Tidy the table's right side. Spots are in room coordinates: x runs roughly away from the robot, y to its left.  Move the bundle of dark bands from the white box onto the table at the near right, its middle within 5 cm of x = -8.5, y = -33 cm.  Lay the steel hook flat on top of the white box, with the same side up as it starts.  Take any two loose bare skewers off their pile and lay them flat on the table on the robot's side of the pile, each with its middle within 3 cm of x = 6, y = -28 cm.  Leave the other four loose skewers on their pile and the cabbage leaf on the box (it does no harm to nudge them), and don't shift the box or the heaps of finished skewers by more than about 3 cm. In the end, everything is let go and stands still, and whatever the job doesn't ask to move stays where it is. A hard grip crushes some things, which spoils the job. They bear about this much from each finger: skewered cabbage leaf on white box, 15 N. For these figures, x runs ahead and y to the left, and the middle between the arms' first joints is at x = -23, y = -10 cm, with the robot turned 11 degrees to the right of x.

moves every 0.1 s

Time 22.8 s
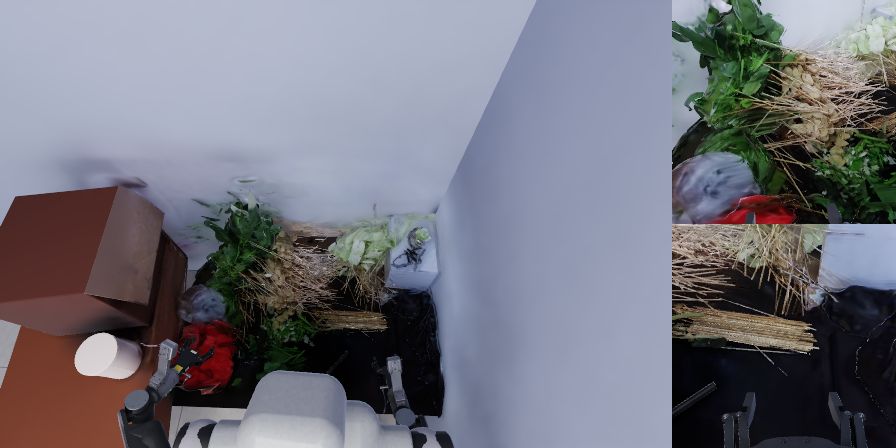C560 R545837294488560579599501514071e560748178 L386808300532558575592500461071e413752187

R501497508499502500500
R502494516498504500500
R504487529499506500500
R505485535499508500500
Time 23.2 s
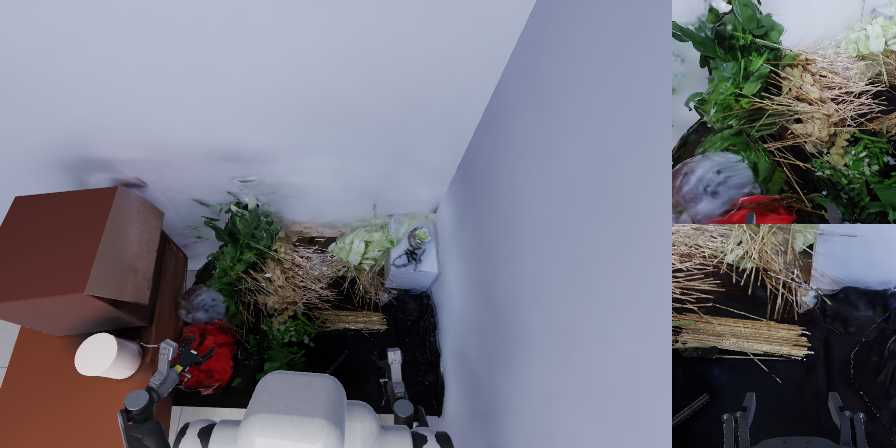C560 R546836299492563578600501509071e558750179 L386808300532558575592500461071e413752187

R505484537499508500500
R504483537499508500500
R505483538498508500500
R504482539498508500500
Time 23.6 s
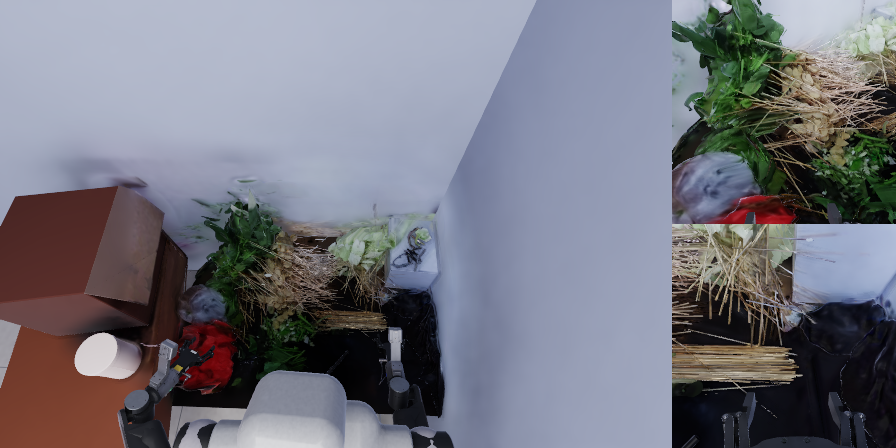C560 R549831312501566575600501498071e554758187 L386808300532558575592500461071e413752187

R502487527500505500500e501512519
R502487527500506500500e502512521
R503489530498506500500
R502483539499507501500
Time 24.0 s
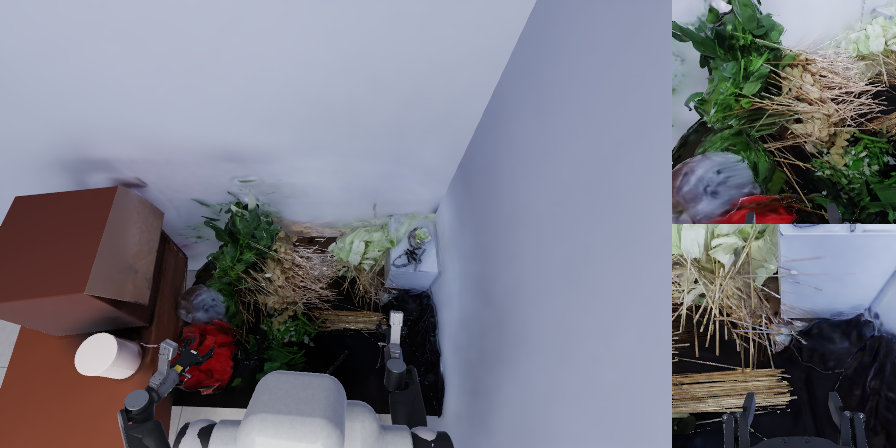C560 R551826324509569572599500487071e552764197 L386808300532558575592500461071e413752187

R502488525500505500500
R503488526500506500500
R505489529497507500500e496511533
R504483539498508501500e496512542
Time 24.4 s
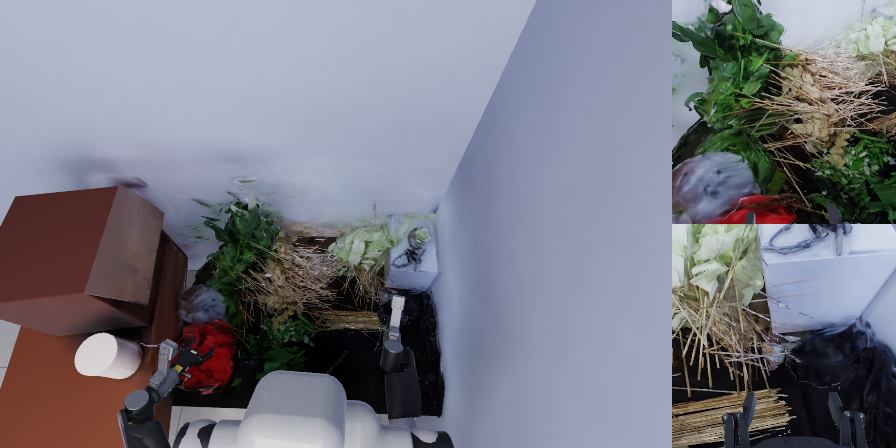C560 R553822335516571568597500478071e548768209 L386808300532558575592500461071e413752187

R502487527500504500500
R500488526500505501500
R503490528497507501500
R503483538498508501500e492505546
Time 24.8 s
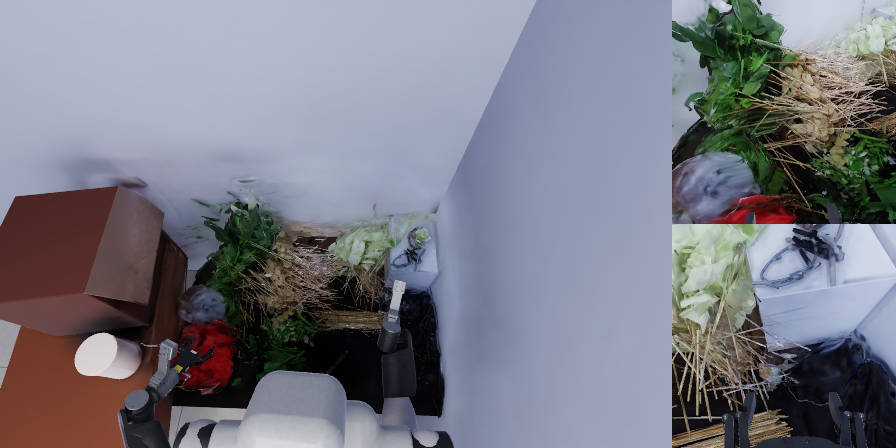C560 R555818345521574565595500469071e545771222 L386808300532558575592500461071e413752187

R502487526500505501500e503502530
R502488526500504500500
R505490529497507500500
R503484538498508502500
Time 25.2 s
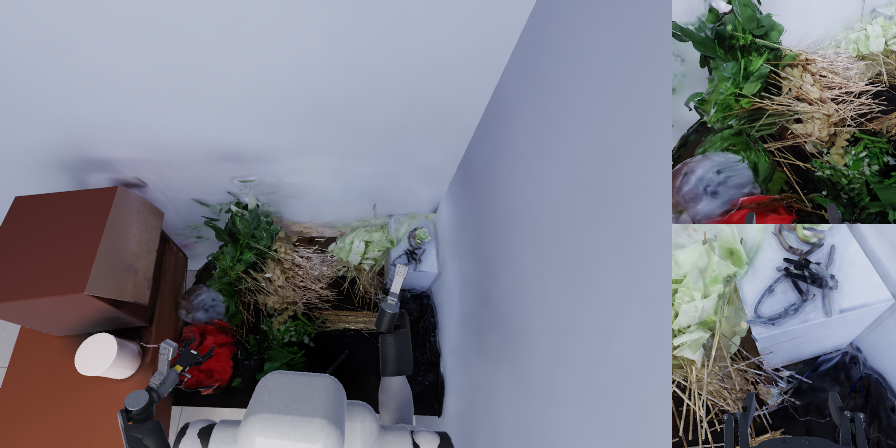C560 R557814356526575560592499461071e543771235 L386808300532558575592500461071e413752187

R500487526500505502500e504496531
R501489522499504501500e509495528
R506491522498504499500
R503488525499505500500
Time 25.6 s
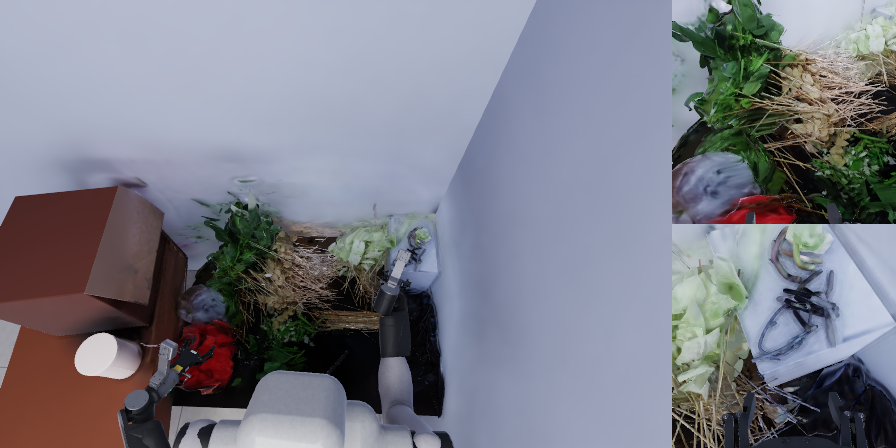C560 R559810365529577557589500455071e544769247 L386808300532558575592500461071e413752187

R501491519499504501500
R500493515499503501500e509493520
R501495511e515495515
R505495510500501498500
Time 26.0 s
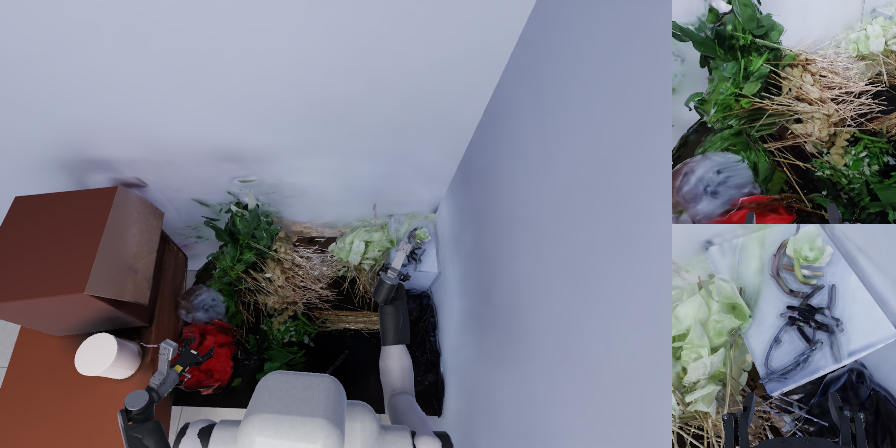C560 R559808369530578555587501452071e545767254 L386808300532558575592500461071e413752187

R503496508500502500500
R501496507
R500497507499502500500e509496510
R501498506e511495510
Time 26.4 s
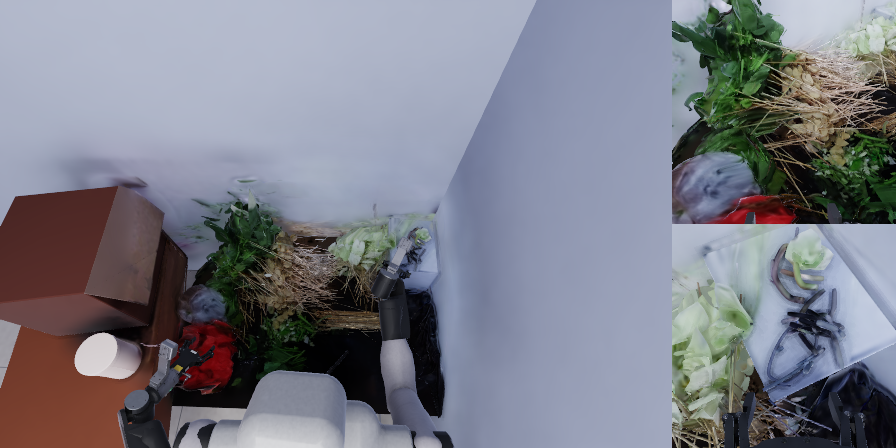C560 R559808372531579553586501449071e546765258 L386808300532558575592500461071e413752187

R504495507
R502497505500501500500
R500498503
hold
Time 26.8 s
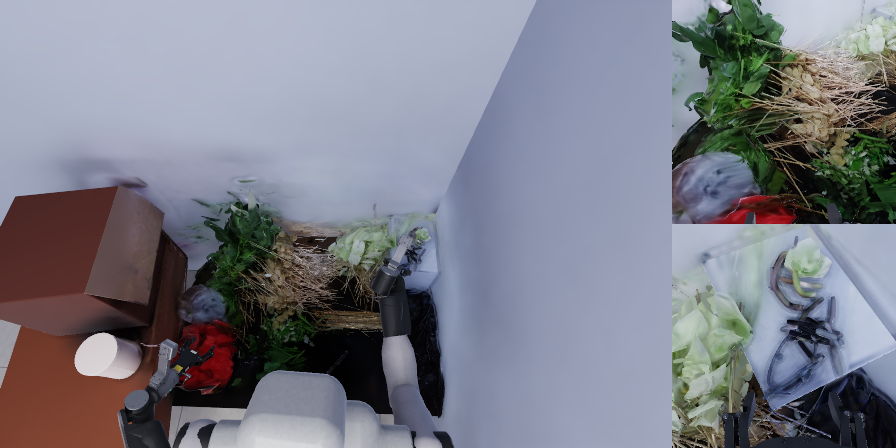C560 R560807374532579553586500449071e548764260 L386808300532558575592500461071e413752187

hold
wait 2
R502508504
R503514507498500501500
R505515507
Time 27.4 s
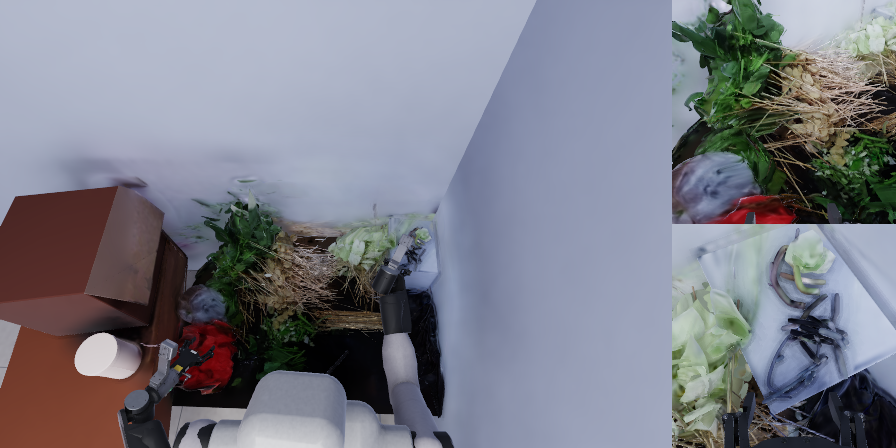C560 R560810375531580552586500448071e548763262 L386808300532558575592500461071e413752187

R504508506
R503508503
R502507503499500500500e511497505
R502507502e512496505
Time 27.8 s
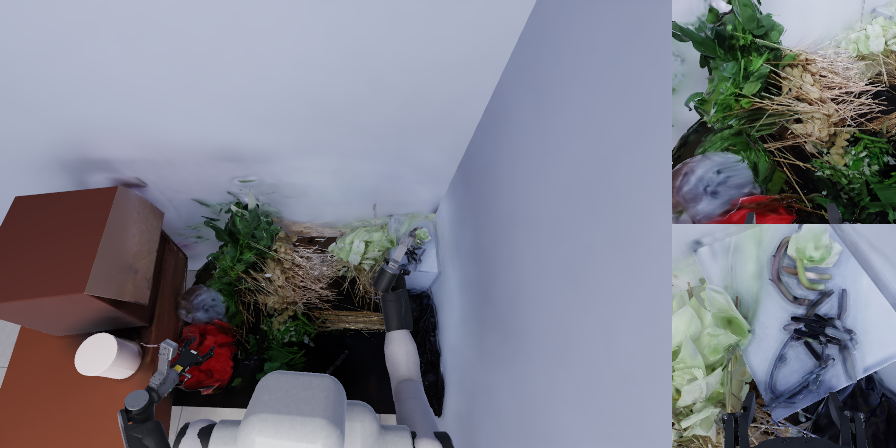C560 R561814377530581551585501448071e550762264 L386808300532558575592500461071e413752187

R505504503
R502505502
R501506502
R502505502
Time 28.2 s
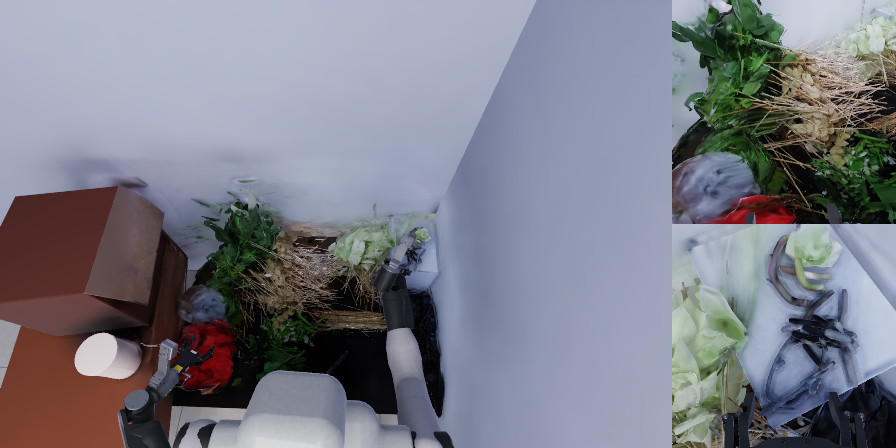C560 R561816377530581550585500448071e552761265 L386808300532558575592500461071e413752187

R502503501
R501501501500500500460
R501500501500500500460e506498502
R500499501500500500460e506499501
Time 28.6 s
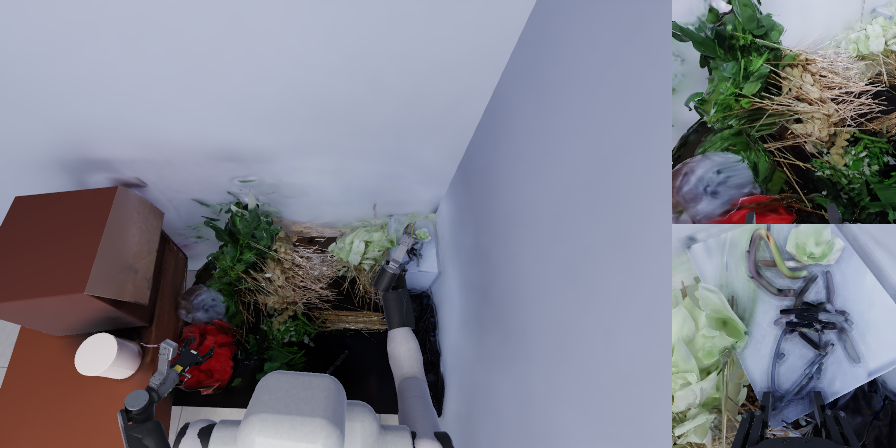C560 R561817377530581550585501448034e553761265 L386808300532558575592500461071e413752187

R502499501500499499461
R501500501500499499473
R501500500500500500475
R500500500500500500487
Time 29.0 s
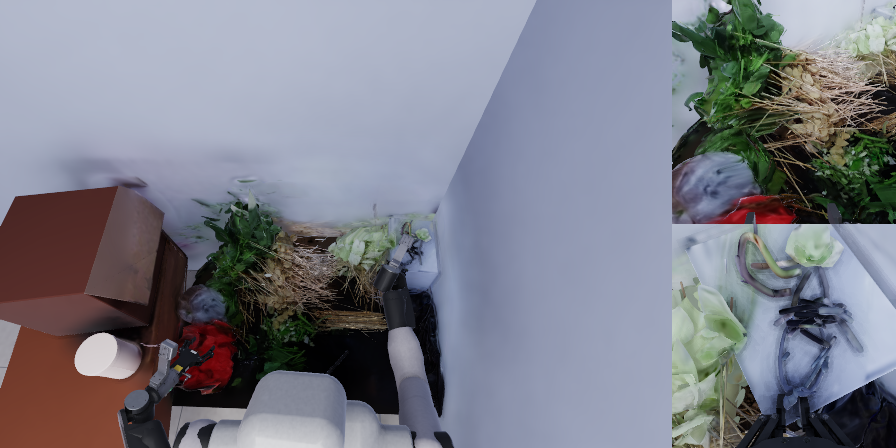C560 R562817378530581550586500448012e553761265 L386808300532558575592500461071e413752187

R500500500500500500490
R500500500500500500490
R500500500500500500490
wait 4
R500499500500500500540
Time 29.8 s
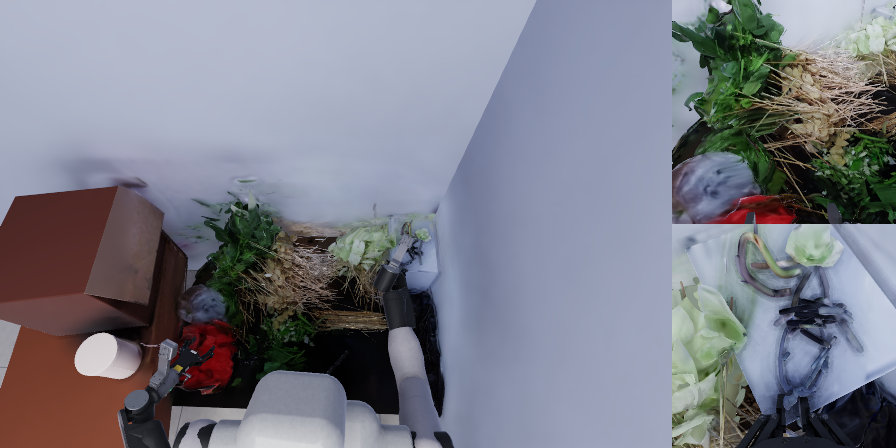C560 R562817378530581550586500448015e553761265 L386808300532558575592500461071e413752187

R501499500500500500540
R502498499500501500540
R502497499500502500532
R502497498500503500519
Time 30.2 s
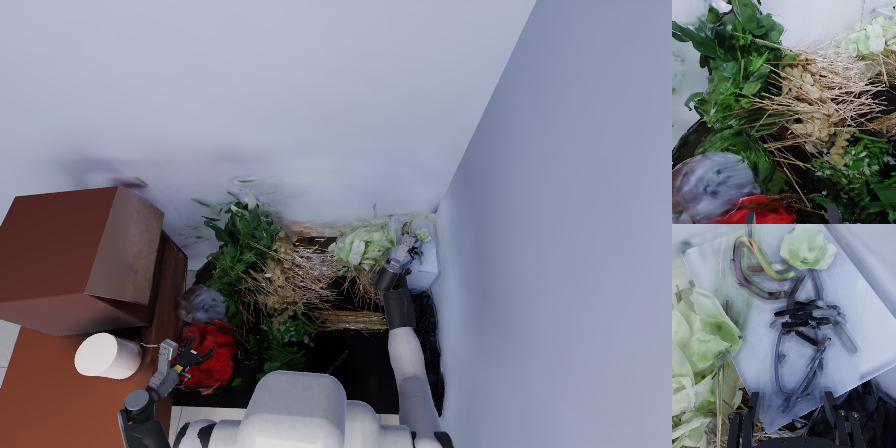C560 R563816377532581550585499447065e553761265 L386808300532558575592500461071e413752187

R501497498500502501509
R501496498500503501500e502499500
R503497497500505500500
R507497507500506499500
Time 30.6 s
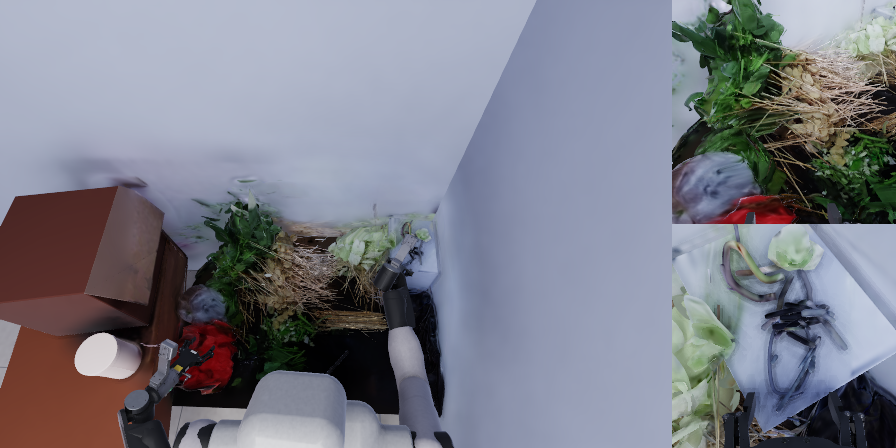C560 R564815377534581548581500442070e553760266 L386808300532558575592500461071e413752187

R508498514500507500500
R509497515500507500500
R506498511500505500500
R504501508500503500500
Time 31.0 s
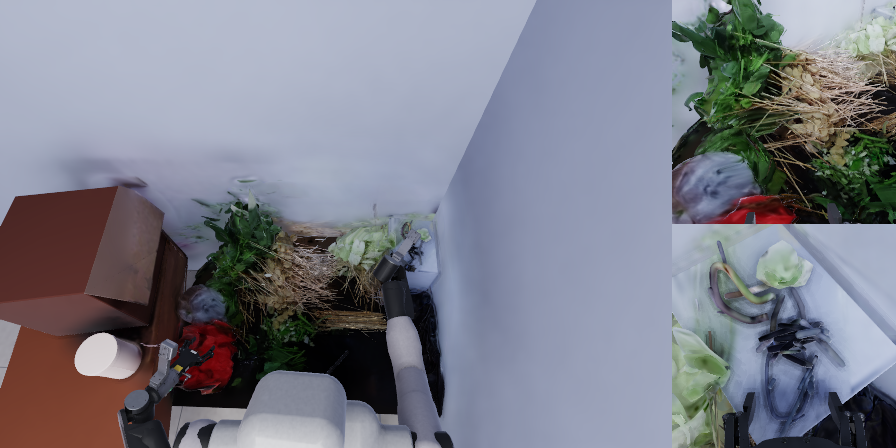C560 R567814381538581545576500435070e551756272 L386808300532558575592500461071e413752187

R503503507500502500500
R503504506
R502503505500501501500
R502503505
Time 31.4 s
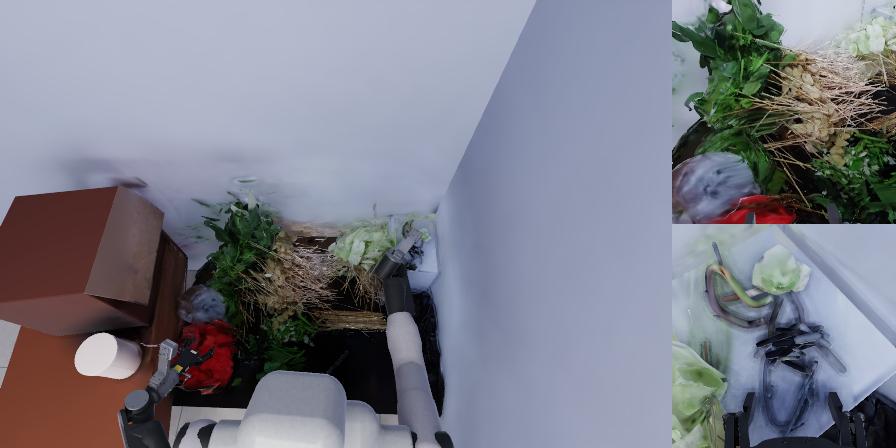C560 R569816383539581544575500434070e551754275 L386808300532558575592500461071e413752187

R502503505500501500500
R502503505
R499502503e505496504
R499501501501500500460e505498502
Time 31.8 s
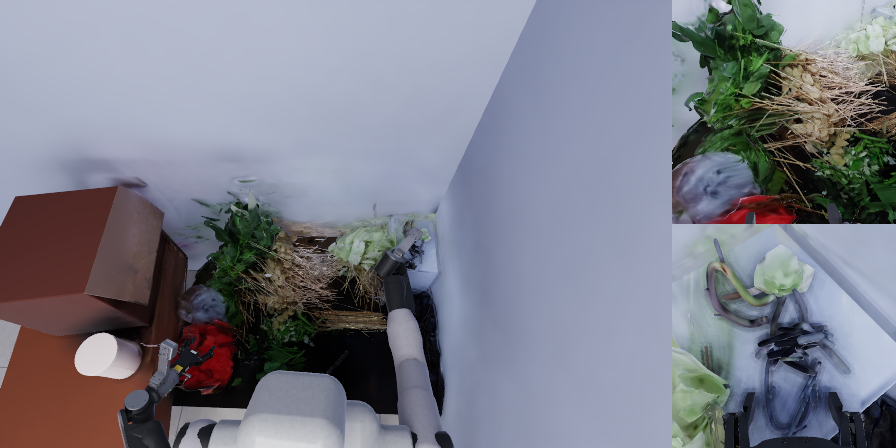C560 R569816385539581544574501433067e551752277 L386808300532558575592500461071e413752187

R503499500500500499460
R501501499500500500460
R500503498499500500460
R500506496498500500460
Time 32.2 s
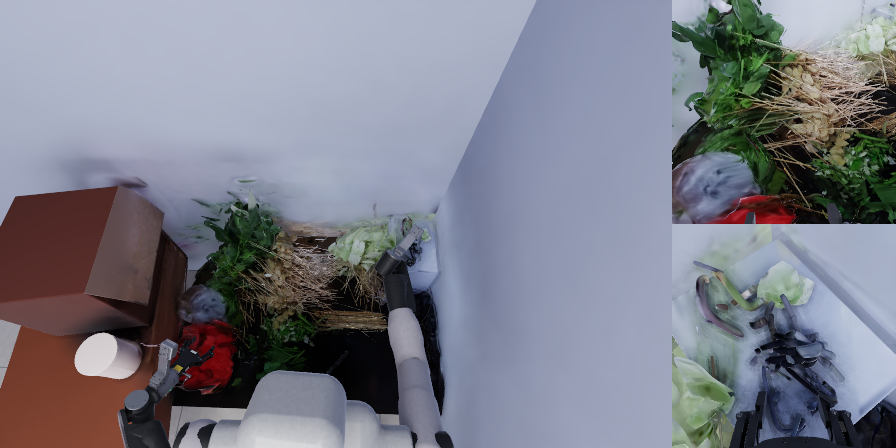C560 R570813387540580546574501433044e552752277 L386808300532558575592500461071e413752187

R500509494498500500460
R499512492497500500463
R499513491497500501475
R499513491497500501476
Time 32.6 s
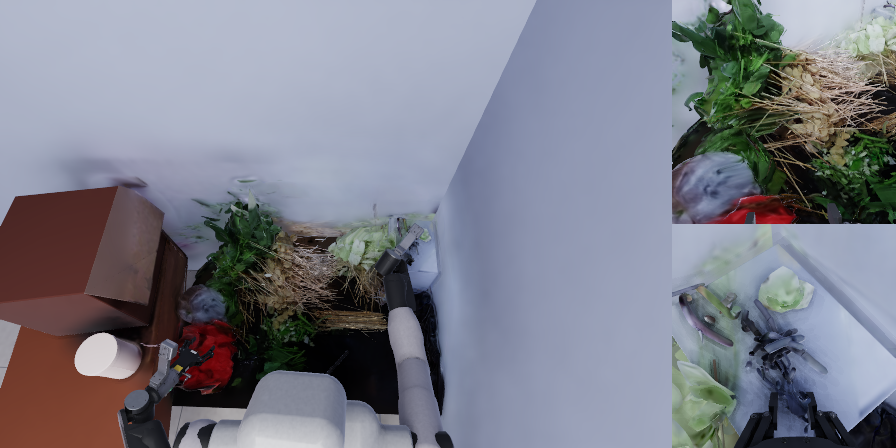C560 R570813387540579546574501433025e552751277 L386808300532558575592500461071e413752187

R499513491497500501476
R499513491497500501490
R500512492497500500479
R499509495498500500491
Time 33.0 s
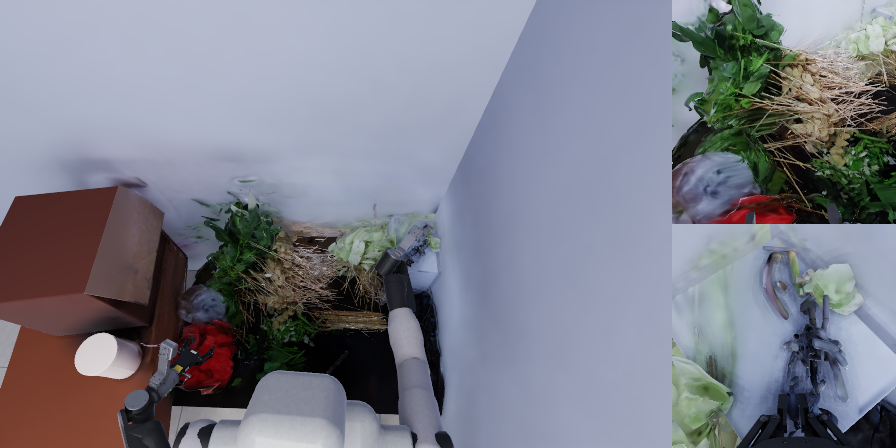C560 R570814386540580545574501433010e552752277 L386808300532558575592500461071e413752187

R499508495498500500491
R499508495498500500491
R499508495
R499508495
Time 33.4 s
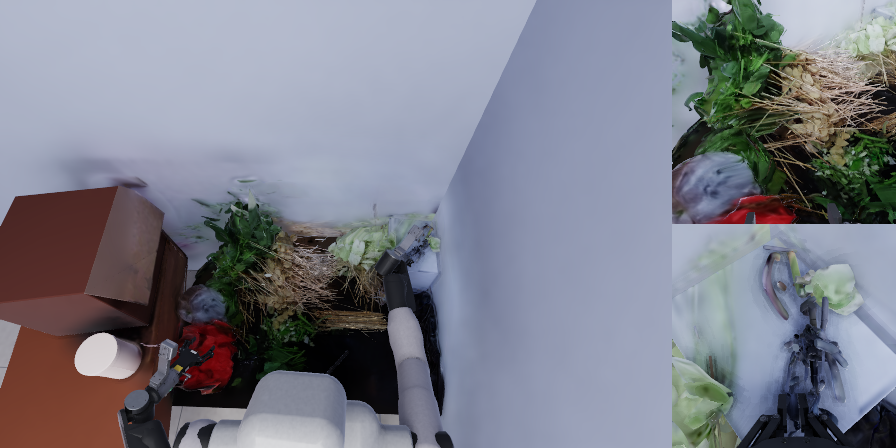C560 R570814386540580545574501433010e552752277 L386808300532558575592500461071e413752187

R499508495
R499508495
R499508495
R499508495
R499508495
R499508494
R499508494
R499508495
R499508495
R499508495
R496496495500499499492
R493485495502499497492
R490474497505498496492
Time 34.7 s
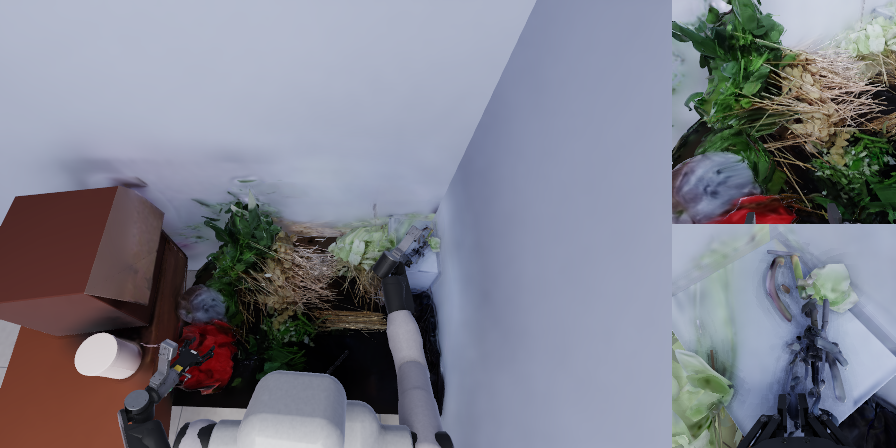C560 R569811385542578546574500433010e552754275 L386808300532558575592500461071e413752187

R489469500507498495492
R485464496509497494492
R481460493510496492492
R479463491510496492492
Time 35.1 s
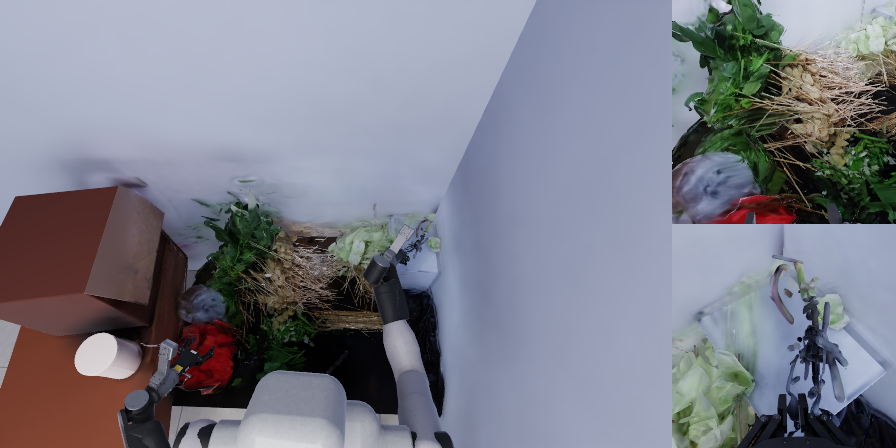C560 R563796383547568556577499436010e552758269 L386808300532558575592500461071e413752187

R481467491510496493492
R488481495506497496492
R496494498
hold
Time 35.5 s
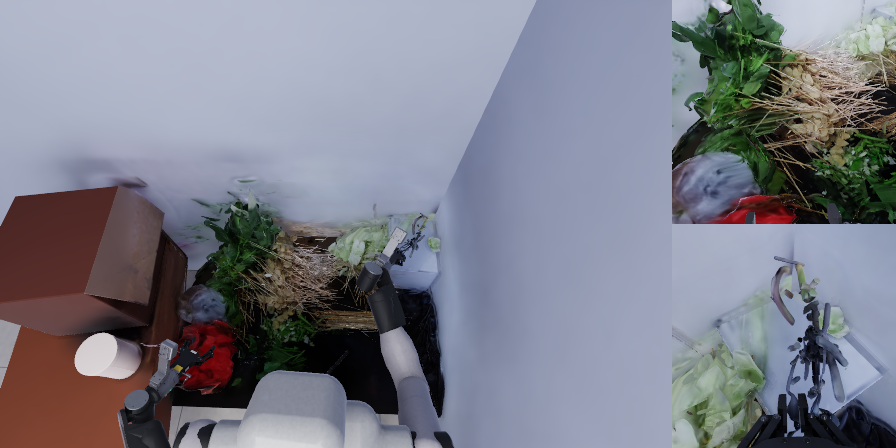C560 R559791381548562562579500438010e552761265 L386808300532558575592500461071e413752187

R500497501
R500497501
R500497501
R500497501
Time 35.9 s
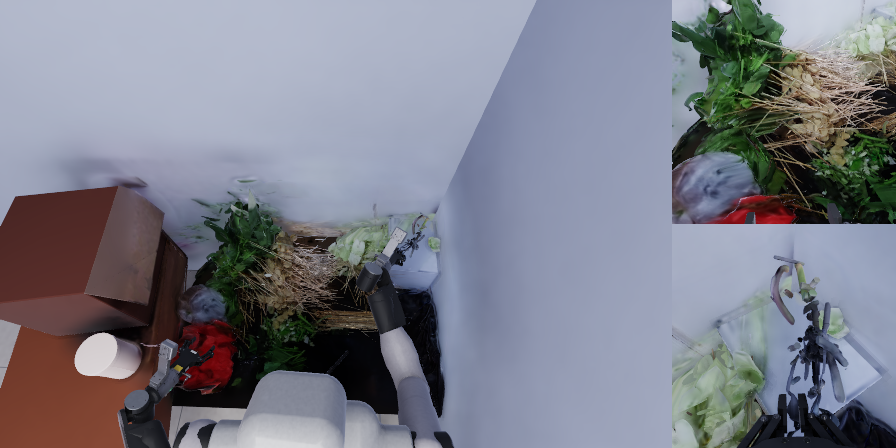C560 R559790381549562562579500439010e552761265 L386808300532558575592500461071e413752187

hold
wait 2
R499503490500499501492
R498506479499498502492
R497513468496497502492
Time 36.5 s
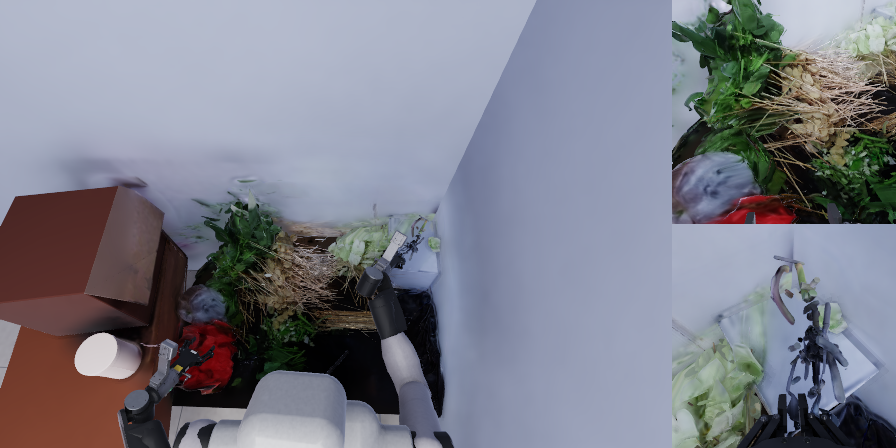C560 R558791376547563563580500440010e553763261 L386808300532558575592500461071e413752187

R498514464496497502492
R498514462497497502492e497515463
R500510475498499501492e491511474
R496512475497499503492
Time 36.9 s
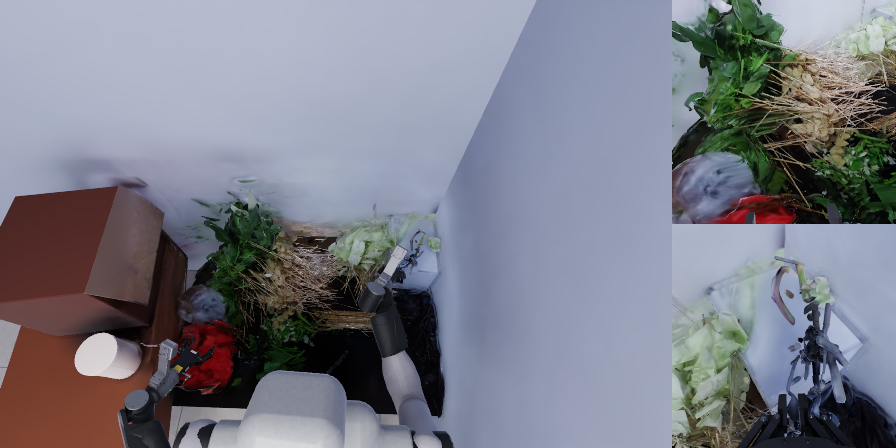C560 R557794365544565562582500443010e553768249 L386808300532558575592500461071e413752187

R495511470497497503492
R497514462496496503492
R500511474497498501492e495506473
R500511474497498501492e491505473
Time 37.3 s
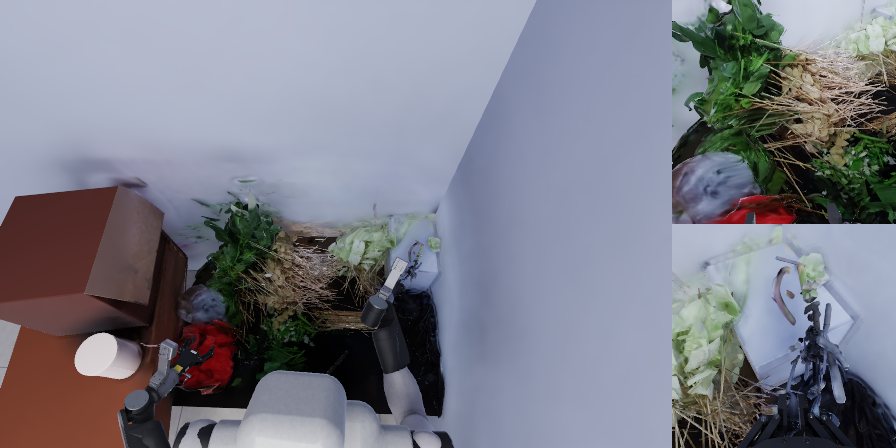C560 R556798354540568561584499446010e553770239 L386808300532558575592500461071e413752187

R494513468497497503492
R496515462496497503492
R498511475497498501492
R498511475497498501492
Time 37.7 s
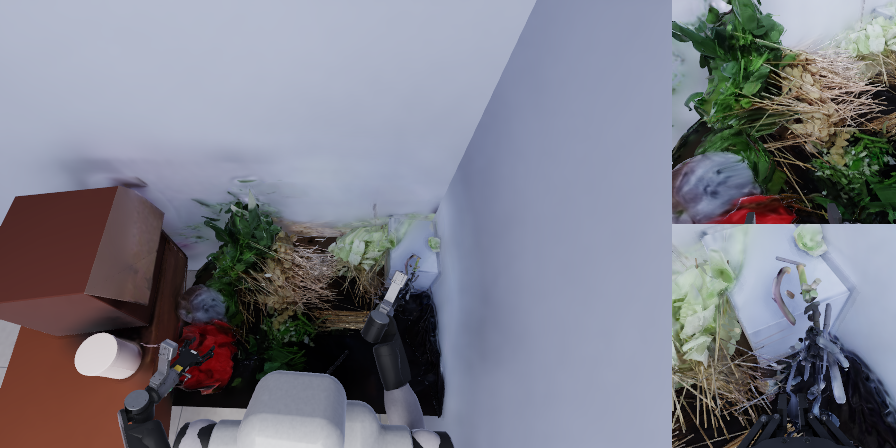C560 R554801343536572560586500449010e553771228 L386808300532558575592500461071e413752187

R496513470497497502492e499499468
R494517463497496502492e500497461
R497513474498498501492
R497514475497498501492
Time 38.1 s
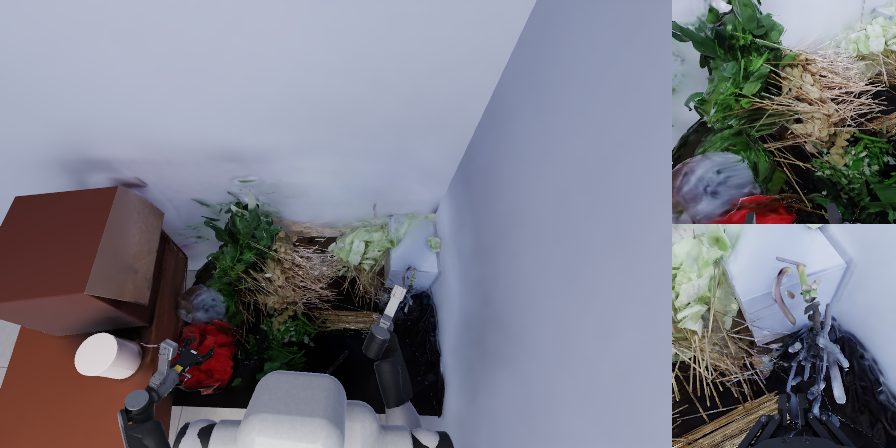C560 R552806332532574560588500452010e553770216 L386808300532558575592500461071e413752187

R495515471497496501492
R494519464497496501492
R496514475498497501492e503493475
R495515475498497501492e503492476
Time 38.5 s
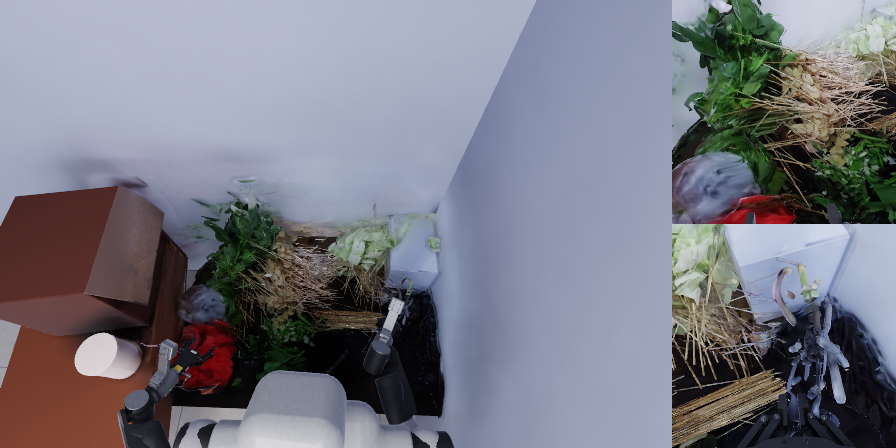C560 R550811323529575559590500457010e556767208 L386808300532558575592500461071e413752187

R495517471498497501492
R494522464497496501492
R496515476497497500492
R495515476498497500492
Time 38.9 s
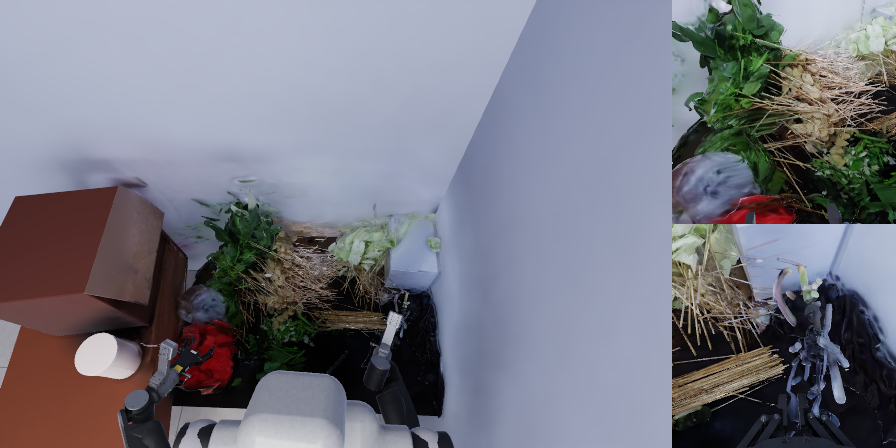C560 R547817312525577559592500460009e560763198 L386808300532558575592500461071e413752187

R493518473499496501492
R492524465497495501492
R496517476497497500492
R495517477498497500492
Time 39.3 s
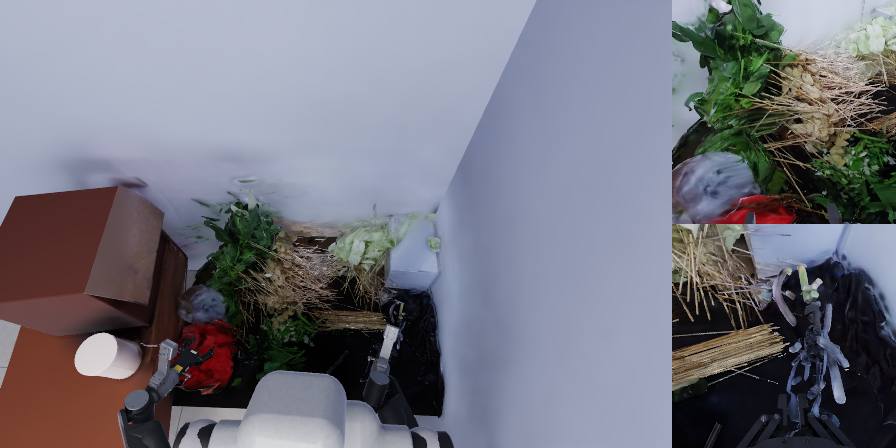C560 R545823303522578559594500465009e563758191 L386808300532558575592500461071e413752187

R493520474499496500492
R492526465497495500492
R495518476498497500492
R495518477498497500492
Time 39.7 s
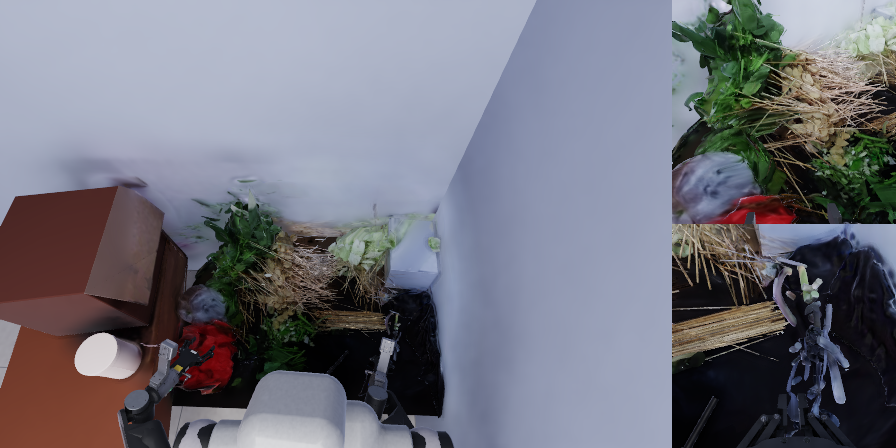C560 R542830294519578560595500469009e566754187 L386808300532558575592500461071e413752187

R493520474499496500492
R492526466497496500492
R495518476497497500492
R495517477498497500492
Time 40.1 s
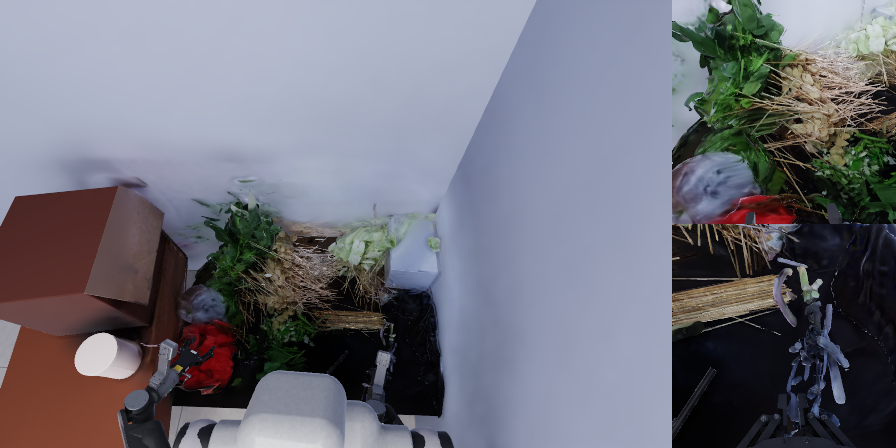C560 R539837285516579559596500473009e568751184 L386808300532558575592500461071e413752187

R494519474499496501492
R492525465498495501492
R496517477498497500492e497494492
R495519477497497500492e495497494
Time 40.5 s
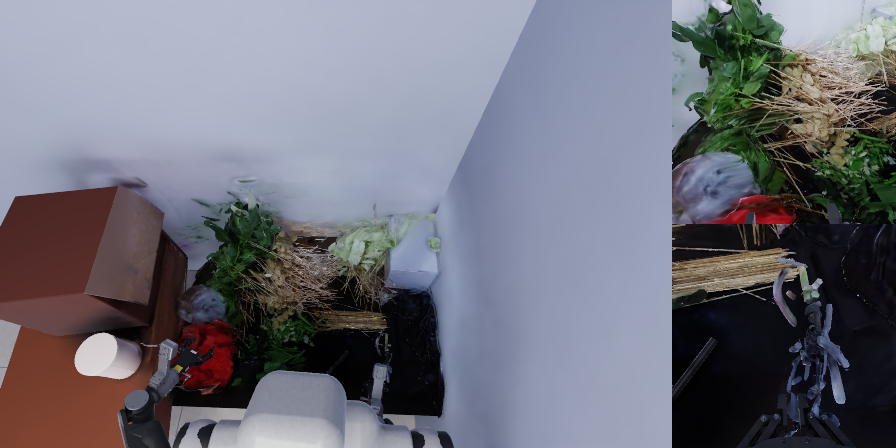C560 R536844275513580559598500479009e569749182 L386808300532558575592500461071e413752187

R495522476498498500492
R494528469497497500492
R495518478498497500492
R497518482498498500492
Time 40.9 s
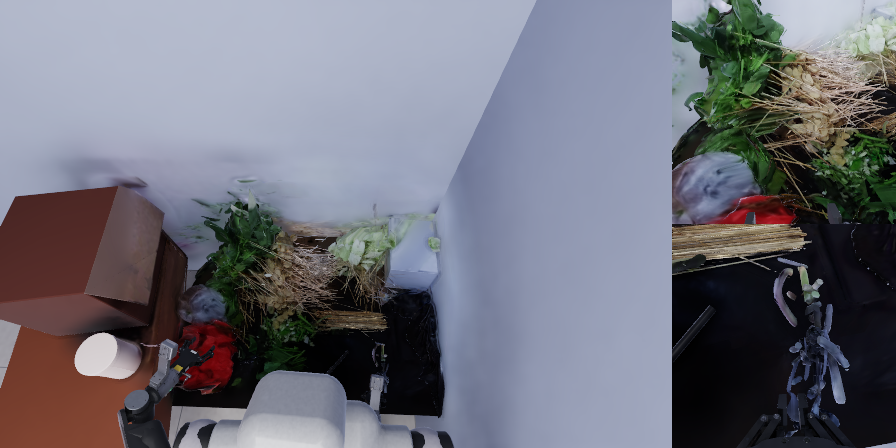C560 R535852267511581558598500482009e568748181 L386808300532558575592500461071e413752187

R497520483498498501492
R497522483497498501492
R498516488
R498513491498499500492
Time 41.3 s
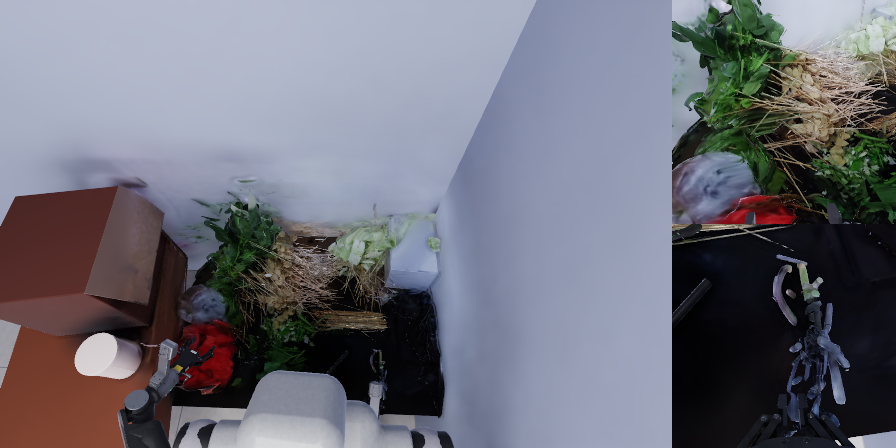C560 R534859261509582556599500484009e567749181 L386808300532558575592500461071e413752187

R498512492
R498510495
R498508496
R498507496499499501492
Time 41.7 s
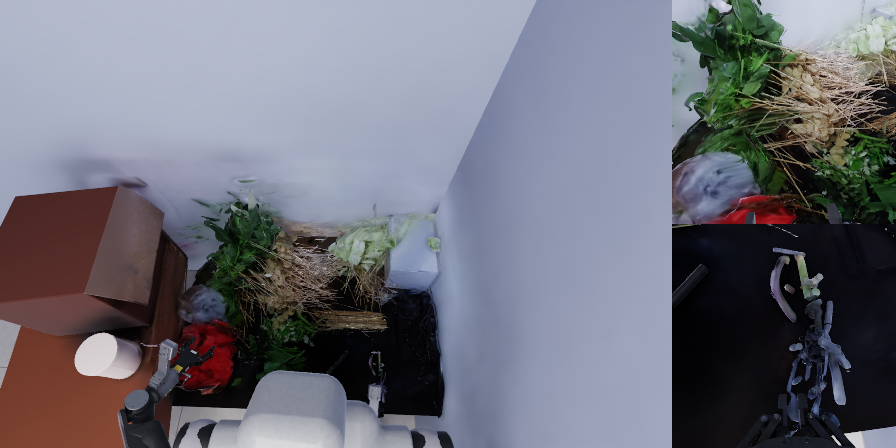C560 R533863260509583555599500485009e566750182 L386808300532558575592500461071e413752187

R499506496
R500506496
R500507496
R499506496498500500492
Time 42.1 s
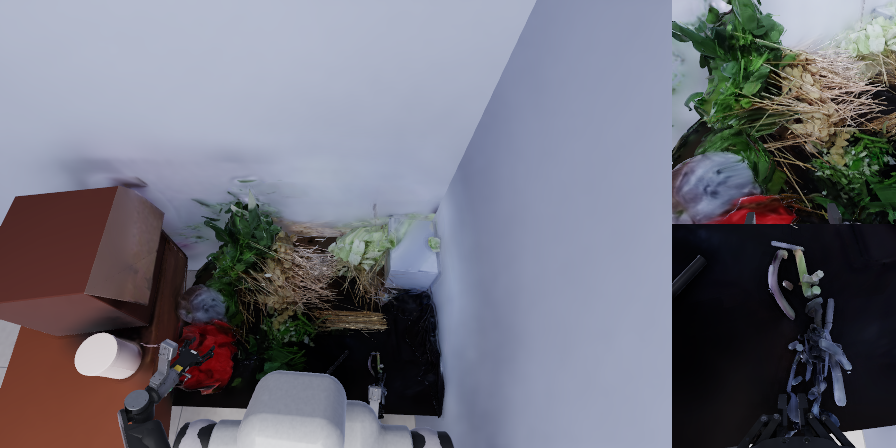C560 R534865259508583555599500486009e566751182 L386808300532558575592500461071e413752187

R498503497498500500532
R499501499499500501532
R499501499500500501525
R500501499500500500507
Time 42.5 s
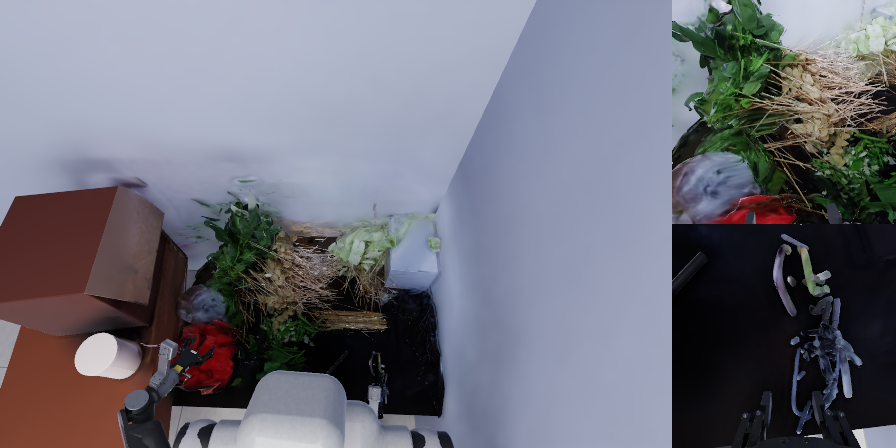C560 R533865258508584554599500486040e566751182 L386808300532558575592500461071e413752187

hold
hold
hold
hold
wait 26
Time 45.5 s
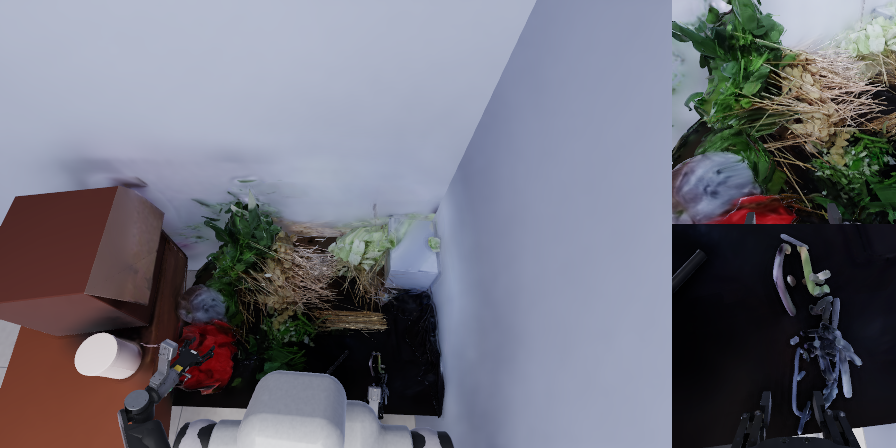C560 R533865258508584554599500486040e566750182 L386808300532558575592500461071e413752187

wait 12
R500488501
R500475502
R500467505499501500490
R500465507498501500490
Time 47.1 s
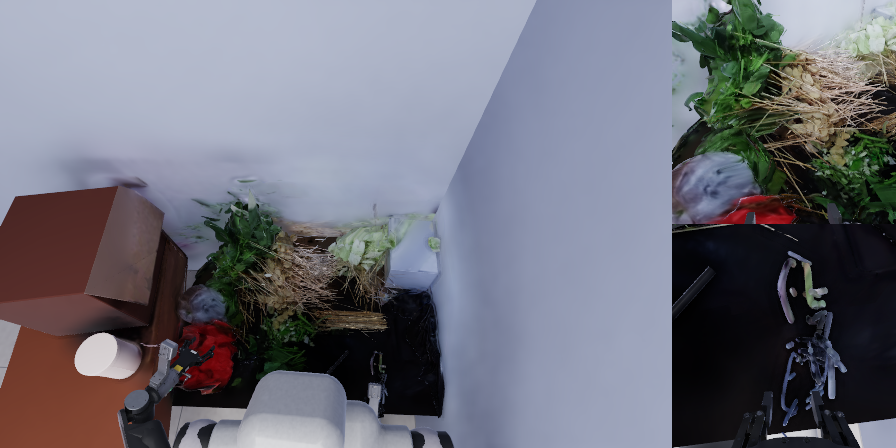C560 R533856260508585553599499485034e568748180 L386808300532558575592500461071e413752187

R498467523495503502494
R497470536492506502500
R498476540495506501500
R496484531498504502500
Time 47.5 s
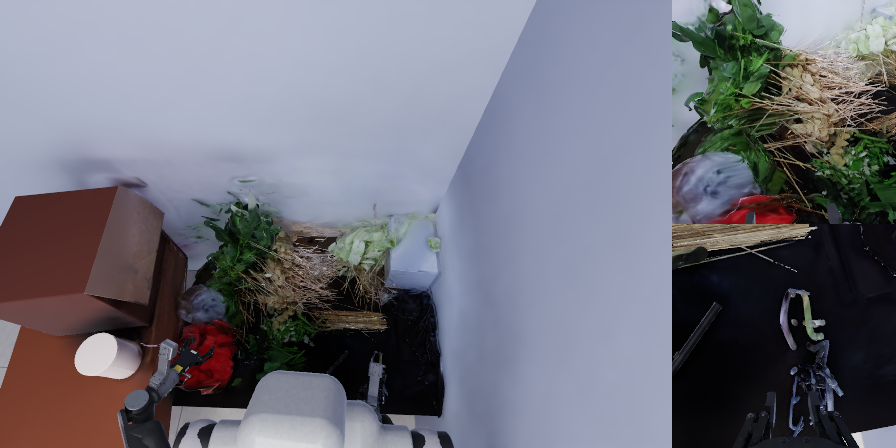C560 R532846270509589544598500480031e566750182 L386808300532558575592500461071e413752187

R498492519498502501500
R499493515498502501500
R499494512498502501500
R500495510
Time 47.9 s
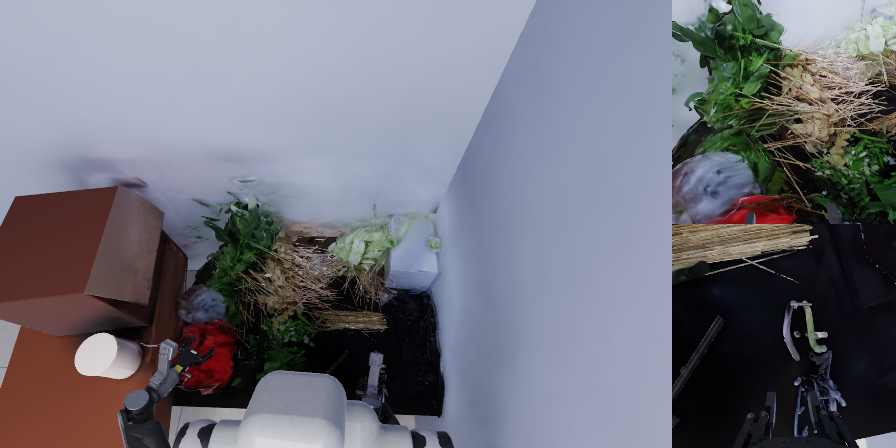C560 R532844275509591540597500478031e563753184 L386808300532558575592500461071e413752187

R499496509499501500500
R500497507499501500500e491505502
R499497508499502501500
R499497507
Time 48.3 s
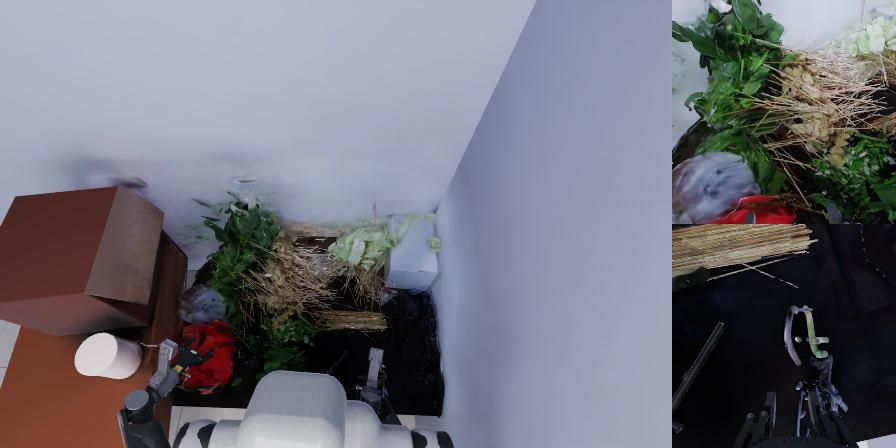C560 R532843278510592539597500476031e560755185 L386808300532558575592500461071e413752187

R500497507
R500498504
hold
hold
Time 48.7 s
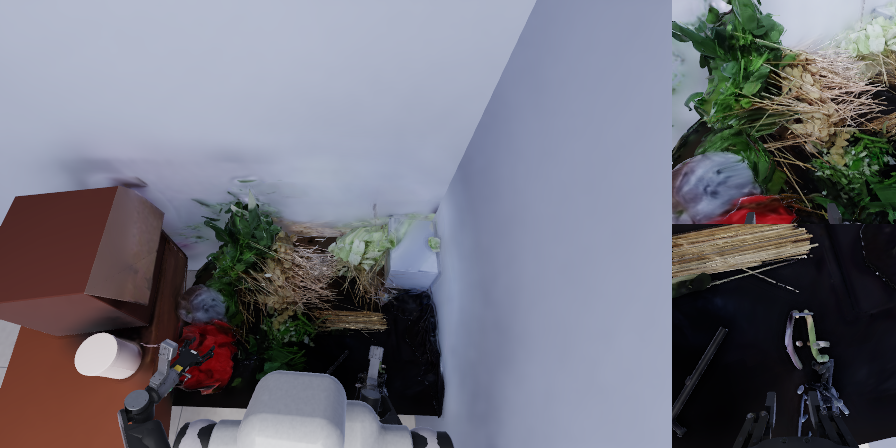C560 R532843279510592539597500476031e560756186 L386808300532558575592500461071e413752187

hold
R496499502500501501500e499502502
R485500508501502504500e500506508
R469501515502503509500e501511517
R457502519502504511500e502516526
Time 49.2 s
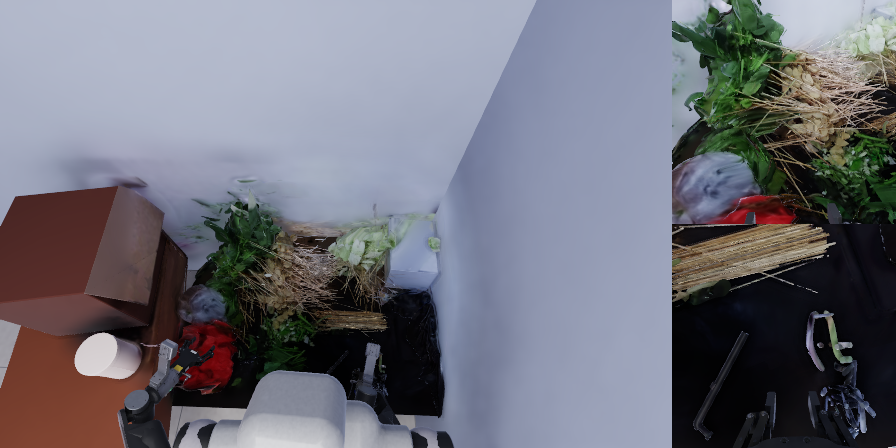C560 R525843282505592539596507472031e560758189 L386808300532558575592500461071e413752187

R451502522502506512500e502518534
R447503522501506513500e502519540
R450505519499506512500e503518545
R456507514496507509500e503516550
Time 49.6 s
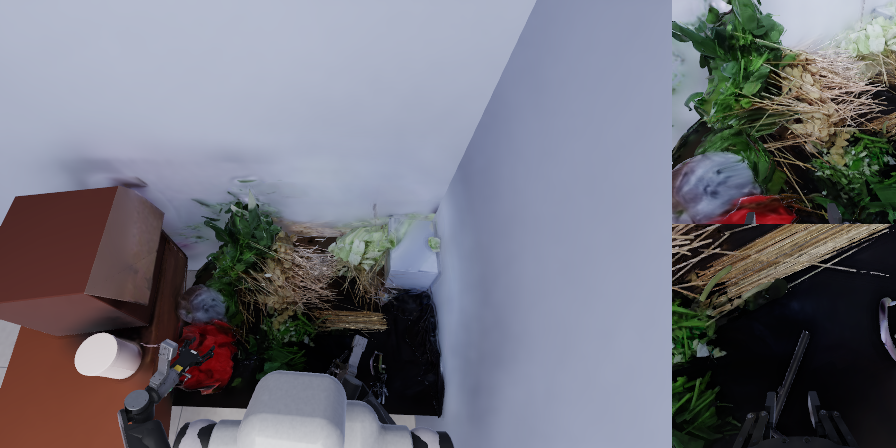C560 R503845289491592538588526460031e561765206 L386808300532558575592500461071e413752187

R465509509494507506500e503513553
R475512506493507503500e504509553
R488515503492507500500e504505551
R498515502492507497500e503501548
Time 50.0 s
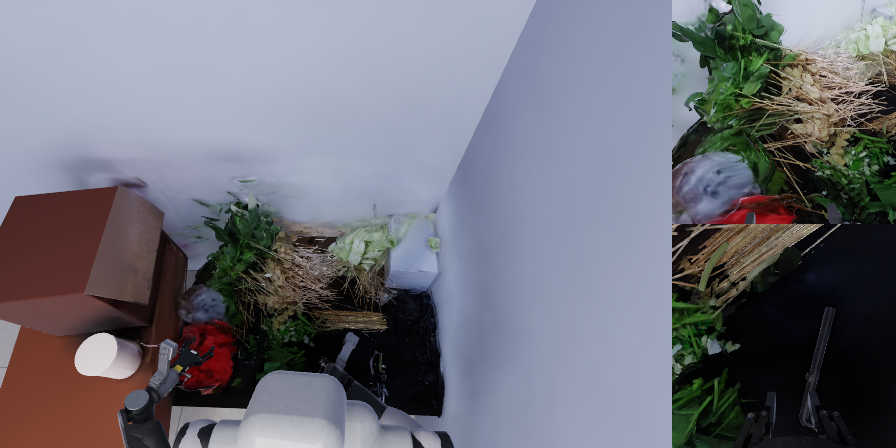C560 R493851289490596528581524446031e563769225 L386808300532558575592500461071e413752187

R507514502492507494500e502499543
R511512502494506494500e502497536
R512509503496505495500e502496526
R510506501497503496500e502497516
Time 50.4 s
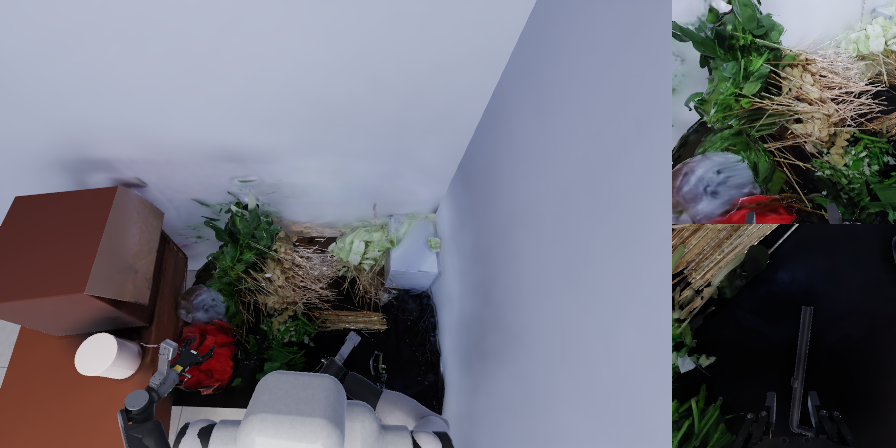C560 R496855289497598519577514438031e564768237 L386808300532558575592500461071e413752187

R506502502e501499507
R503501501
R502501500
R502501500
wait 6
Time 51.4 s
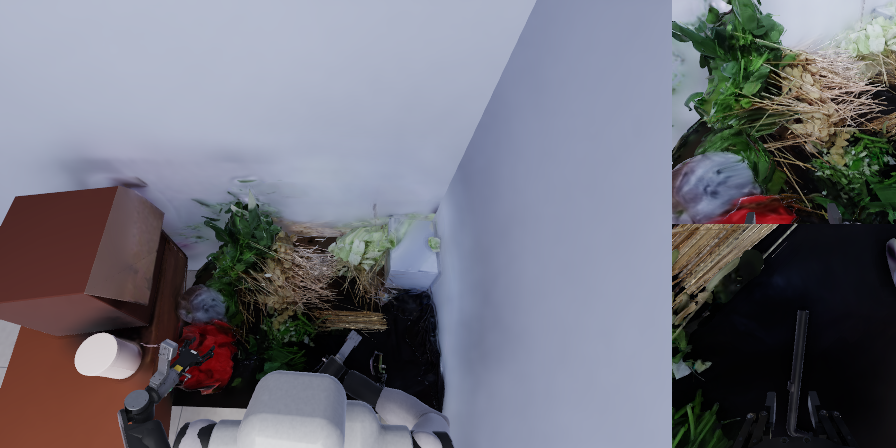C560 R498855289499598518577512437031e563768239 L386808300532558575592500461071e413752187

R498509497501502496500
R496519495501504492500
R491525490500504491500
R491526492501504491500
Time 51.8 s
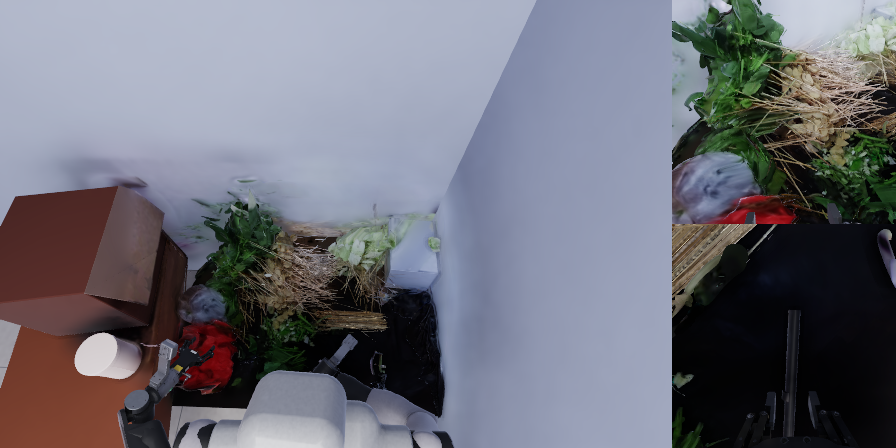C560 R497863288512597519574504433031e555769240 L386808300532558575592500461071e413752187

R493524494500503493500
R494521496500502495500
R497511500501501498470
R497503499500500500470
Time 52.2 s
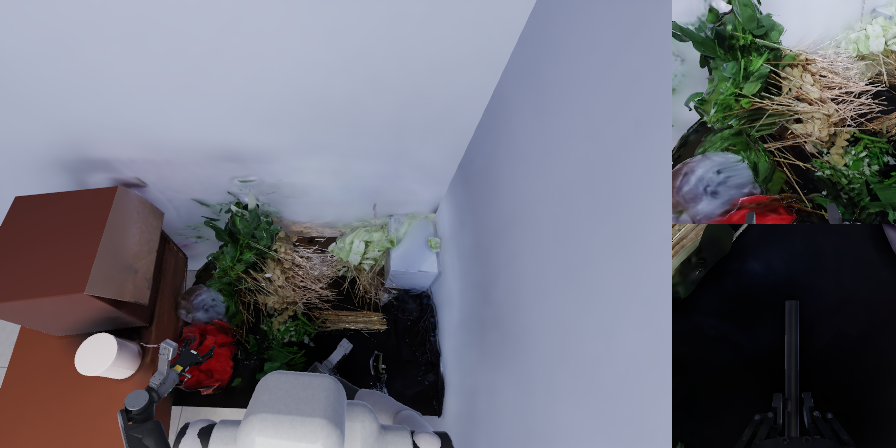C560 R496870286518597519572500431018e547770241 L386808300532558575592500461071e413752187

R498500500500500500482
R498500500500500500486
R498500500500500500486
R498500500500500500486
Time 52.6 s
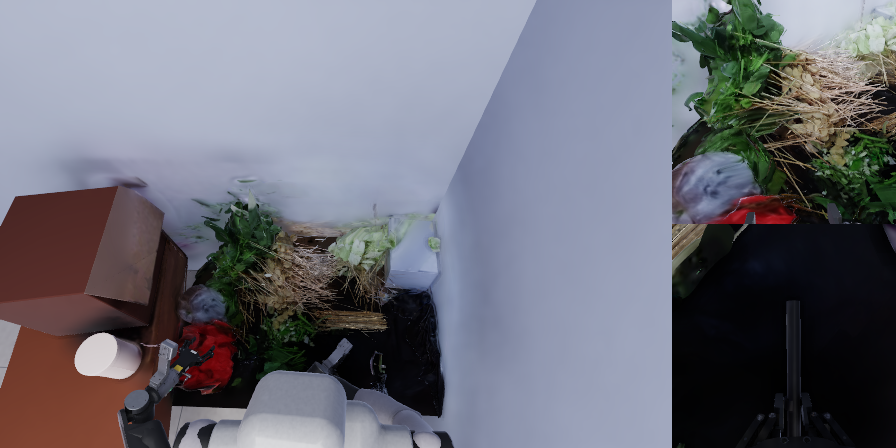C560 R496870286518597519572500431016e547770241 L386808300532558575592500461071e413752187

R501487505502498500490
R505475510504496500490
R516466523508492497490e529495513
R525463532510488494490e533492518
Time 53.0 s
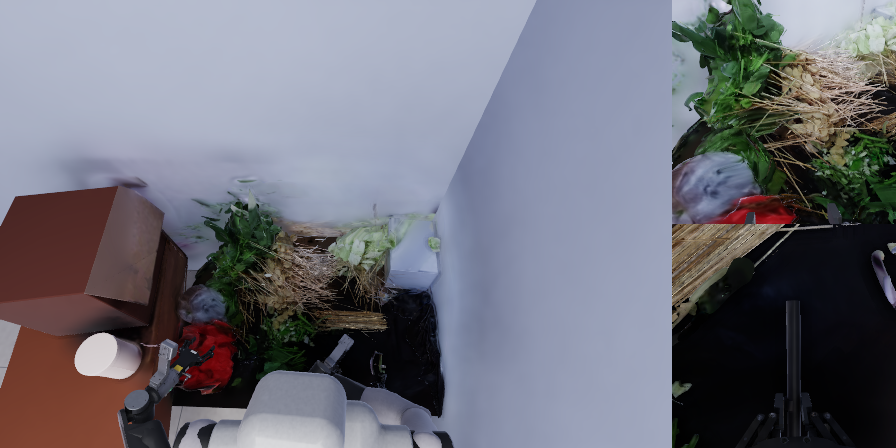C560 R500860292519594527578502437016e554769243 L386808300532558575592500461071e413752187

R531462540512486493490
R532463540513487493490
R532464539513487493490
R531465538513486494490
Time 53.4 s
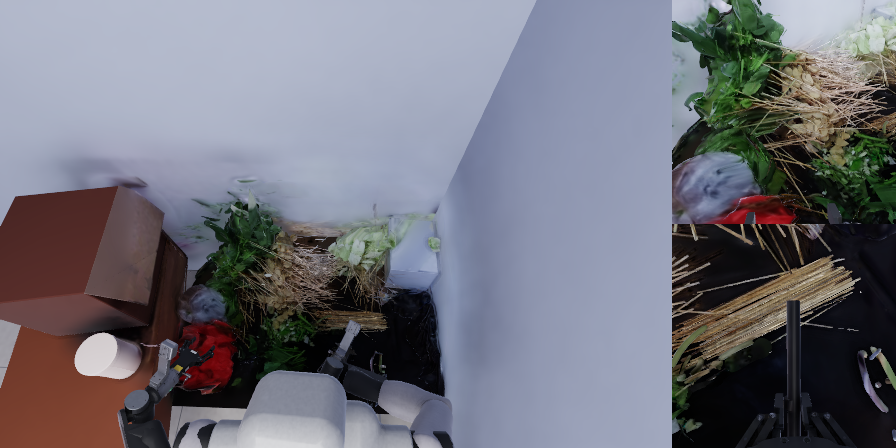C560 R511847305522587544587503452016e567765248 L386808300532558575592500461071e413752187

R520478523508492497490
R508492508503498499490
hold
hold
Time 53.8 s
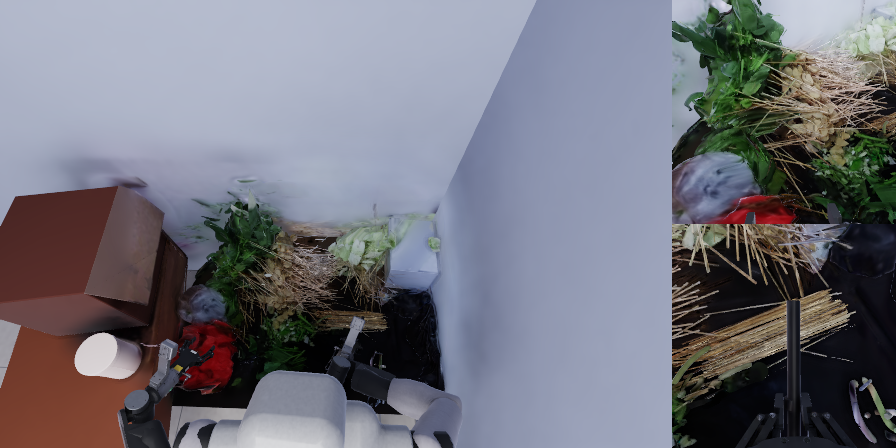C560 R517842310521583551591503458016e573762249 L386808300532558575592500461071e413752187

hold
R499497506e499500501
R498492522504498501490e499500502
R499483544508496501490e499499503
R503475562511495500490e498499505
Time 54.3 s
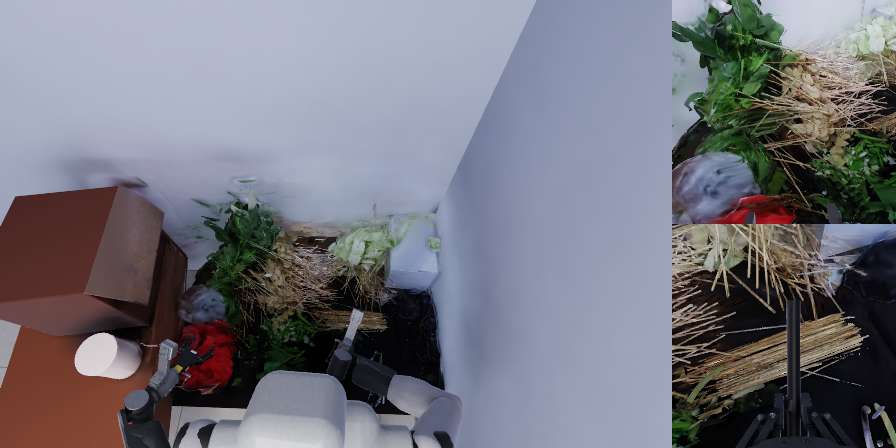C560 R516838322518579558593506463016e573762250 L386808300532558575592500461071e413752187

R507467575512494499490e497499506
R514460582513493498490e497499507
R522456585512494497490e497498507
R532456581510495496490e497498508
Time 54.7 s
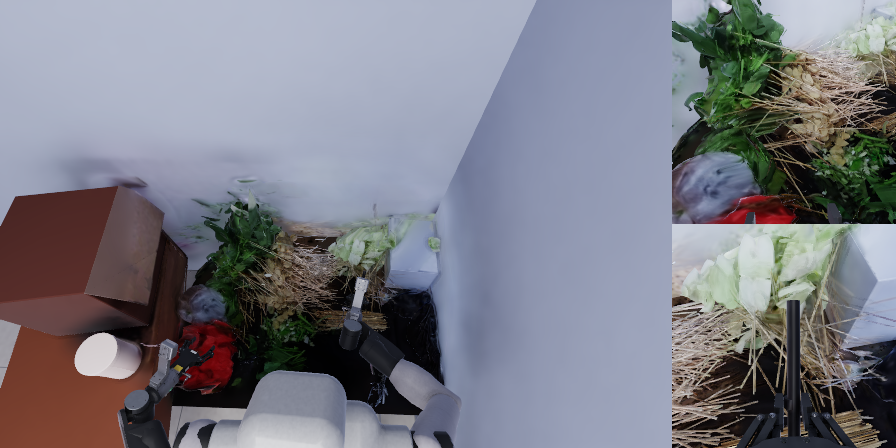C560 R523822354513568572597507476016e571761253 L386808300532558575592500461071e413752187

R541456574508495496490e497498508
R550461564504496495490e498498508
R556468553501498496490e497498508
R558474541498500497490e497498508
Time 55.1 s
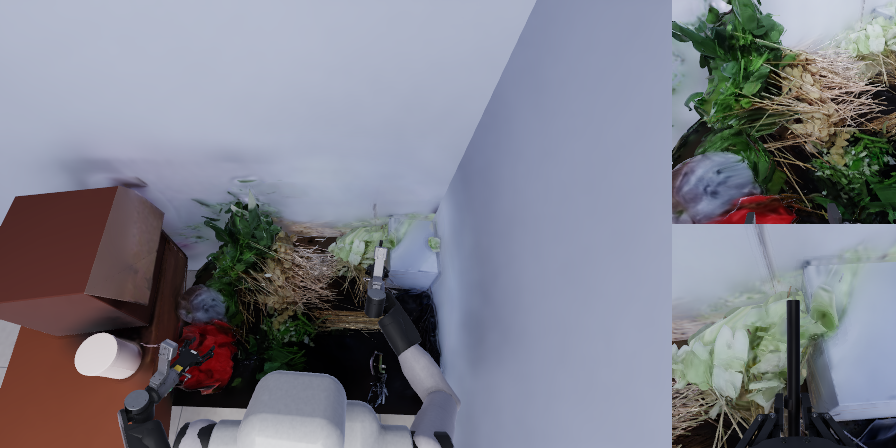C560 R543808377512564576599501483016e571761256 L386808300532558575592500461071e413752187

R559482528495501498490e497498508
R554487518494502500490e498498507
R548493510494503502490e498498506
R539496504494502503490e498498505
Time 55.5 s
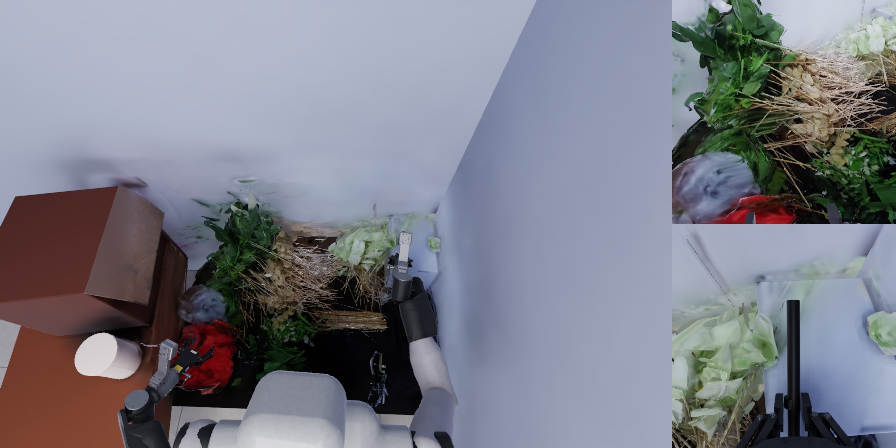C560 R563804383513571570598499482016e570760258 L386808300532558575592500461071e413752187

R529499500495502502490e499499503
R518499500497502502490e499499502
R506499500e499500501
R502499501
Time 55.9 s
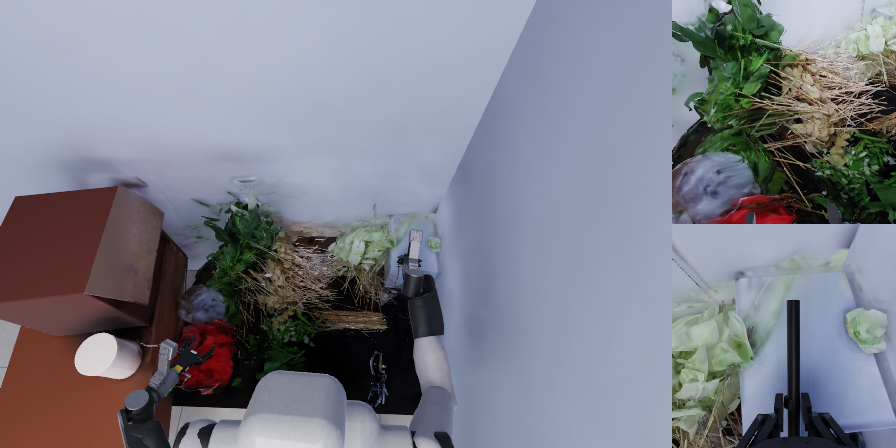C560 R569804382513574566598500481016e570759259 L386808300532558575592500461071e413752187

hold
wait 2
R501504508494497501490
R502509516488494501490
R505510522487494501490
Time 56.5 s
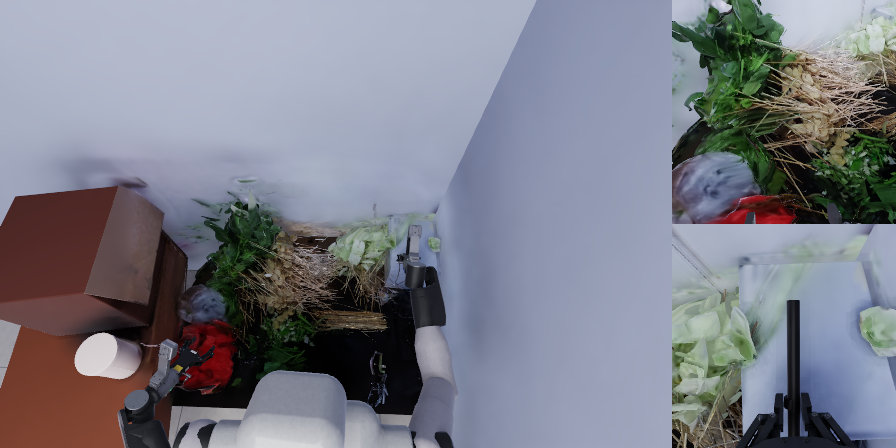C560 R568808385507581558599501487016e570754267 L386808300532558575592500461071e413752187

R506512523487494501490
R506515518490496500490
R506513515493498499490
R501516510494499499490
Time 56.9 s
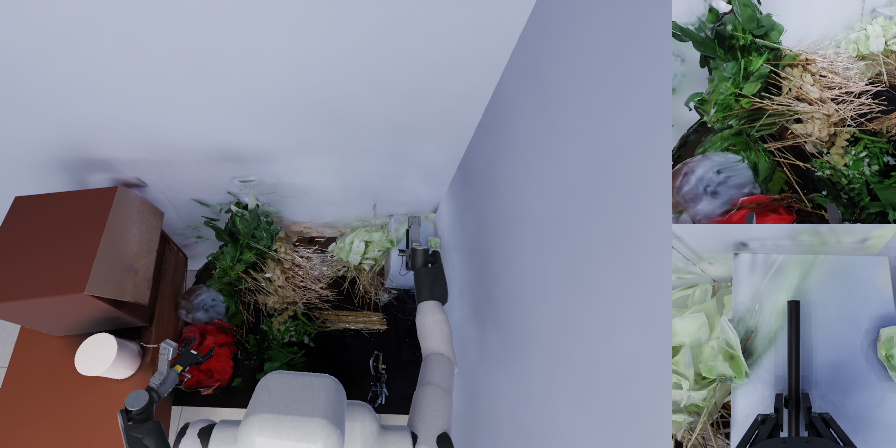C560 R570815392503588547600501492016e568743281 L386808300532558575592500461071e413752187

R501516508495500499490
R499509504498500500516
R500502501499501500516
R500502499500500500513
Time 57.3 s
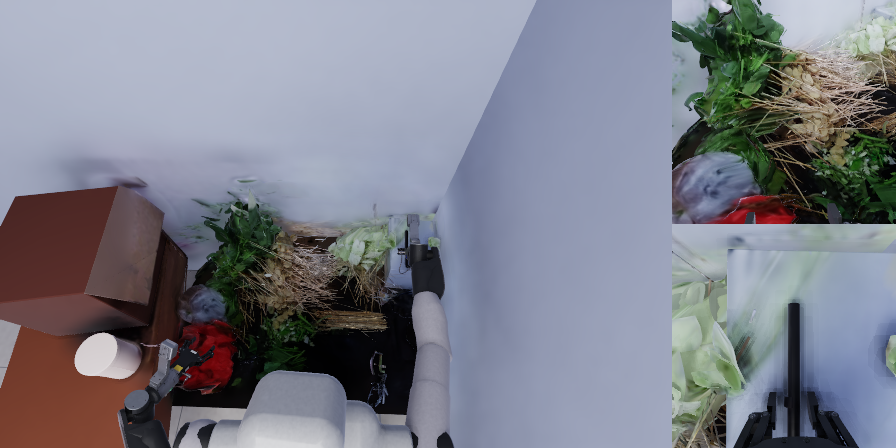C560 R570818393504589545600500492029e564738286 L386808300532558575592500461071e413752187

hold
R500501499
R502502498
R501502498
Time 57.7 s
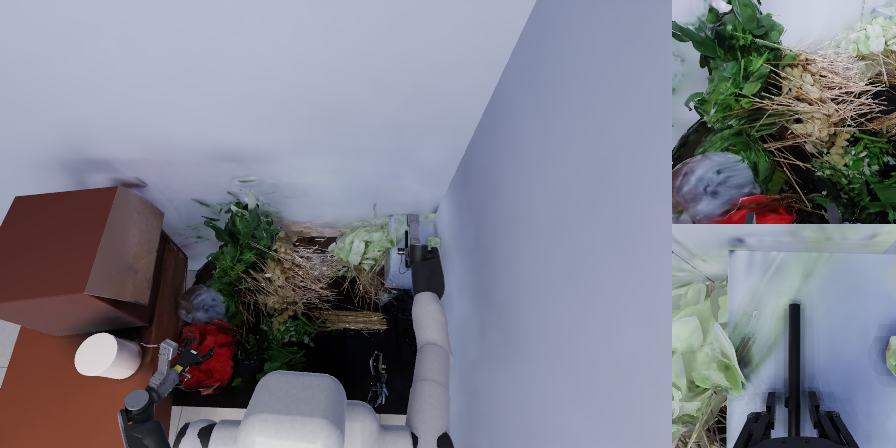C560 R570818394504589545600500492030e564738286 L386808300532558575592500461071e413752187

R500488494502500500500
R500475489505500500500
R501470483509500500500
R500474477510500500500
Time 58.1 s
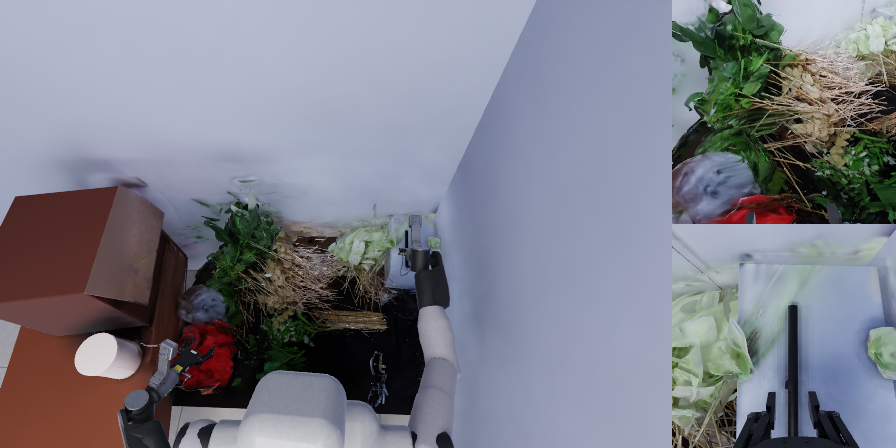C560 R570807389504585553600500492030e571746276 L386808300532558575592500461071e413752187

R500488483506500500500e519515473
R501499492e511502491
R504500498
hold
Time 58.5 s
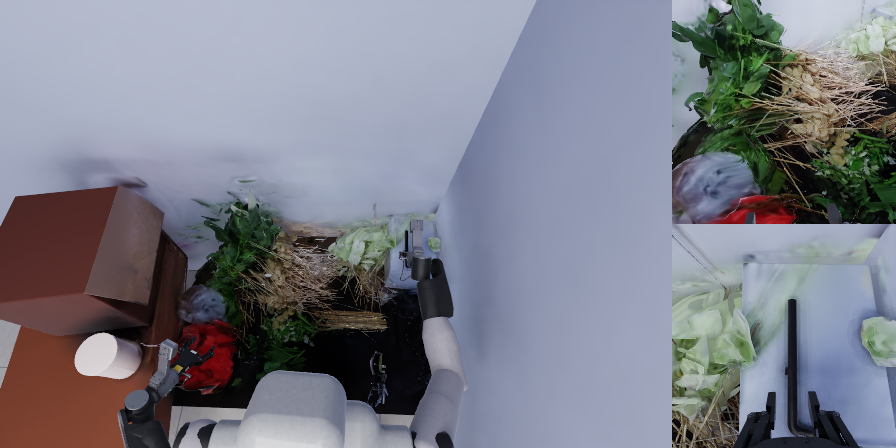C560 R570806386504583555600501492030e575750269 L386808300532558575592500461071e413752187

hold
hold
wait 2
R496502488501505500485
R491505477503509501485
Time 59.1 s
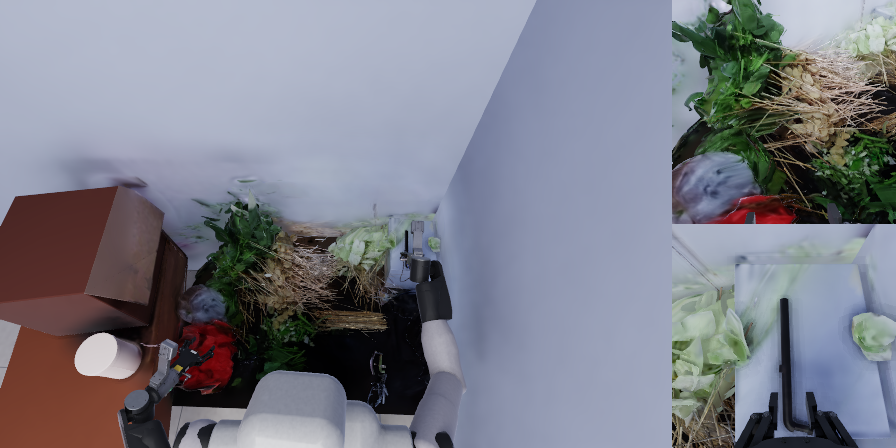C560 R570805383508582557599500487021e574753266 L386808300532558575592500461071e413752187

R482510467504511503490
R483510464504512503500
R482510463504512504500e485524462
R488507477502507503500e496511478
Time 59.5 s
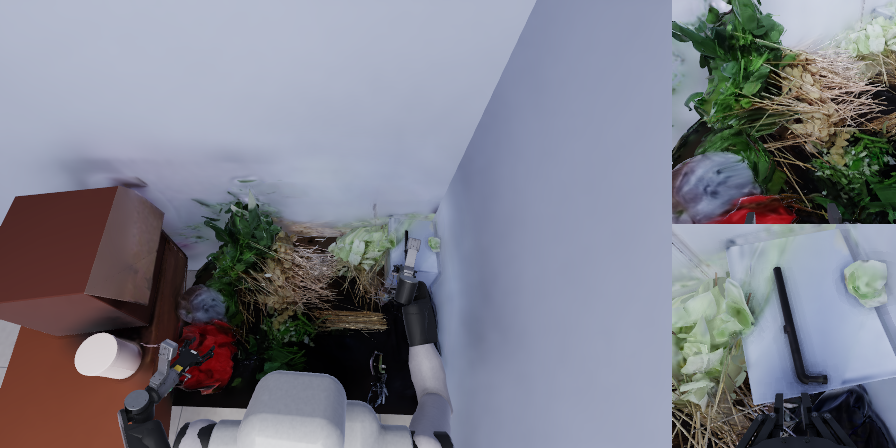C560 R565807372515579560596504472016e567763254 L386808300532558575592500461071e413752187

R490508477502507501500
R490505473504511501500
R483510464503512502500
R488507477502507502500
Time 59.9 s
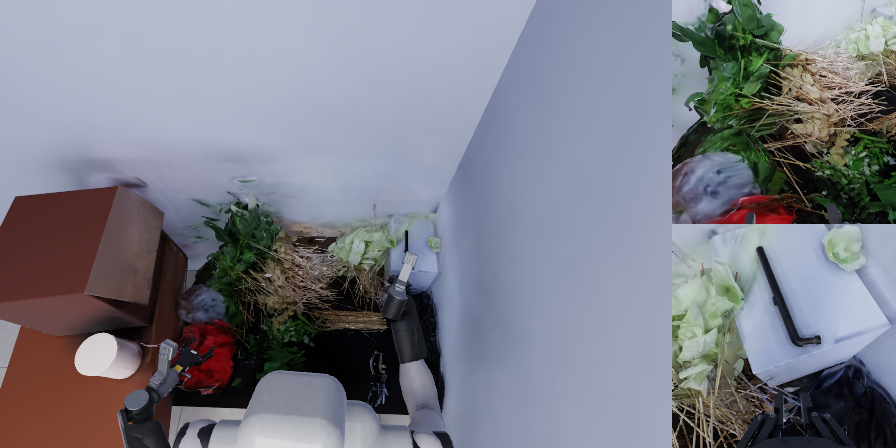C560 R560810361523576560591506458016e561768243 L386808300532558575592500461071e413752187

R487509478501507503500
R487509474502511503500
R480514467501513503500
R478517468500513505500
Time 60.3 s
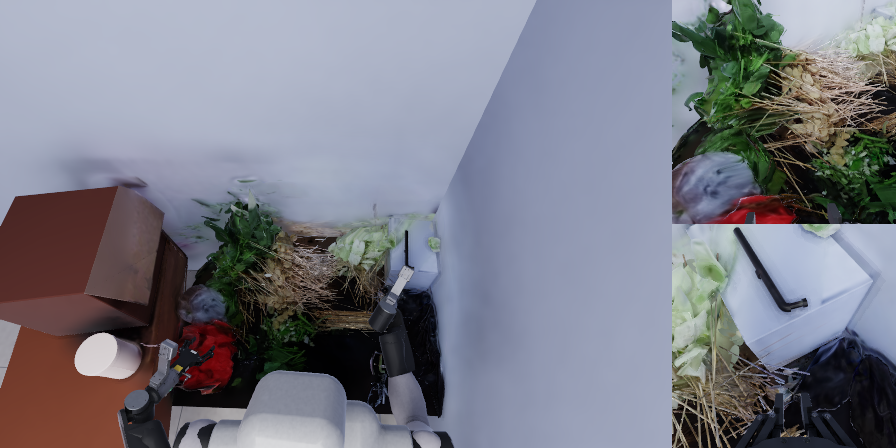C560 R555814351530576558582510444016e553770235 L386808300532558575592500461071e413752187

R475519470499513507500
R479517475498511506500
R477519478497511508500
R477521479497513510500
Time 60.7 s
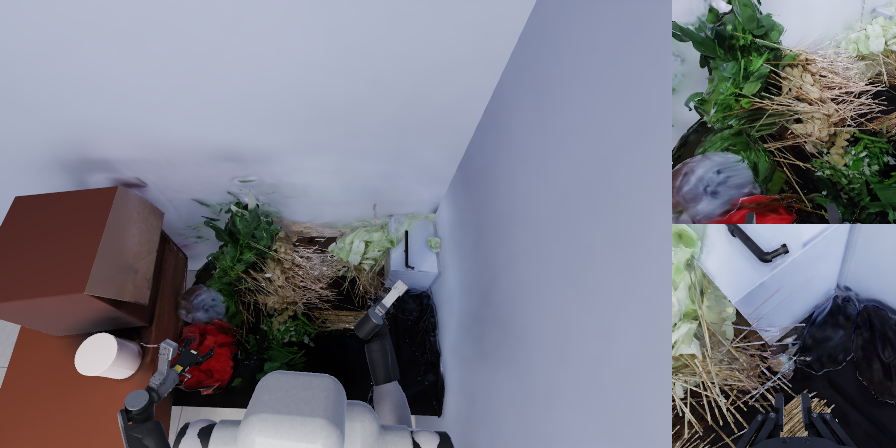C560 R547821341532580551570516430016e544771230 L386808300532558575592500461071e413752187

R481518483498510508500e491500497
R480520486497510510500e496500500
R479523488497511512500
R484516493498508508500
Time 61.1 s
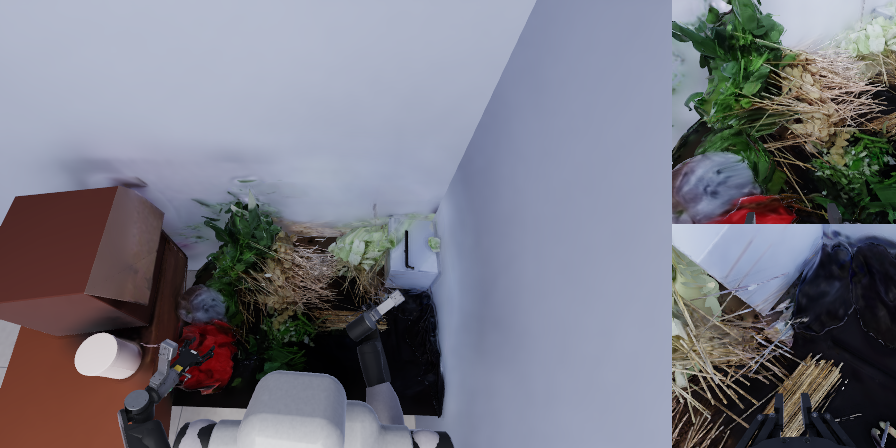C560 R539829336527586544556523420016e539771229 L386808300532558575592500461071e413752187

R483517494498508510500
R479523493498511514500e501500504
R475526493499513517500e504500504
R479525495500512515500
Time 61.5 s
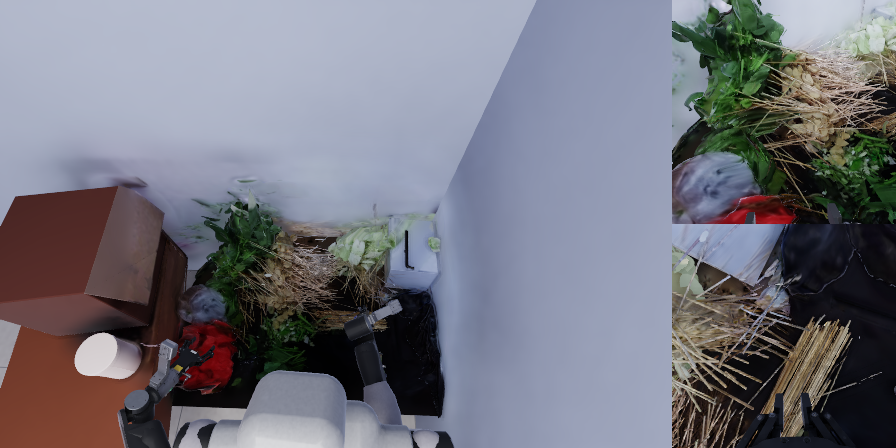C560 R530838333516590540537532413016e538771230 L386808300532558575592500461071e413752187

R478527496500512515500
R478530494500513515500e497500500
R487519495500508509500e509501503
R493520501500506506500
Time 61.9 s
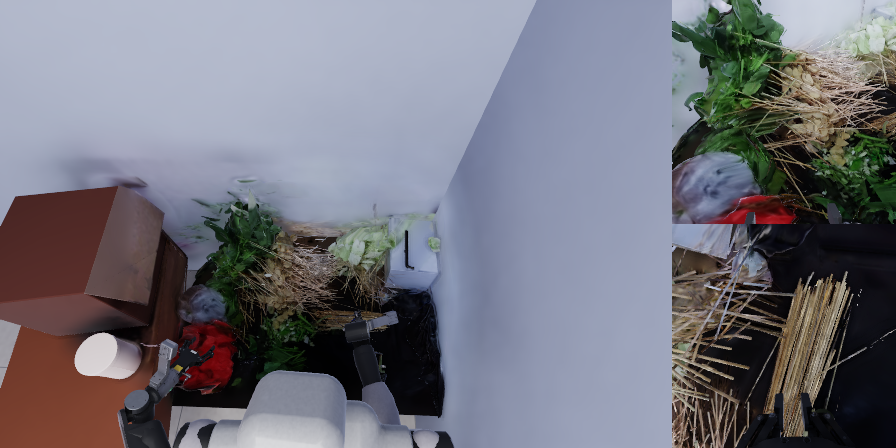C560 R522848332506592539518537409016e537771230 L386808300532558575592500461071e413752187

R490525507501508508500
R489529504500509508500
R493518502500506505500e508500511
R496514505499504503500e514500515
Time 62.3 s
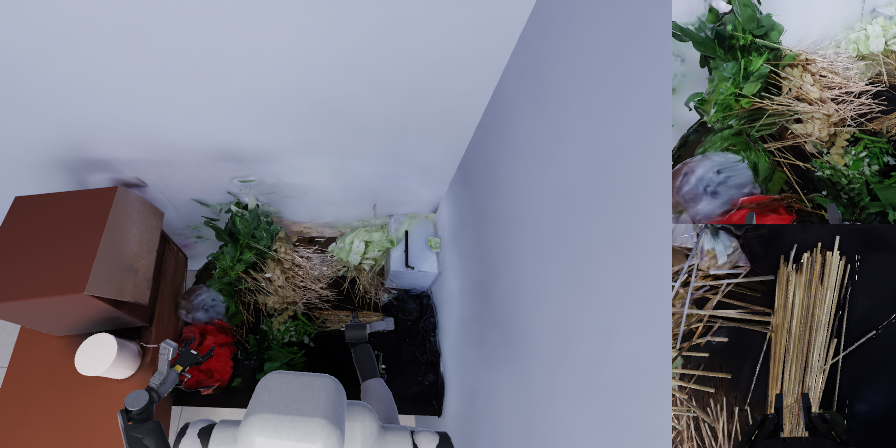C560 R519857332501592538504538408016e537771234 L386808300532558575592500461071e413752187

R502513509500502500500
R500512509
R498510506500502501500e507499514
R498508505500503501500e511499514
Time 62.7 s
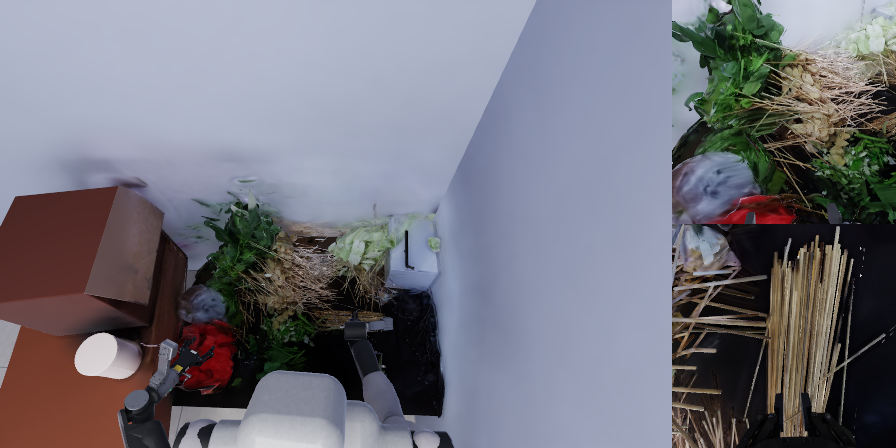C560 R518862334501593538500538407016e539770239 L386808300532558575592500461071e413752187

R503506506
R501505506500500500500
R500505505
R499504505500502501500
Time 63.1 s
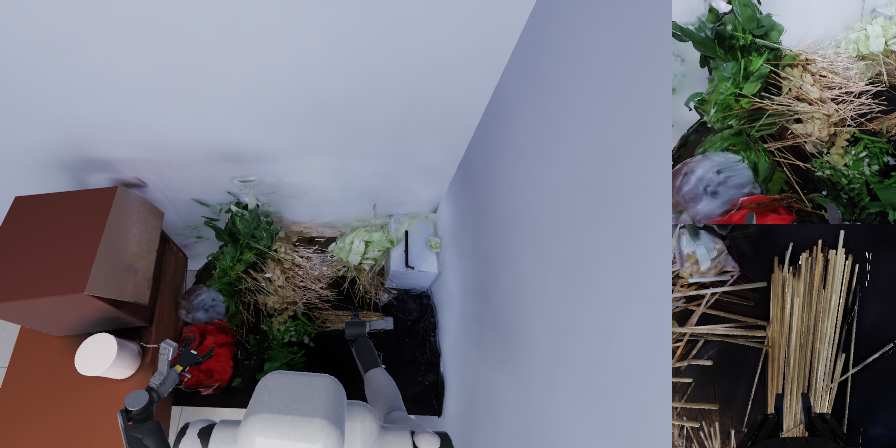C560 R519865336501593538500538407016e541770242 L386808300532558575592500461071e413752187

R498505504e508498511
R498503503e511498510
R504500504
R501499503
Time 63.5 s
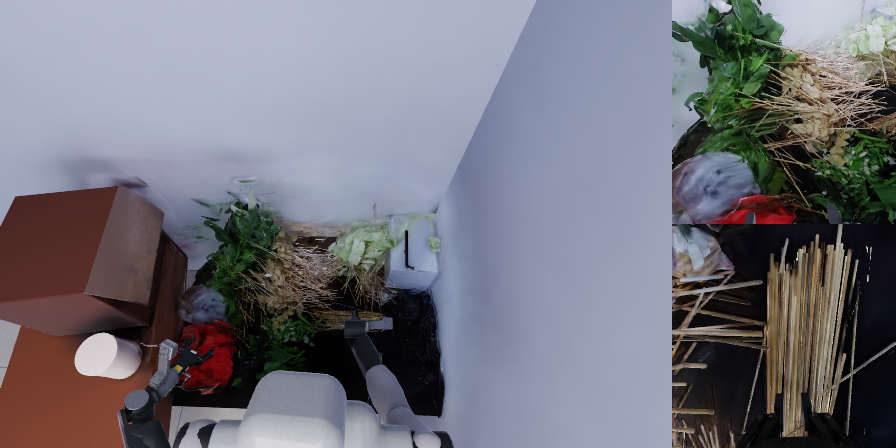C560 R519866336501593537499537407016e543769244 L386808300532558575592500461071e413752187

R500499502
R500499502
R500499502
R500499502
hold
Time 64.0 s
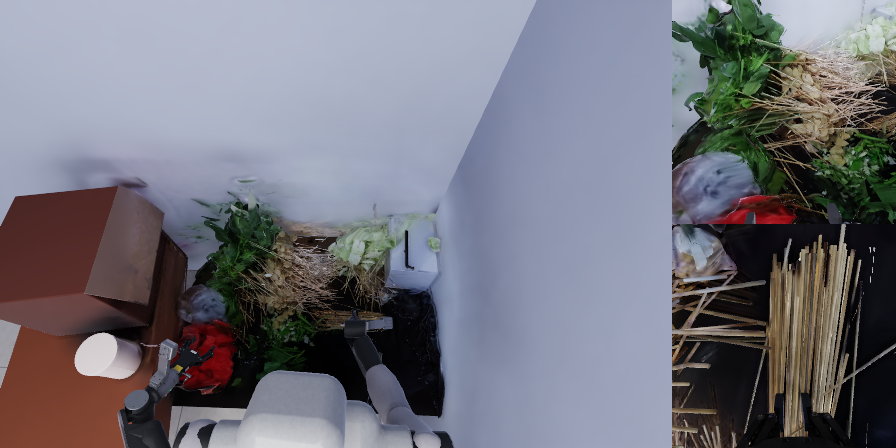C560 R519866337501593538499538407016e543769245 L386808300532558575592500461071e413752187

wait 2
R499503500
R499507501
R498507500
R498504500
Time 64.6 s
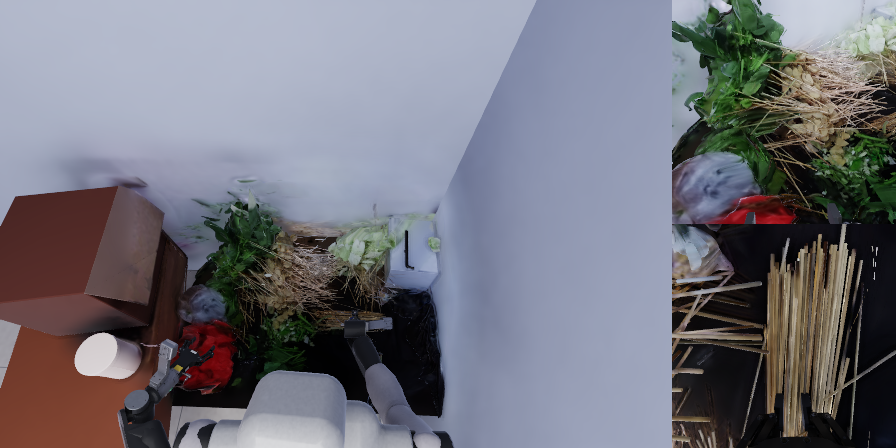C560 R519868337501593538499538407015e543769246 L386808300532558575592500461071e413752187

R499502499e508499505
R499502498e510499505
R502502496
R502501495
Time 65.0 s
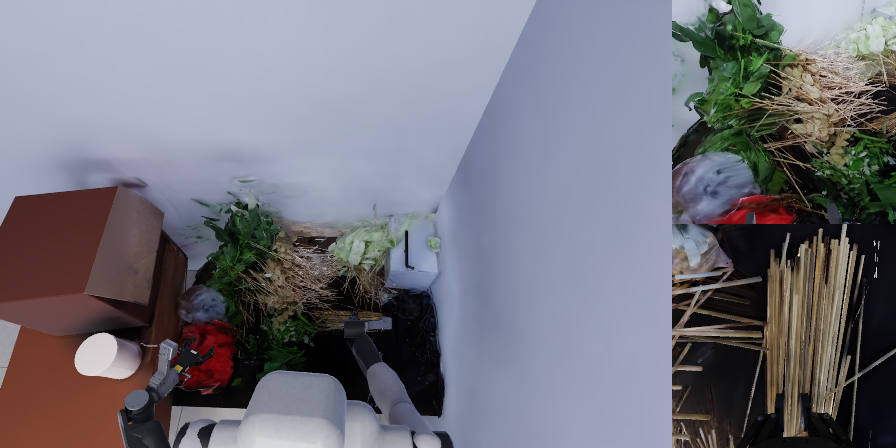C560 R518868337501592538499538408015e545769247 L386808300532558575592500461071e413752187

R502502493
R501502491
R500502493
R500502495e506500500
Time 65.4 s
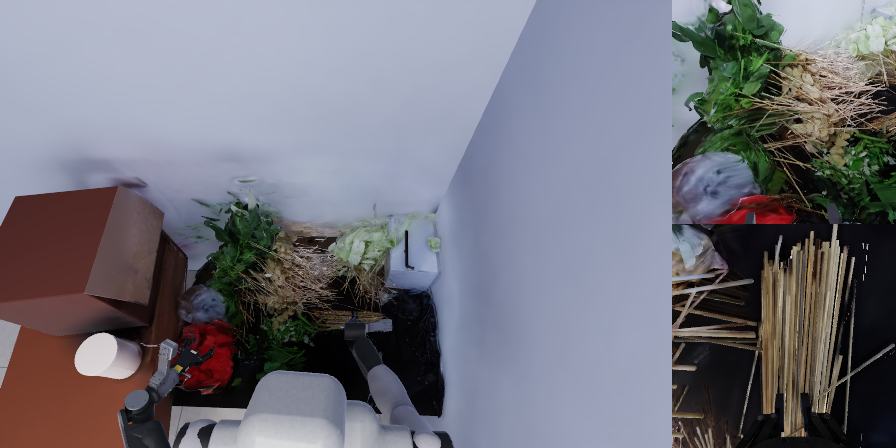C560 R518868335501592539498539408015e546769245 L386808300532558575592500461071e413752187

R500499497e508499502
R502496498
R501494500
R500494500
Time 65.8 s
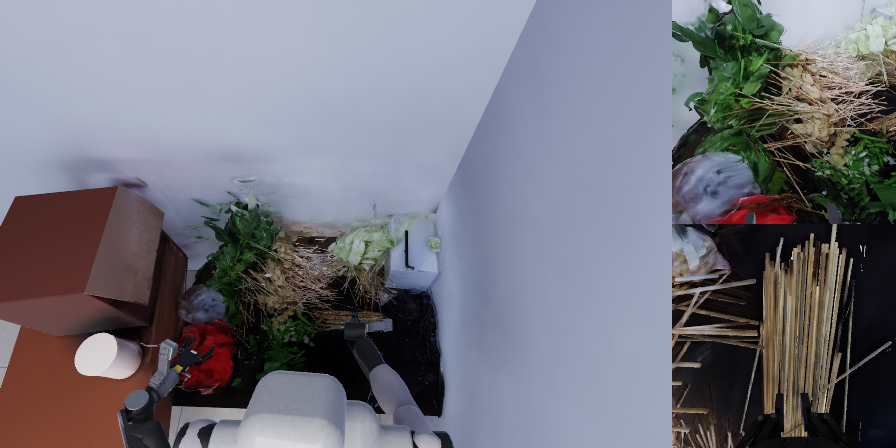C560 R518866335501592538498538408015e548769246 L386808300532558575592500461071e413752187

R500499495493500500500
R501502492485500500500
R500501497484500500500
R498499500486500500500
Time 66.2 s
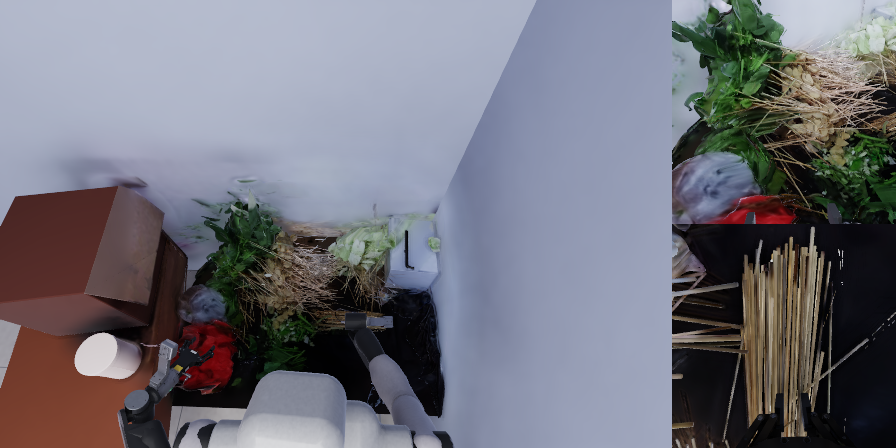C560 R519867332501598522498522402015e547767252 L386808300532558575592500461071e413752187

R498500499489500500500e496489526
R499500498489500500500e495487528
R502501497487499499500
R501500499490499499500
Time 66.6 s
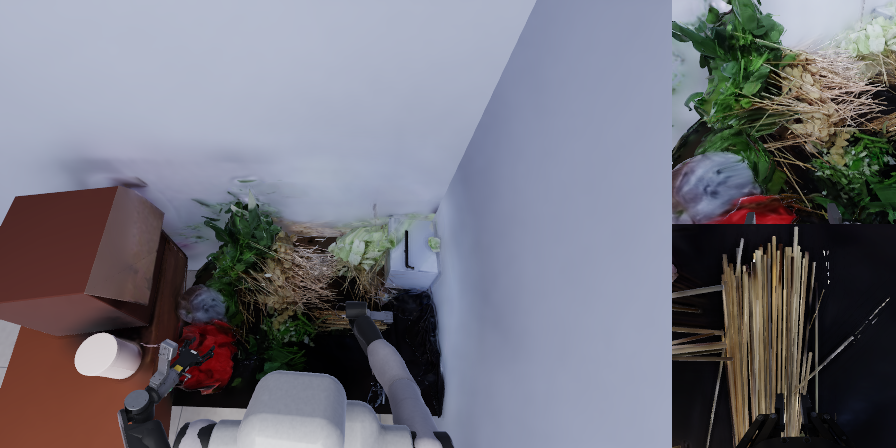C560 R519868329500600502498502400015e545762263 L386808300532558575592500461071e413752187

R498498503496500500500
R498499501
hold
R498500499
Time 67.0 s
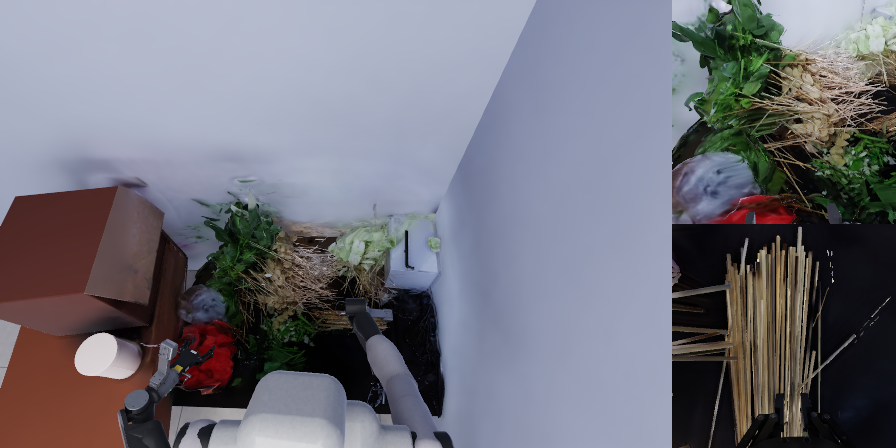C560 R519868330500600500498500400015e543761266 L386808300532558575592500461071e413752187

R498500499
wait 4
R500502499
R500505499
R500506500
R500504501
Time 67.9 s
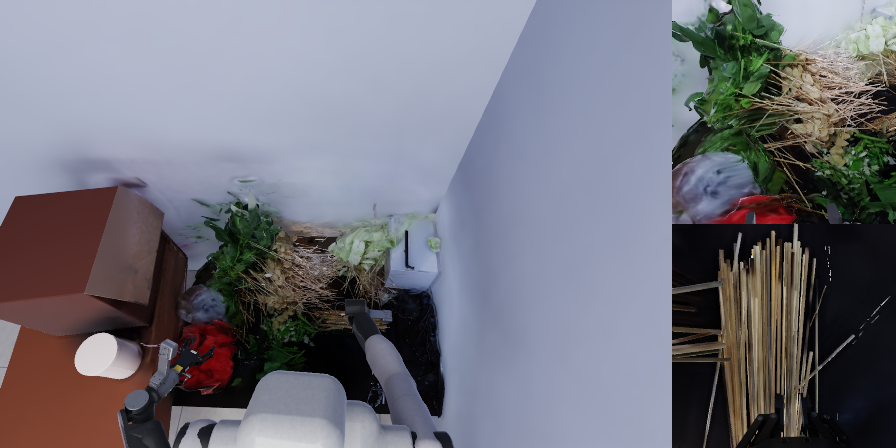C560 R518869329500600499498499400015e542760267 L386808300532558575592500461071e413752187

R500502502501500500495
R501502501501500500495
R501502500500500500495
R501502500500500500495
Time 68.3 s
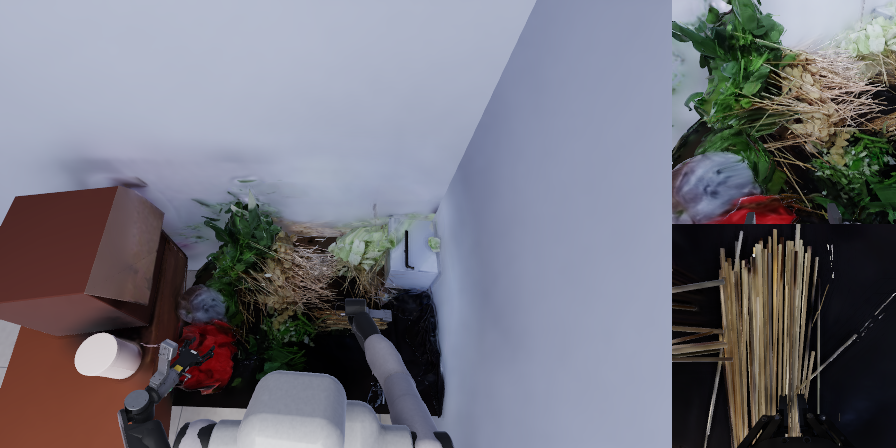C560 R518870330500600500498500400008e541760267 L386808300532558575592500461071e413752187

R501502500500500500495
Re504498503
R501498500e507499502
R503496500
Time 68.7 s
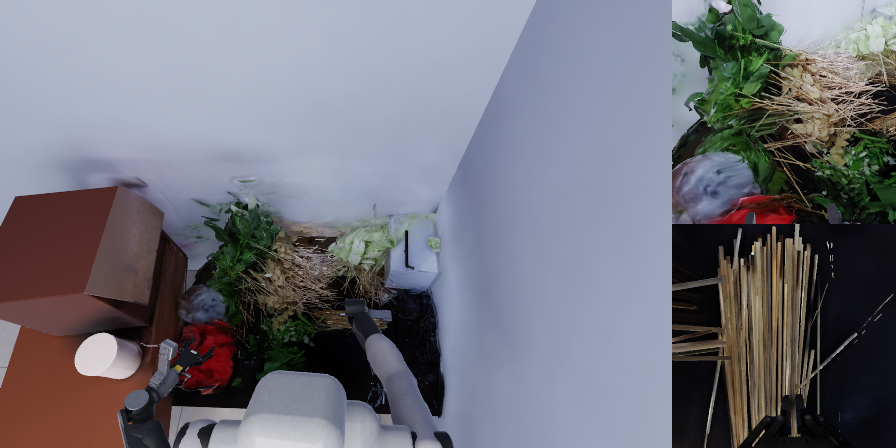C560 R518869330499600500498500400004e543760267 L386808300532558575592500461071e413752187

R502487498500499499507
R502480495
R502487497
R502497498
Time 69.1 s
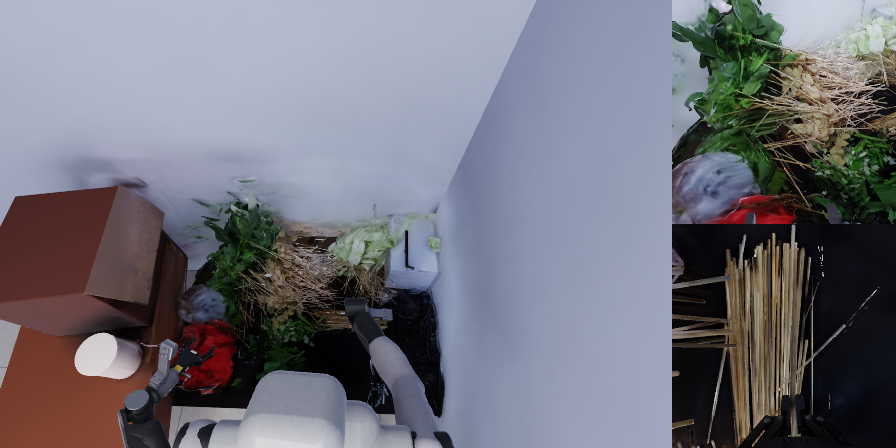C560 R518864329500600500499500400004e547761265 L386808300532558575592500461071e413752187

R502501498
R502501499
R502501500
R502501500
hold
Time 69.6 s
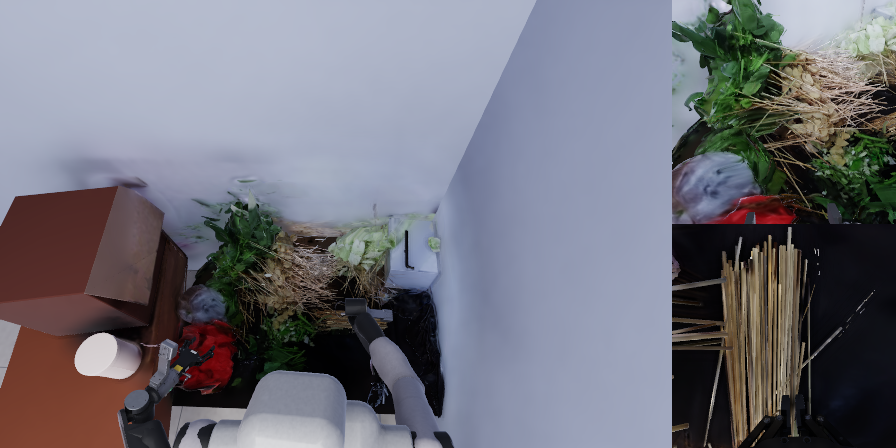C560 R518864328500600500499500400004e548762263 L386808300532558575592500461071e413752187

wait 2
R502499487
R503499473
R504503461
R504504458
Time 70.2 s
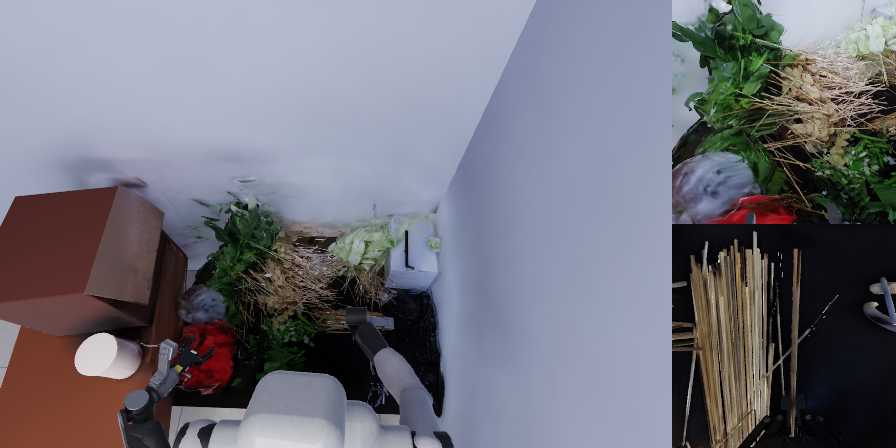C560 R519863319500600501499501400004e553765256 L386808300532558575592500461071e413752187

R503503464
R503509473
R502515481e506502492
R501518487e501501497
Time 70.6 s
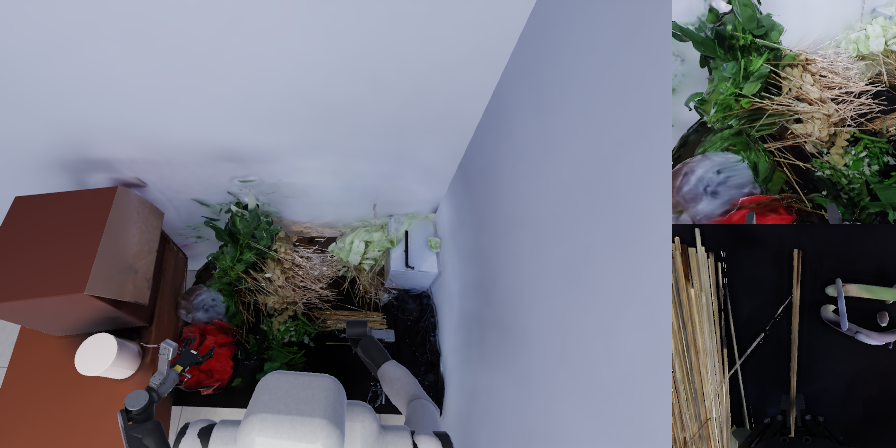C560 R519867310500600500499500400004e557767249 L386808300532558575592500461071e413752187

R502518492
R500511496500501500514
R498504497500501501509
R499501499500501501505
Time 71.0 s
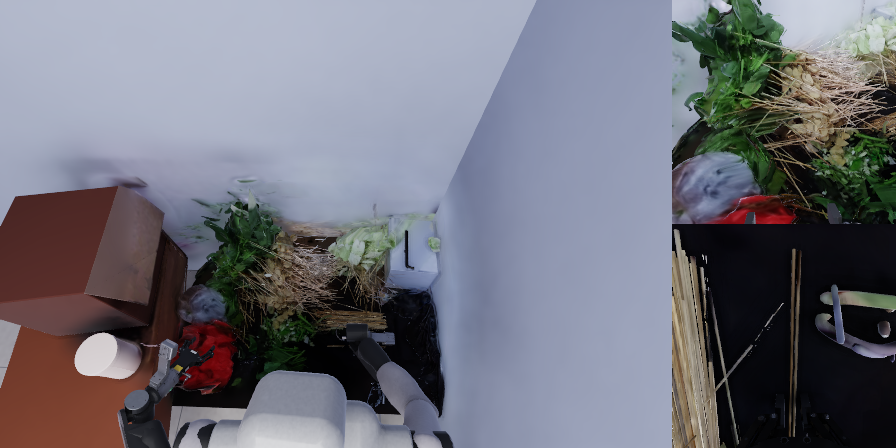C560 R520871308500600500499500400014e556767249 L386808300532558575592500461071e413752187

hold
hold
hold
R499488499
R499476499502500500500
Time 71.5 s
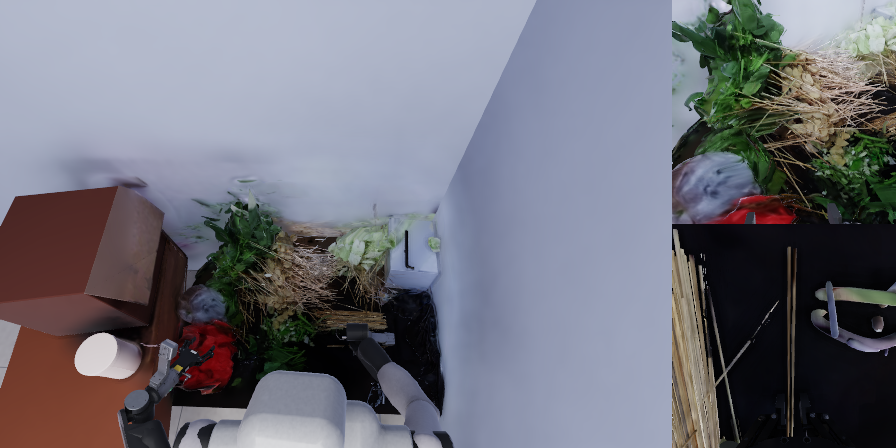C560 R519868308500600501498501400013e558767247 L386808300532558575592500461071e413752187

R501469499509499500528
R501469494514499500528
R501473490515499500518
R499476490514499500500
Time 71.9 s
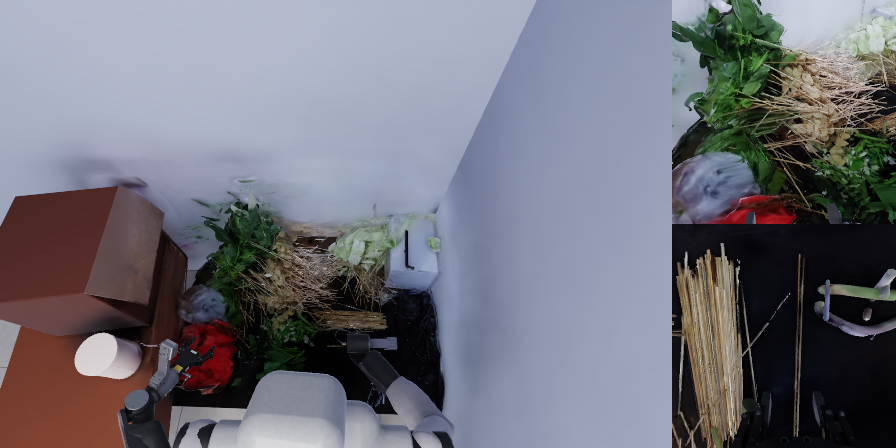C560 R519856308501598520498520402040e567767238 L386808300532558575592500461071e413752187

R500487492508500500500
R499497494
hold
Re504498503
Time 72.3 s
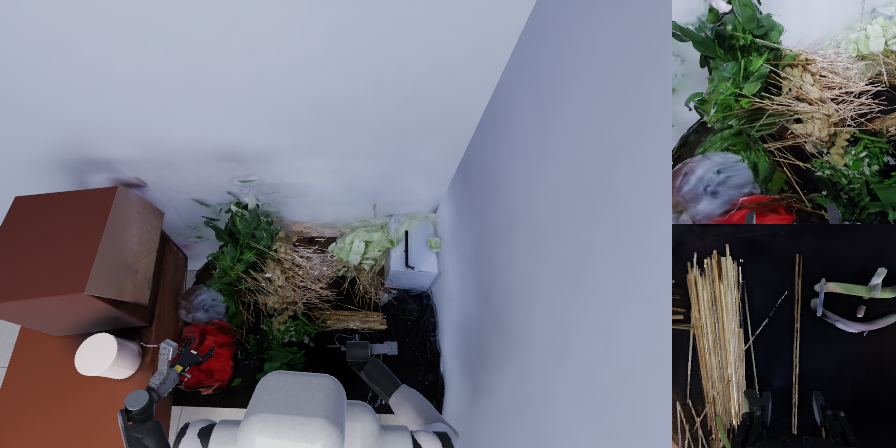C560 R519854306500597524498524403040e569767234 L386808300532558575592500461071e413752187

Re504498503
R501499501
hold
hold
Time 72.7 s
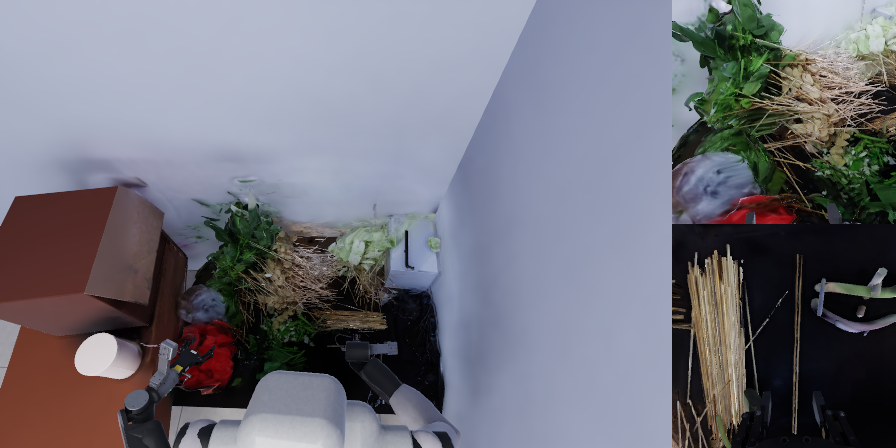C560 R519854306501597524498524403040e569766234 L386808300532558575592500461071e413752187

hold
hold
hold
hold
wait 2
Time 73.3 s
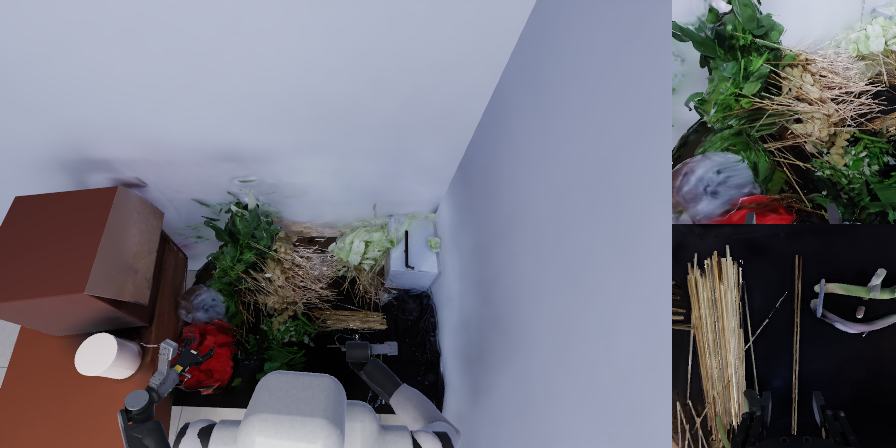C560 R519854306501597524498524403040e570766235 L386808300532558575592500461071e413752187

hold
hold
hold
hold
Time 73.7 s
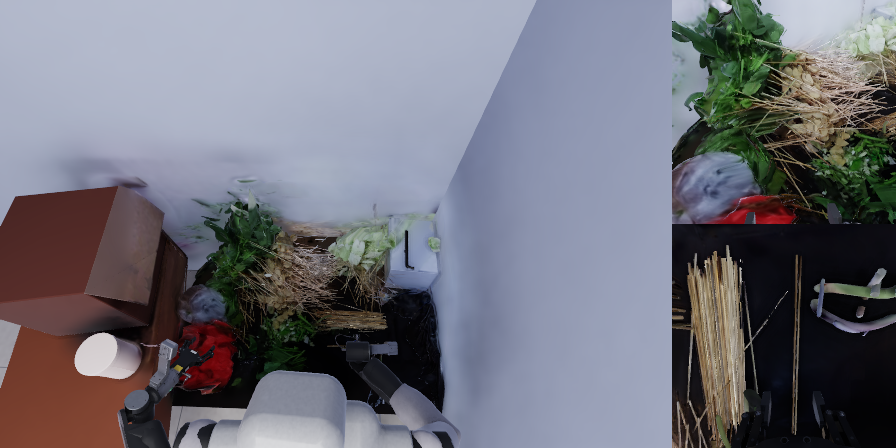C560 R519854306501597524498524403040e570766235 L386808300532558575592500461071e413752187

hold
hold
hold
hold
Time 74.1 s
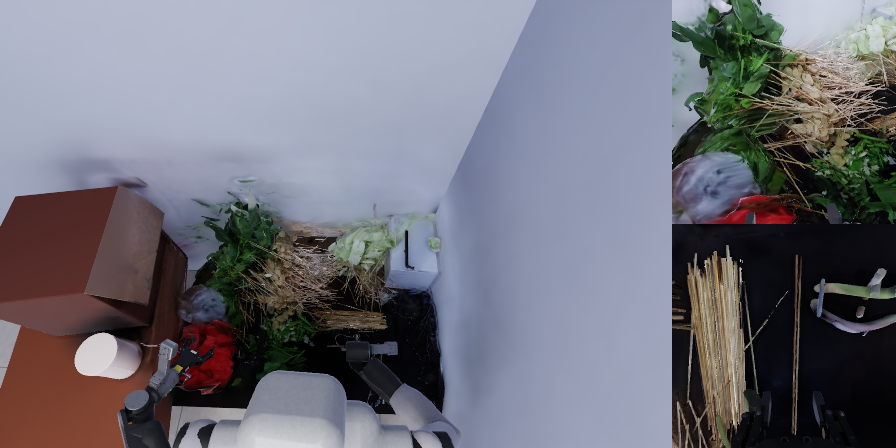C560 R519854306501597524498524403040e570766235 L386808300532558575592500461071e413752187

done
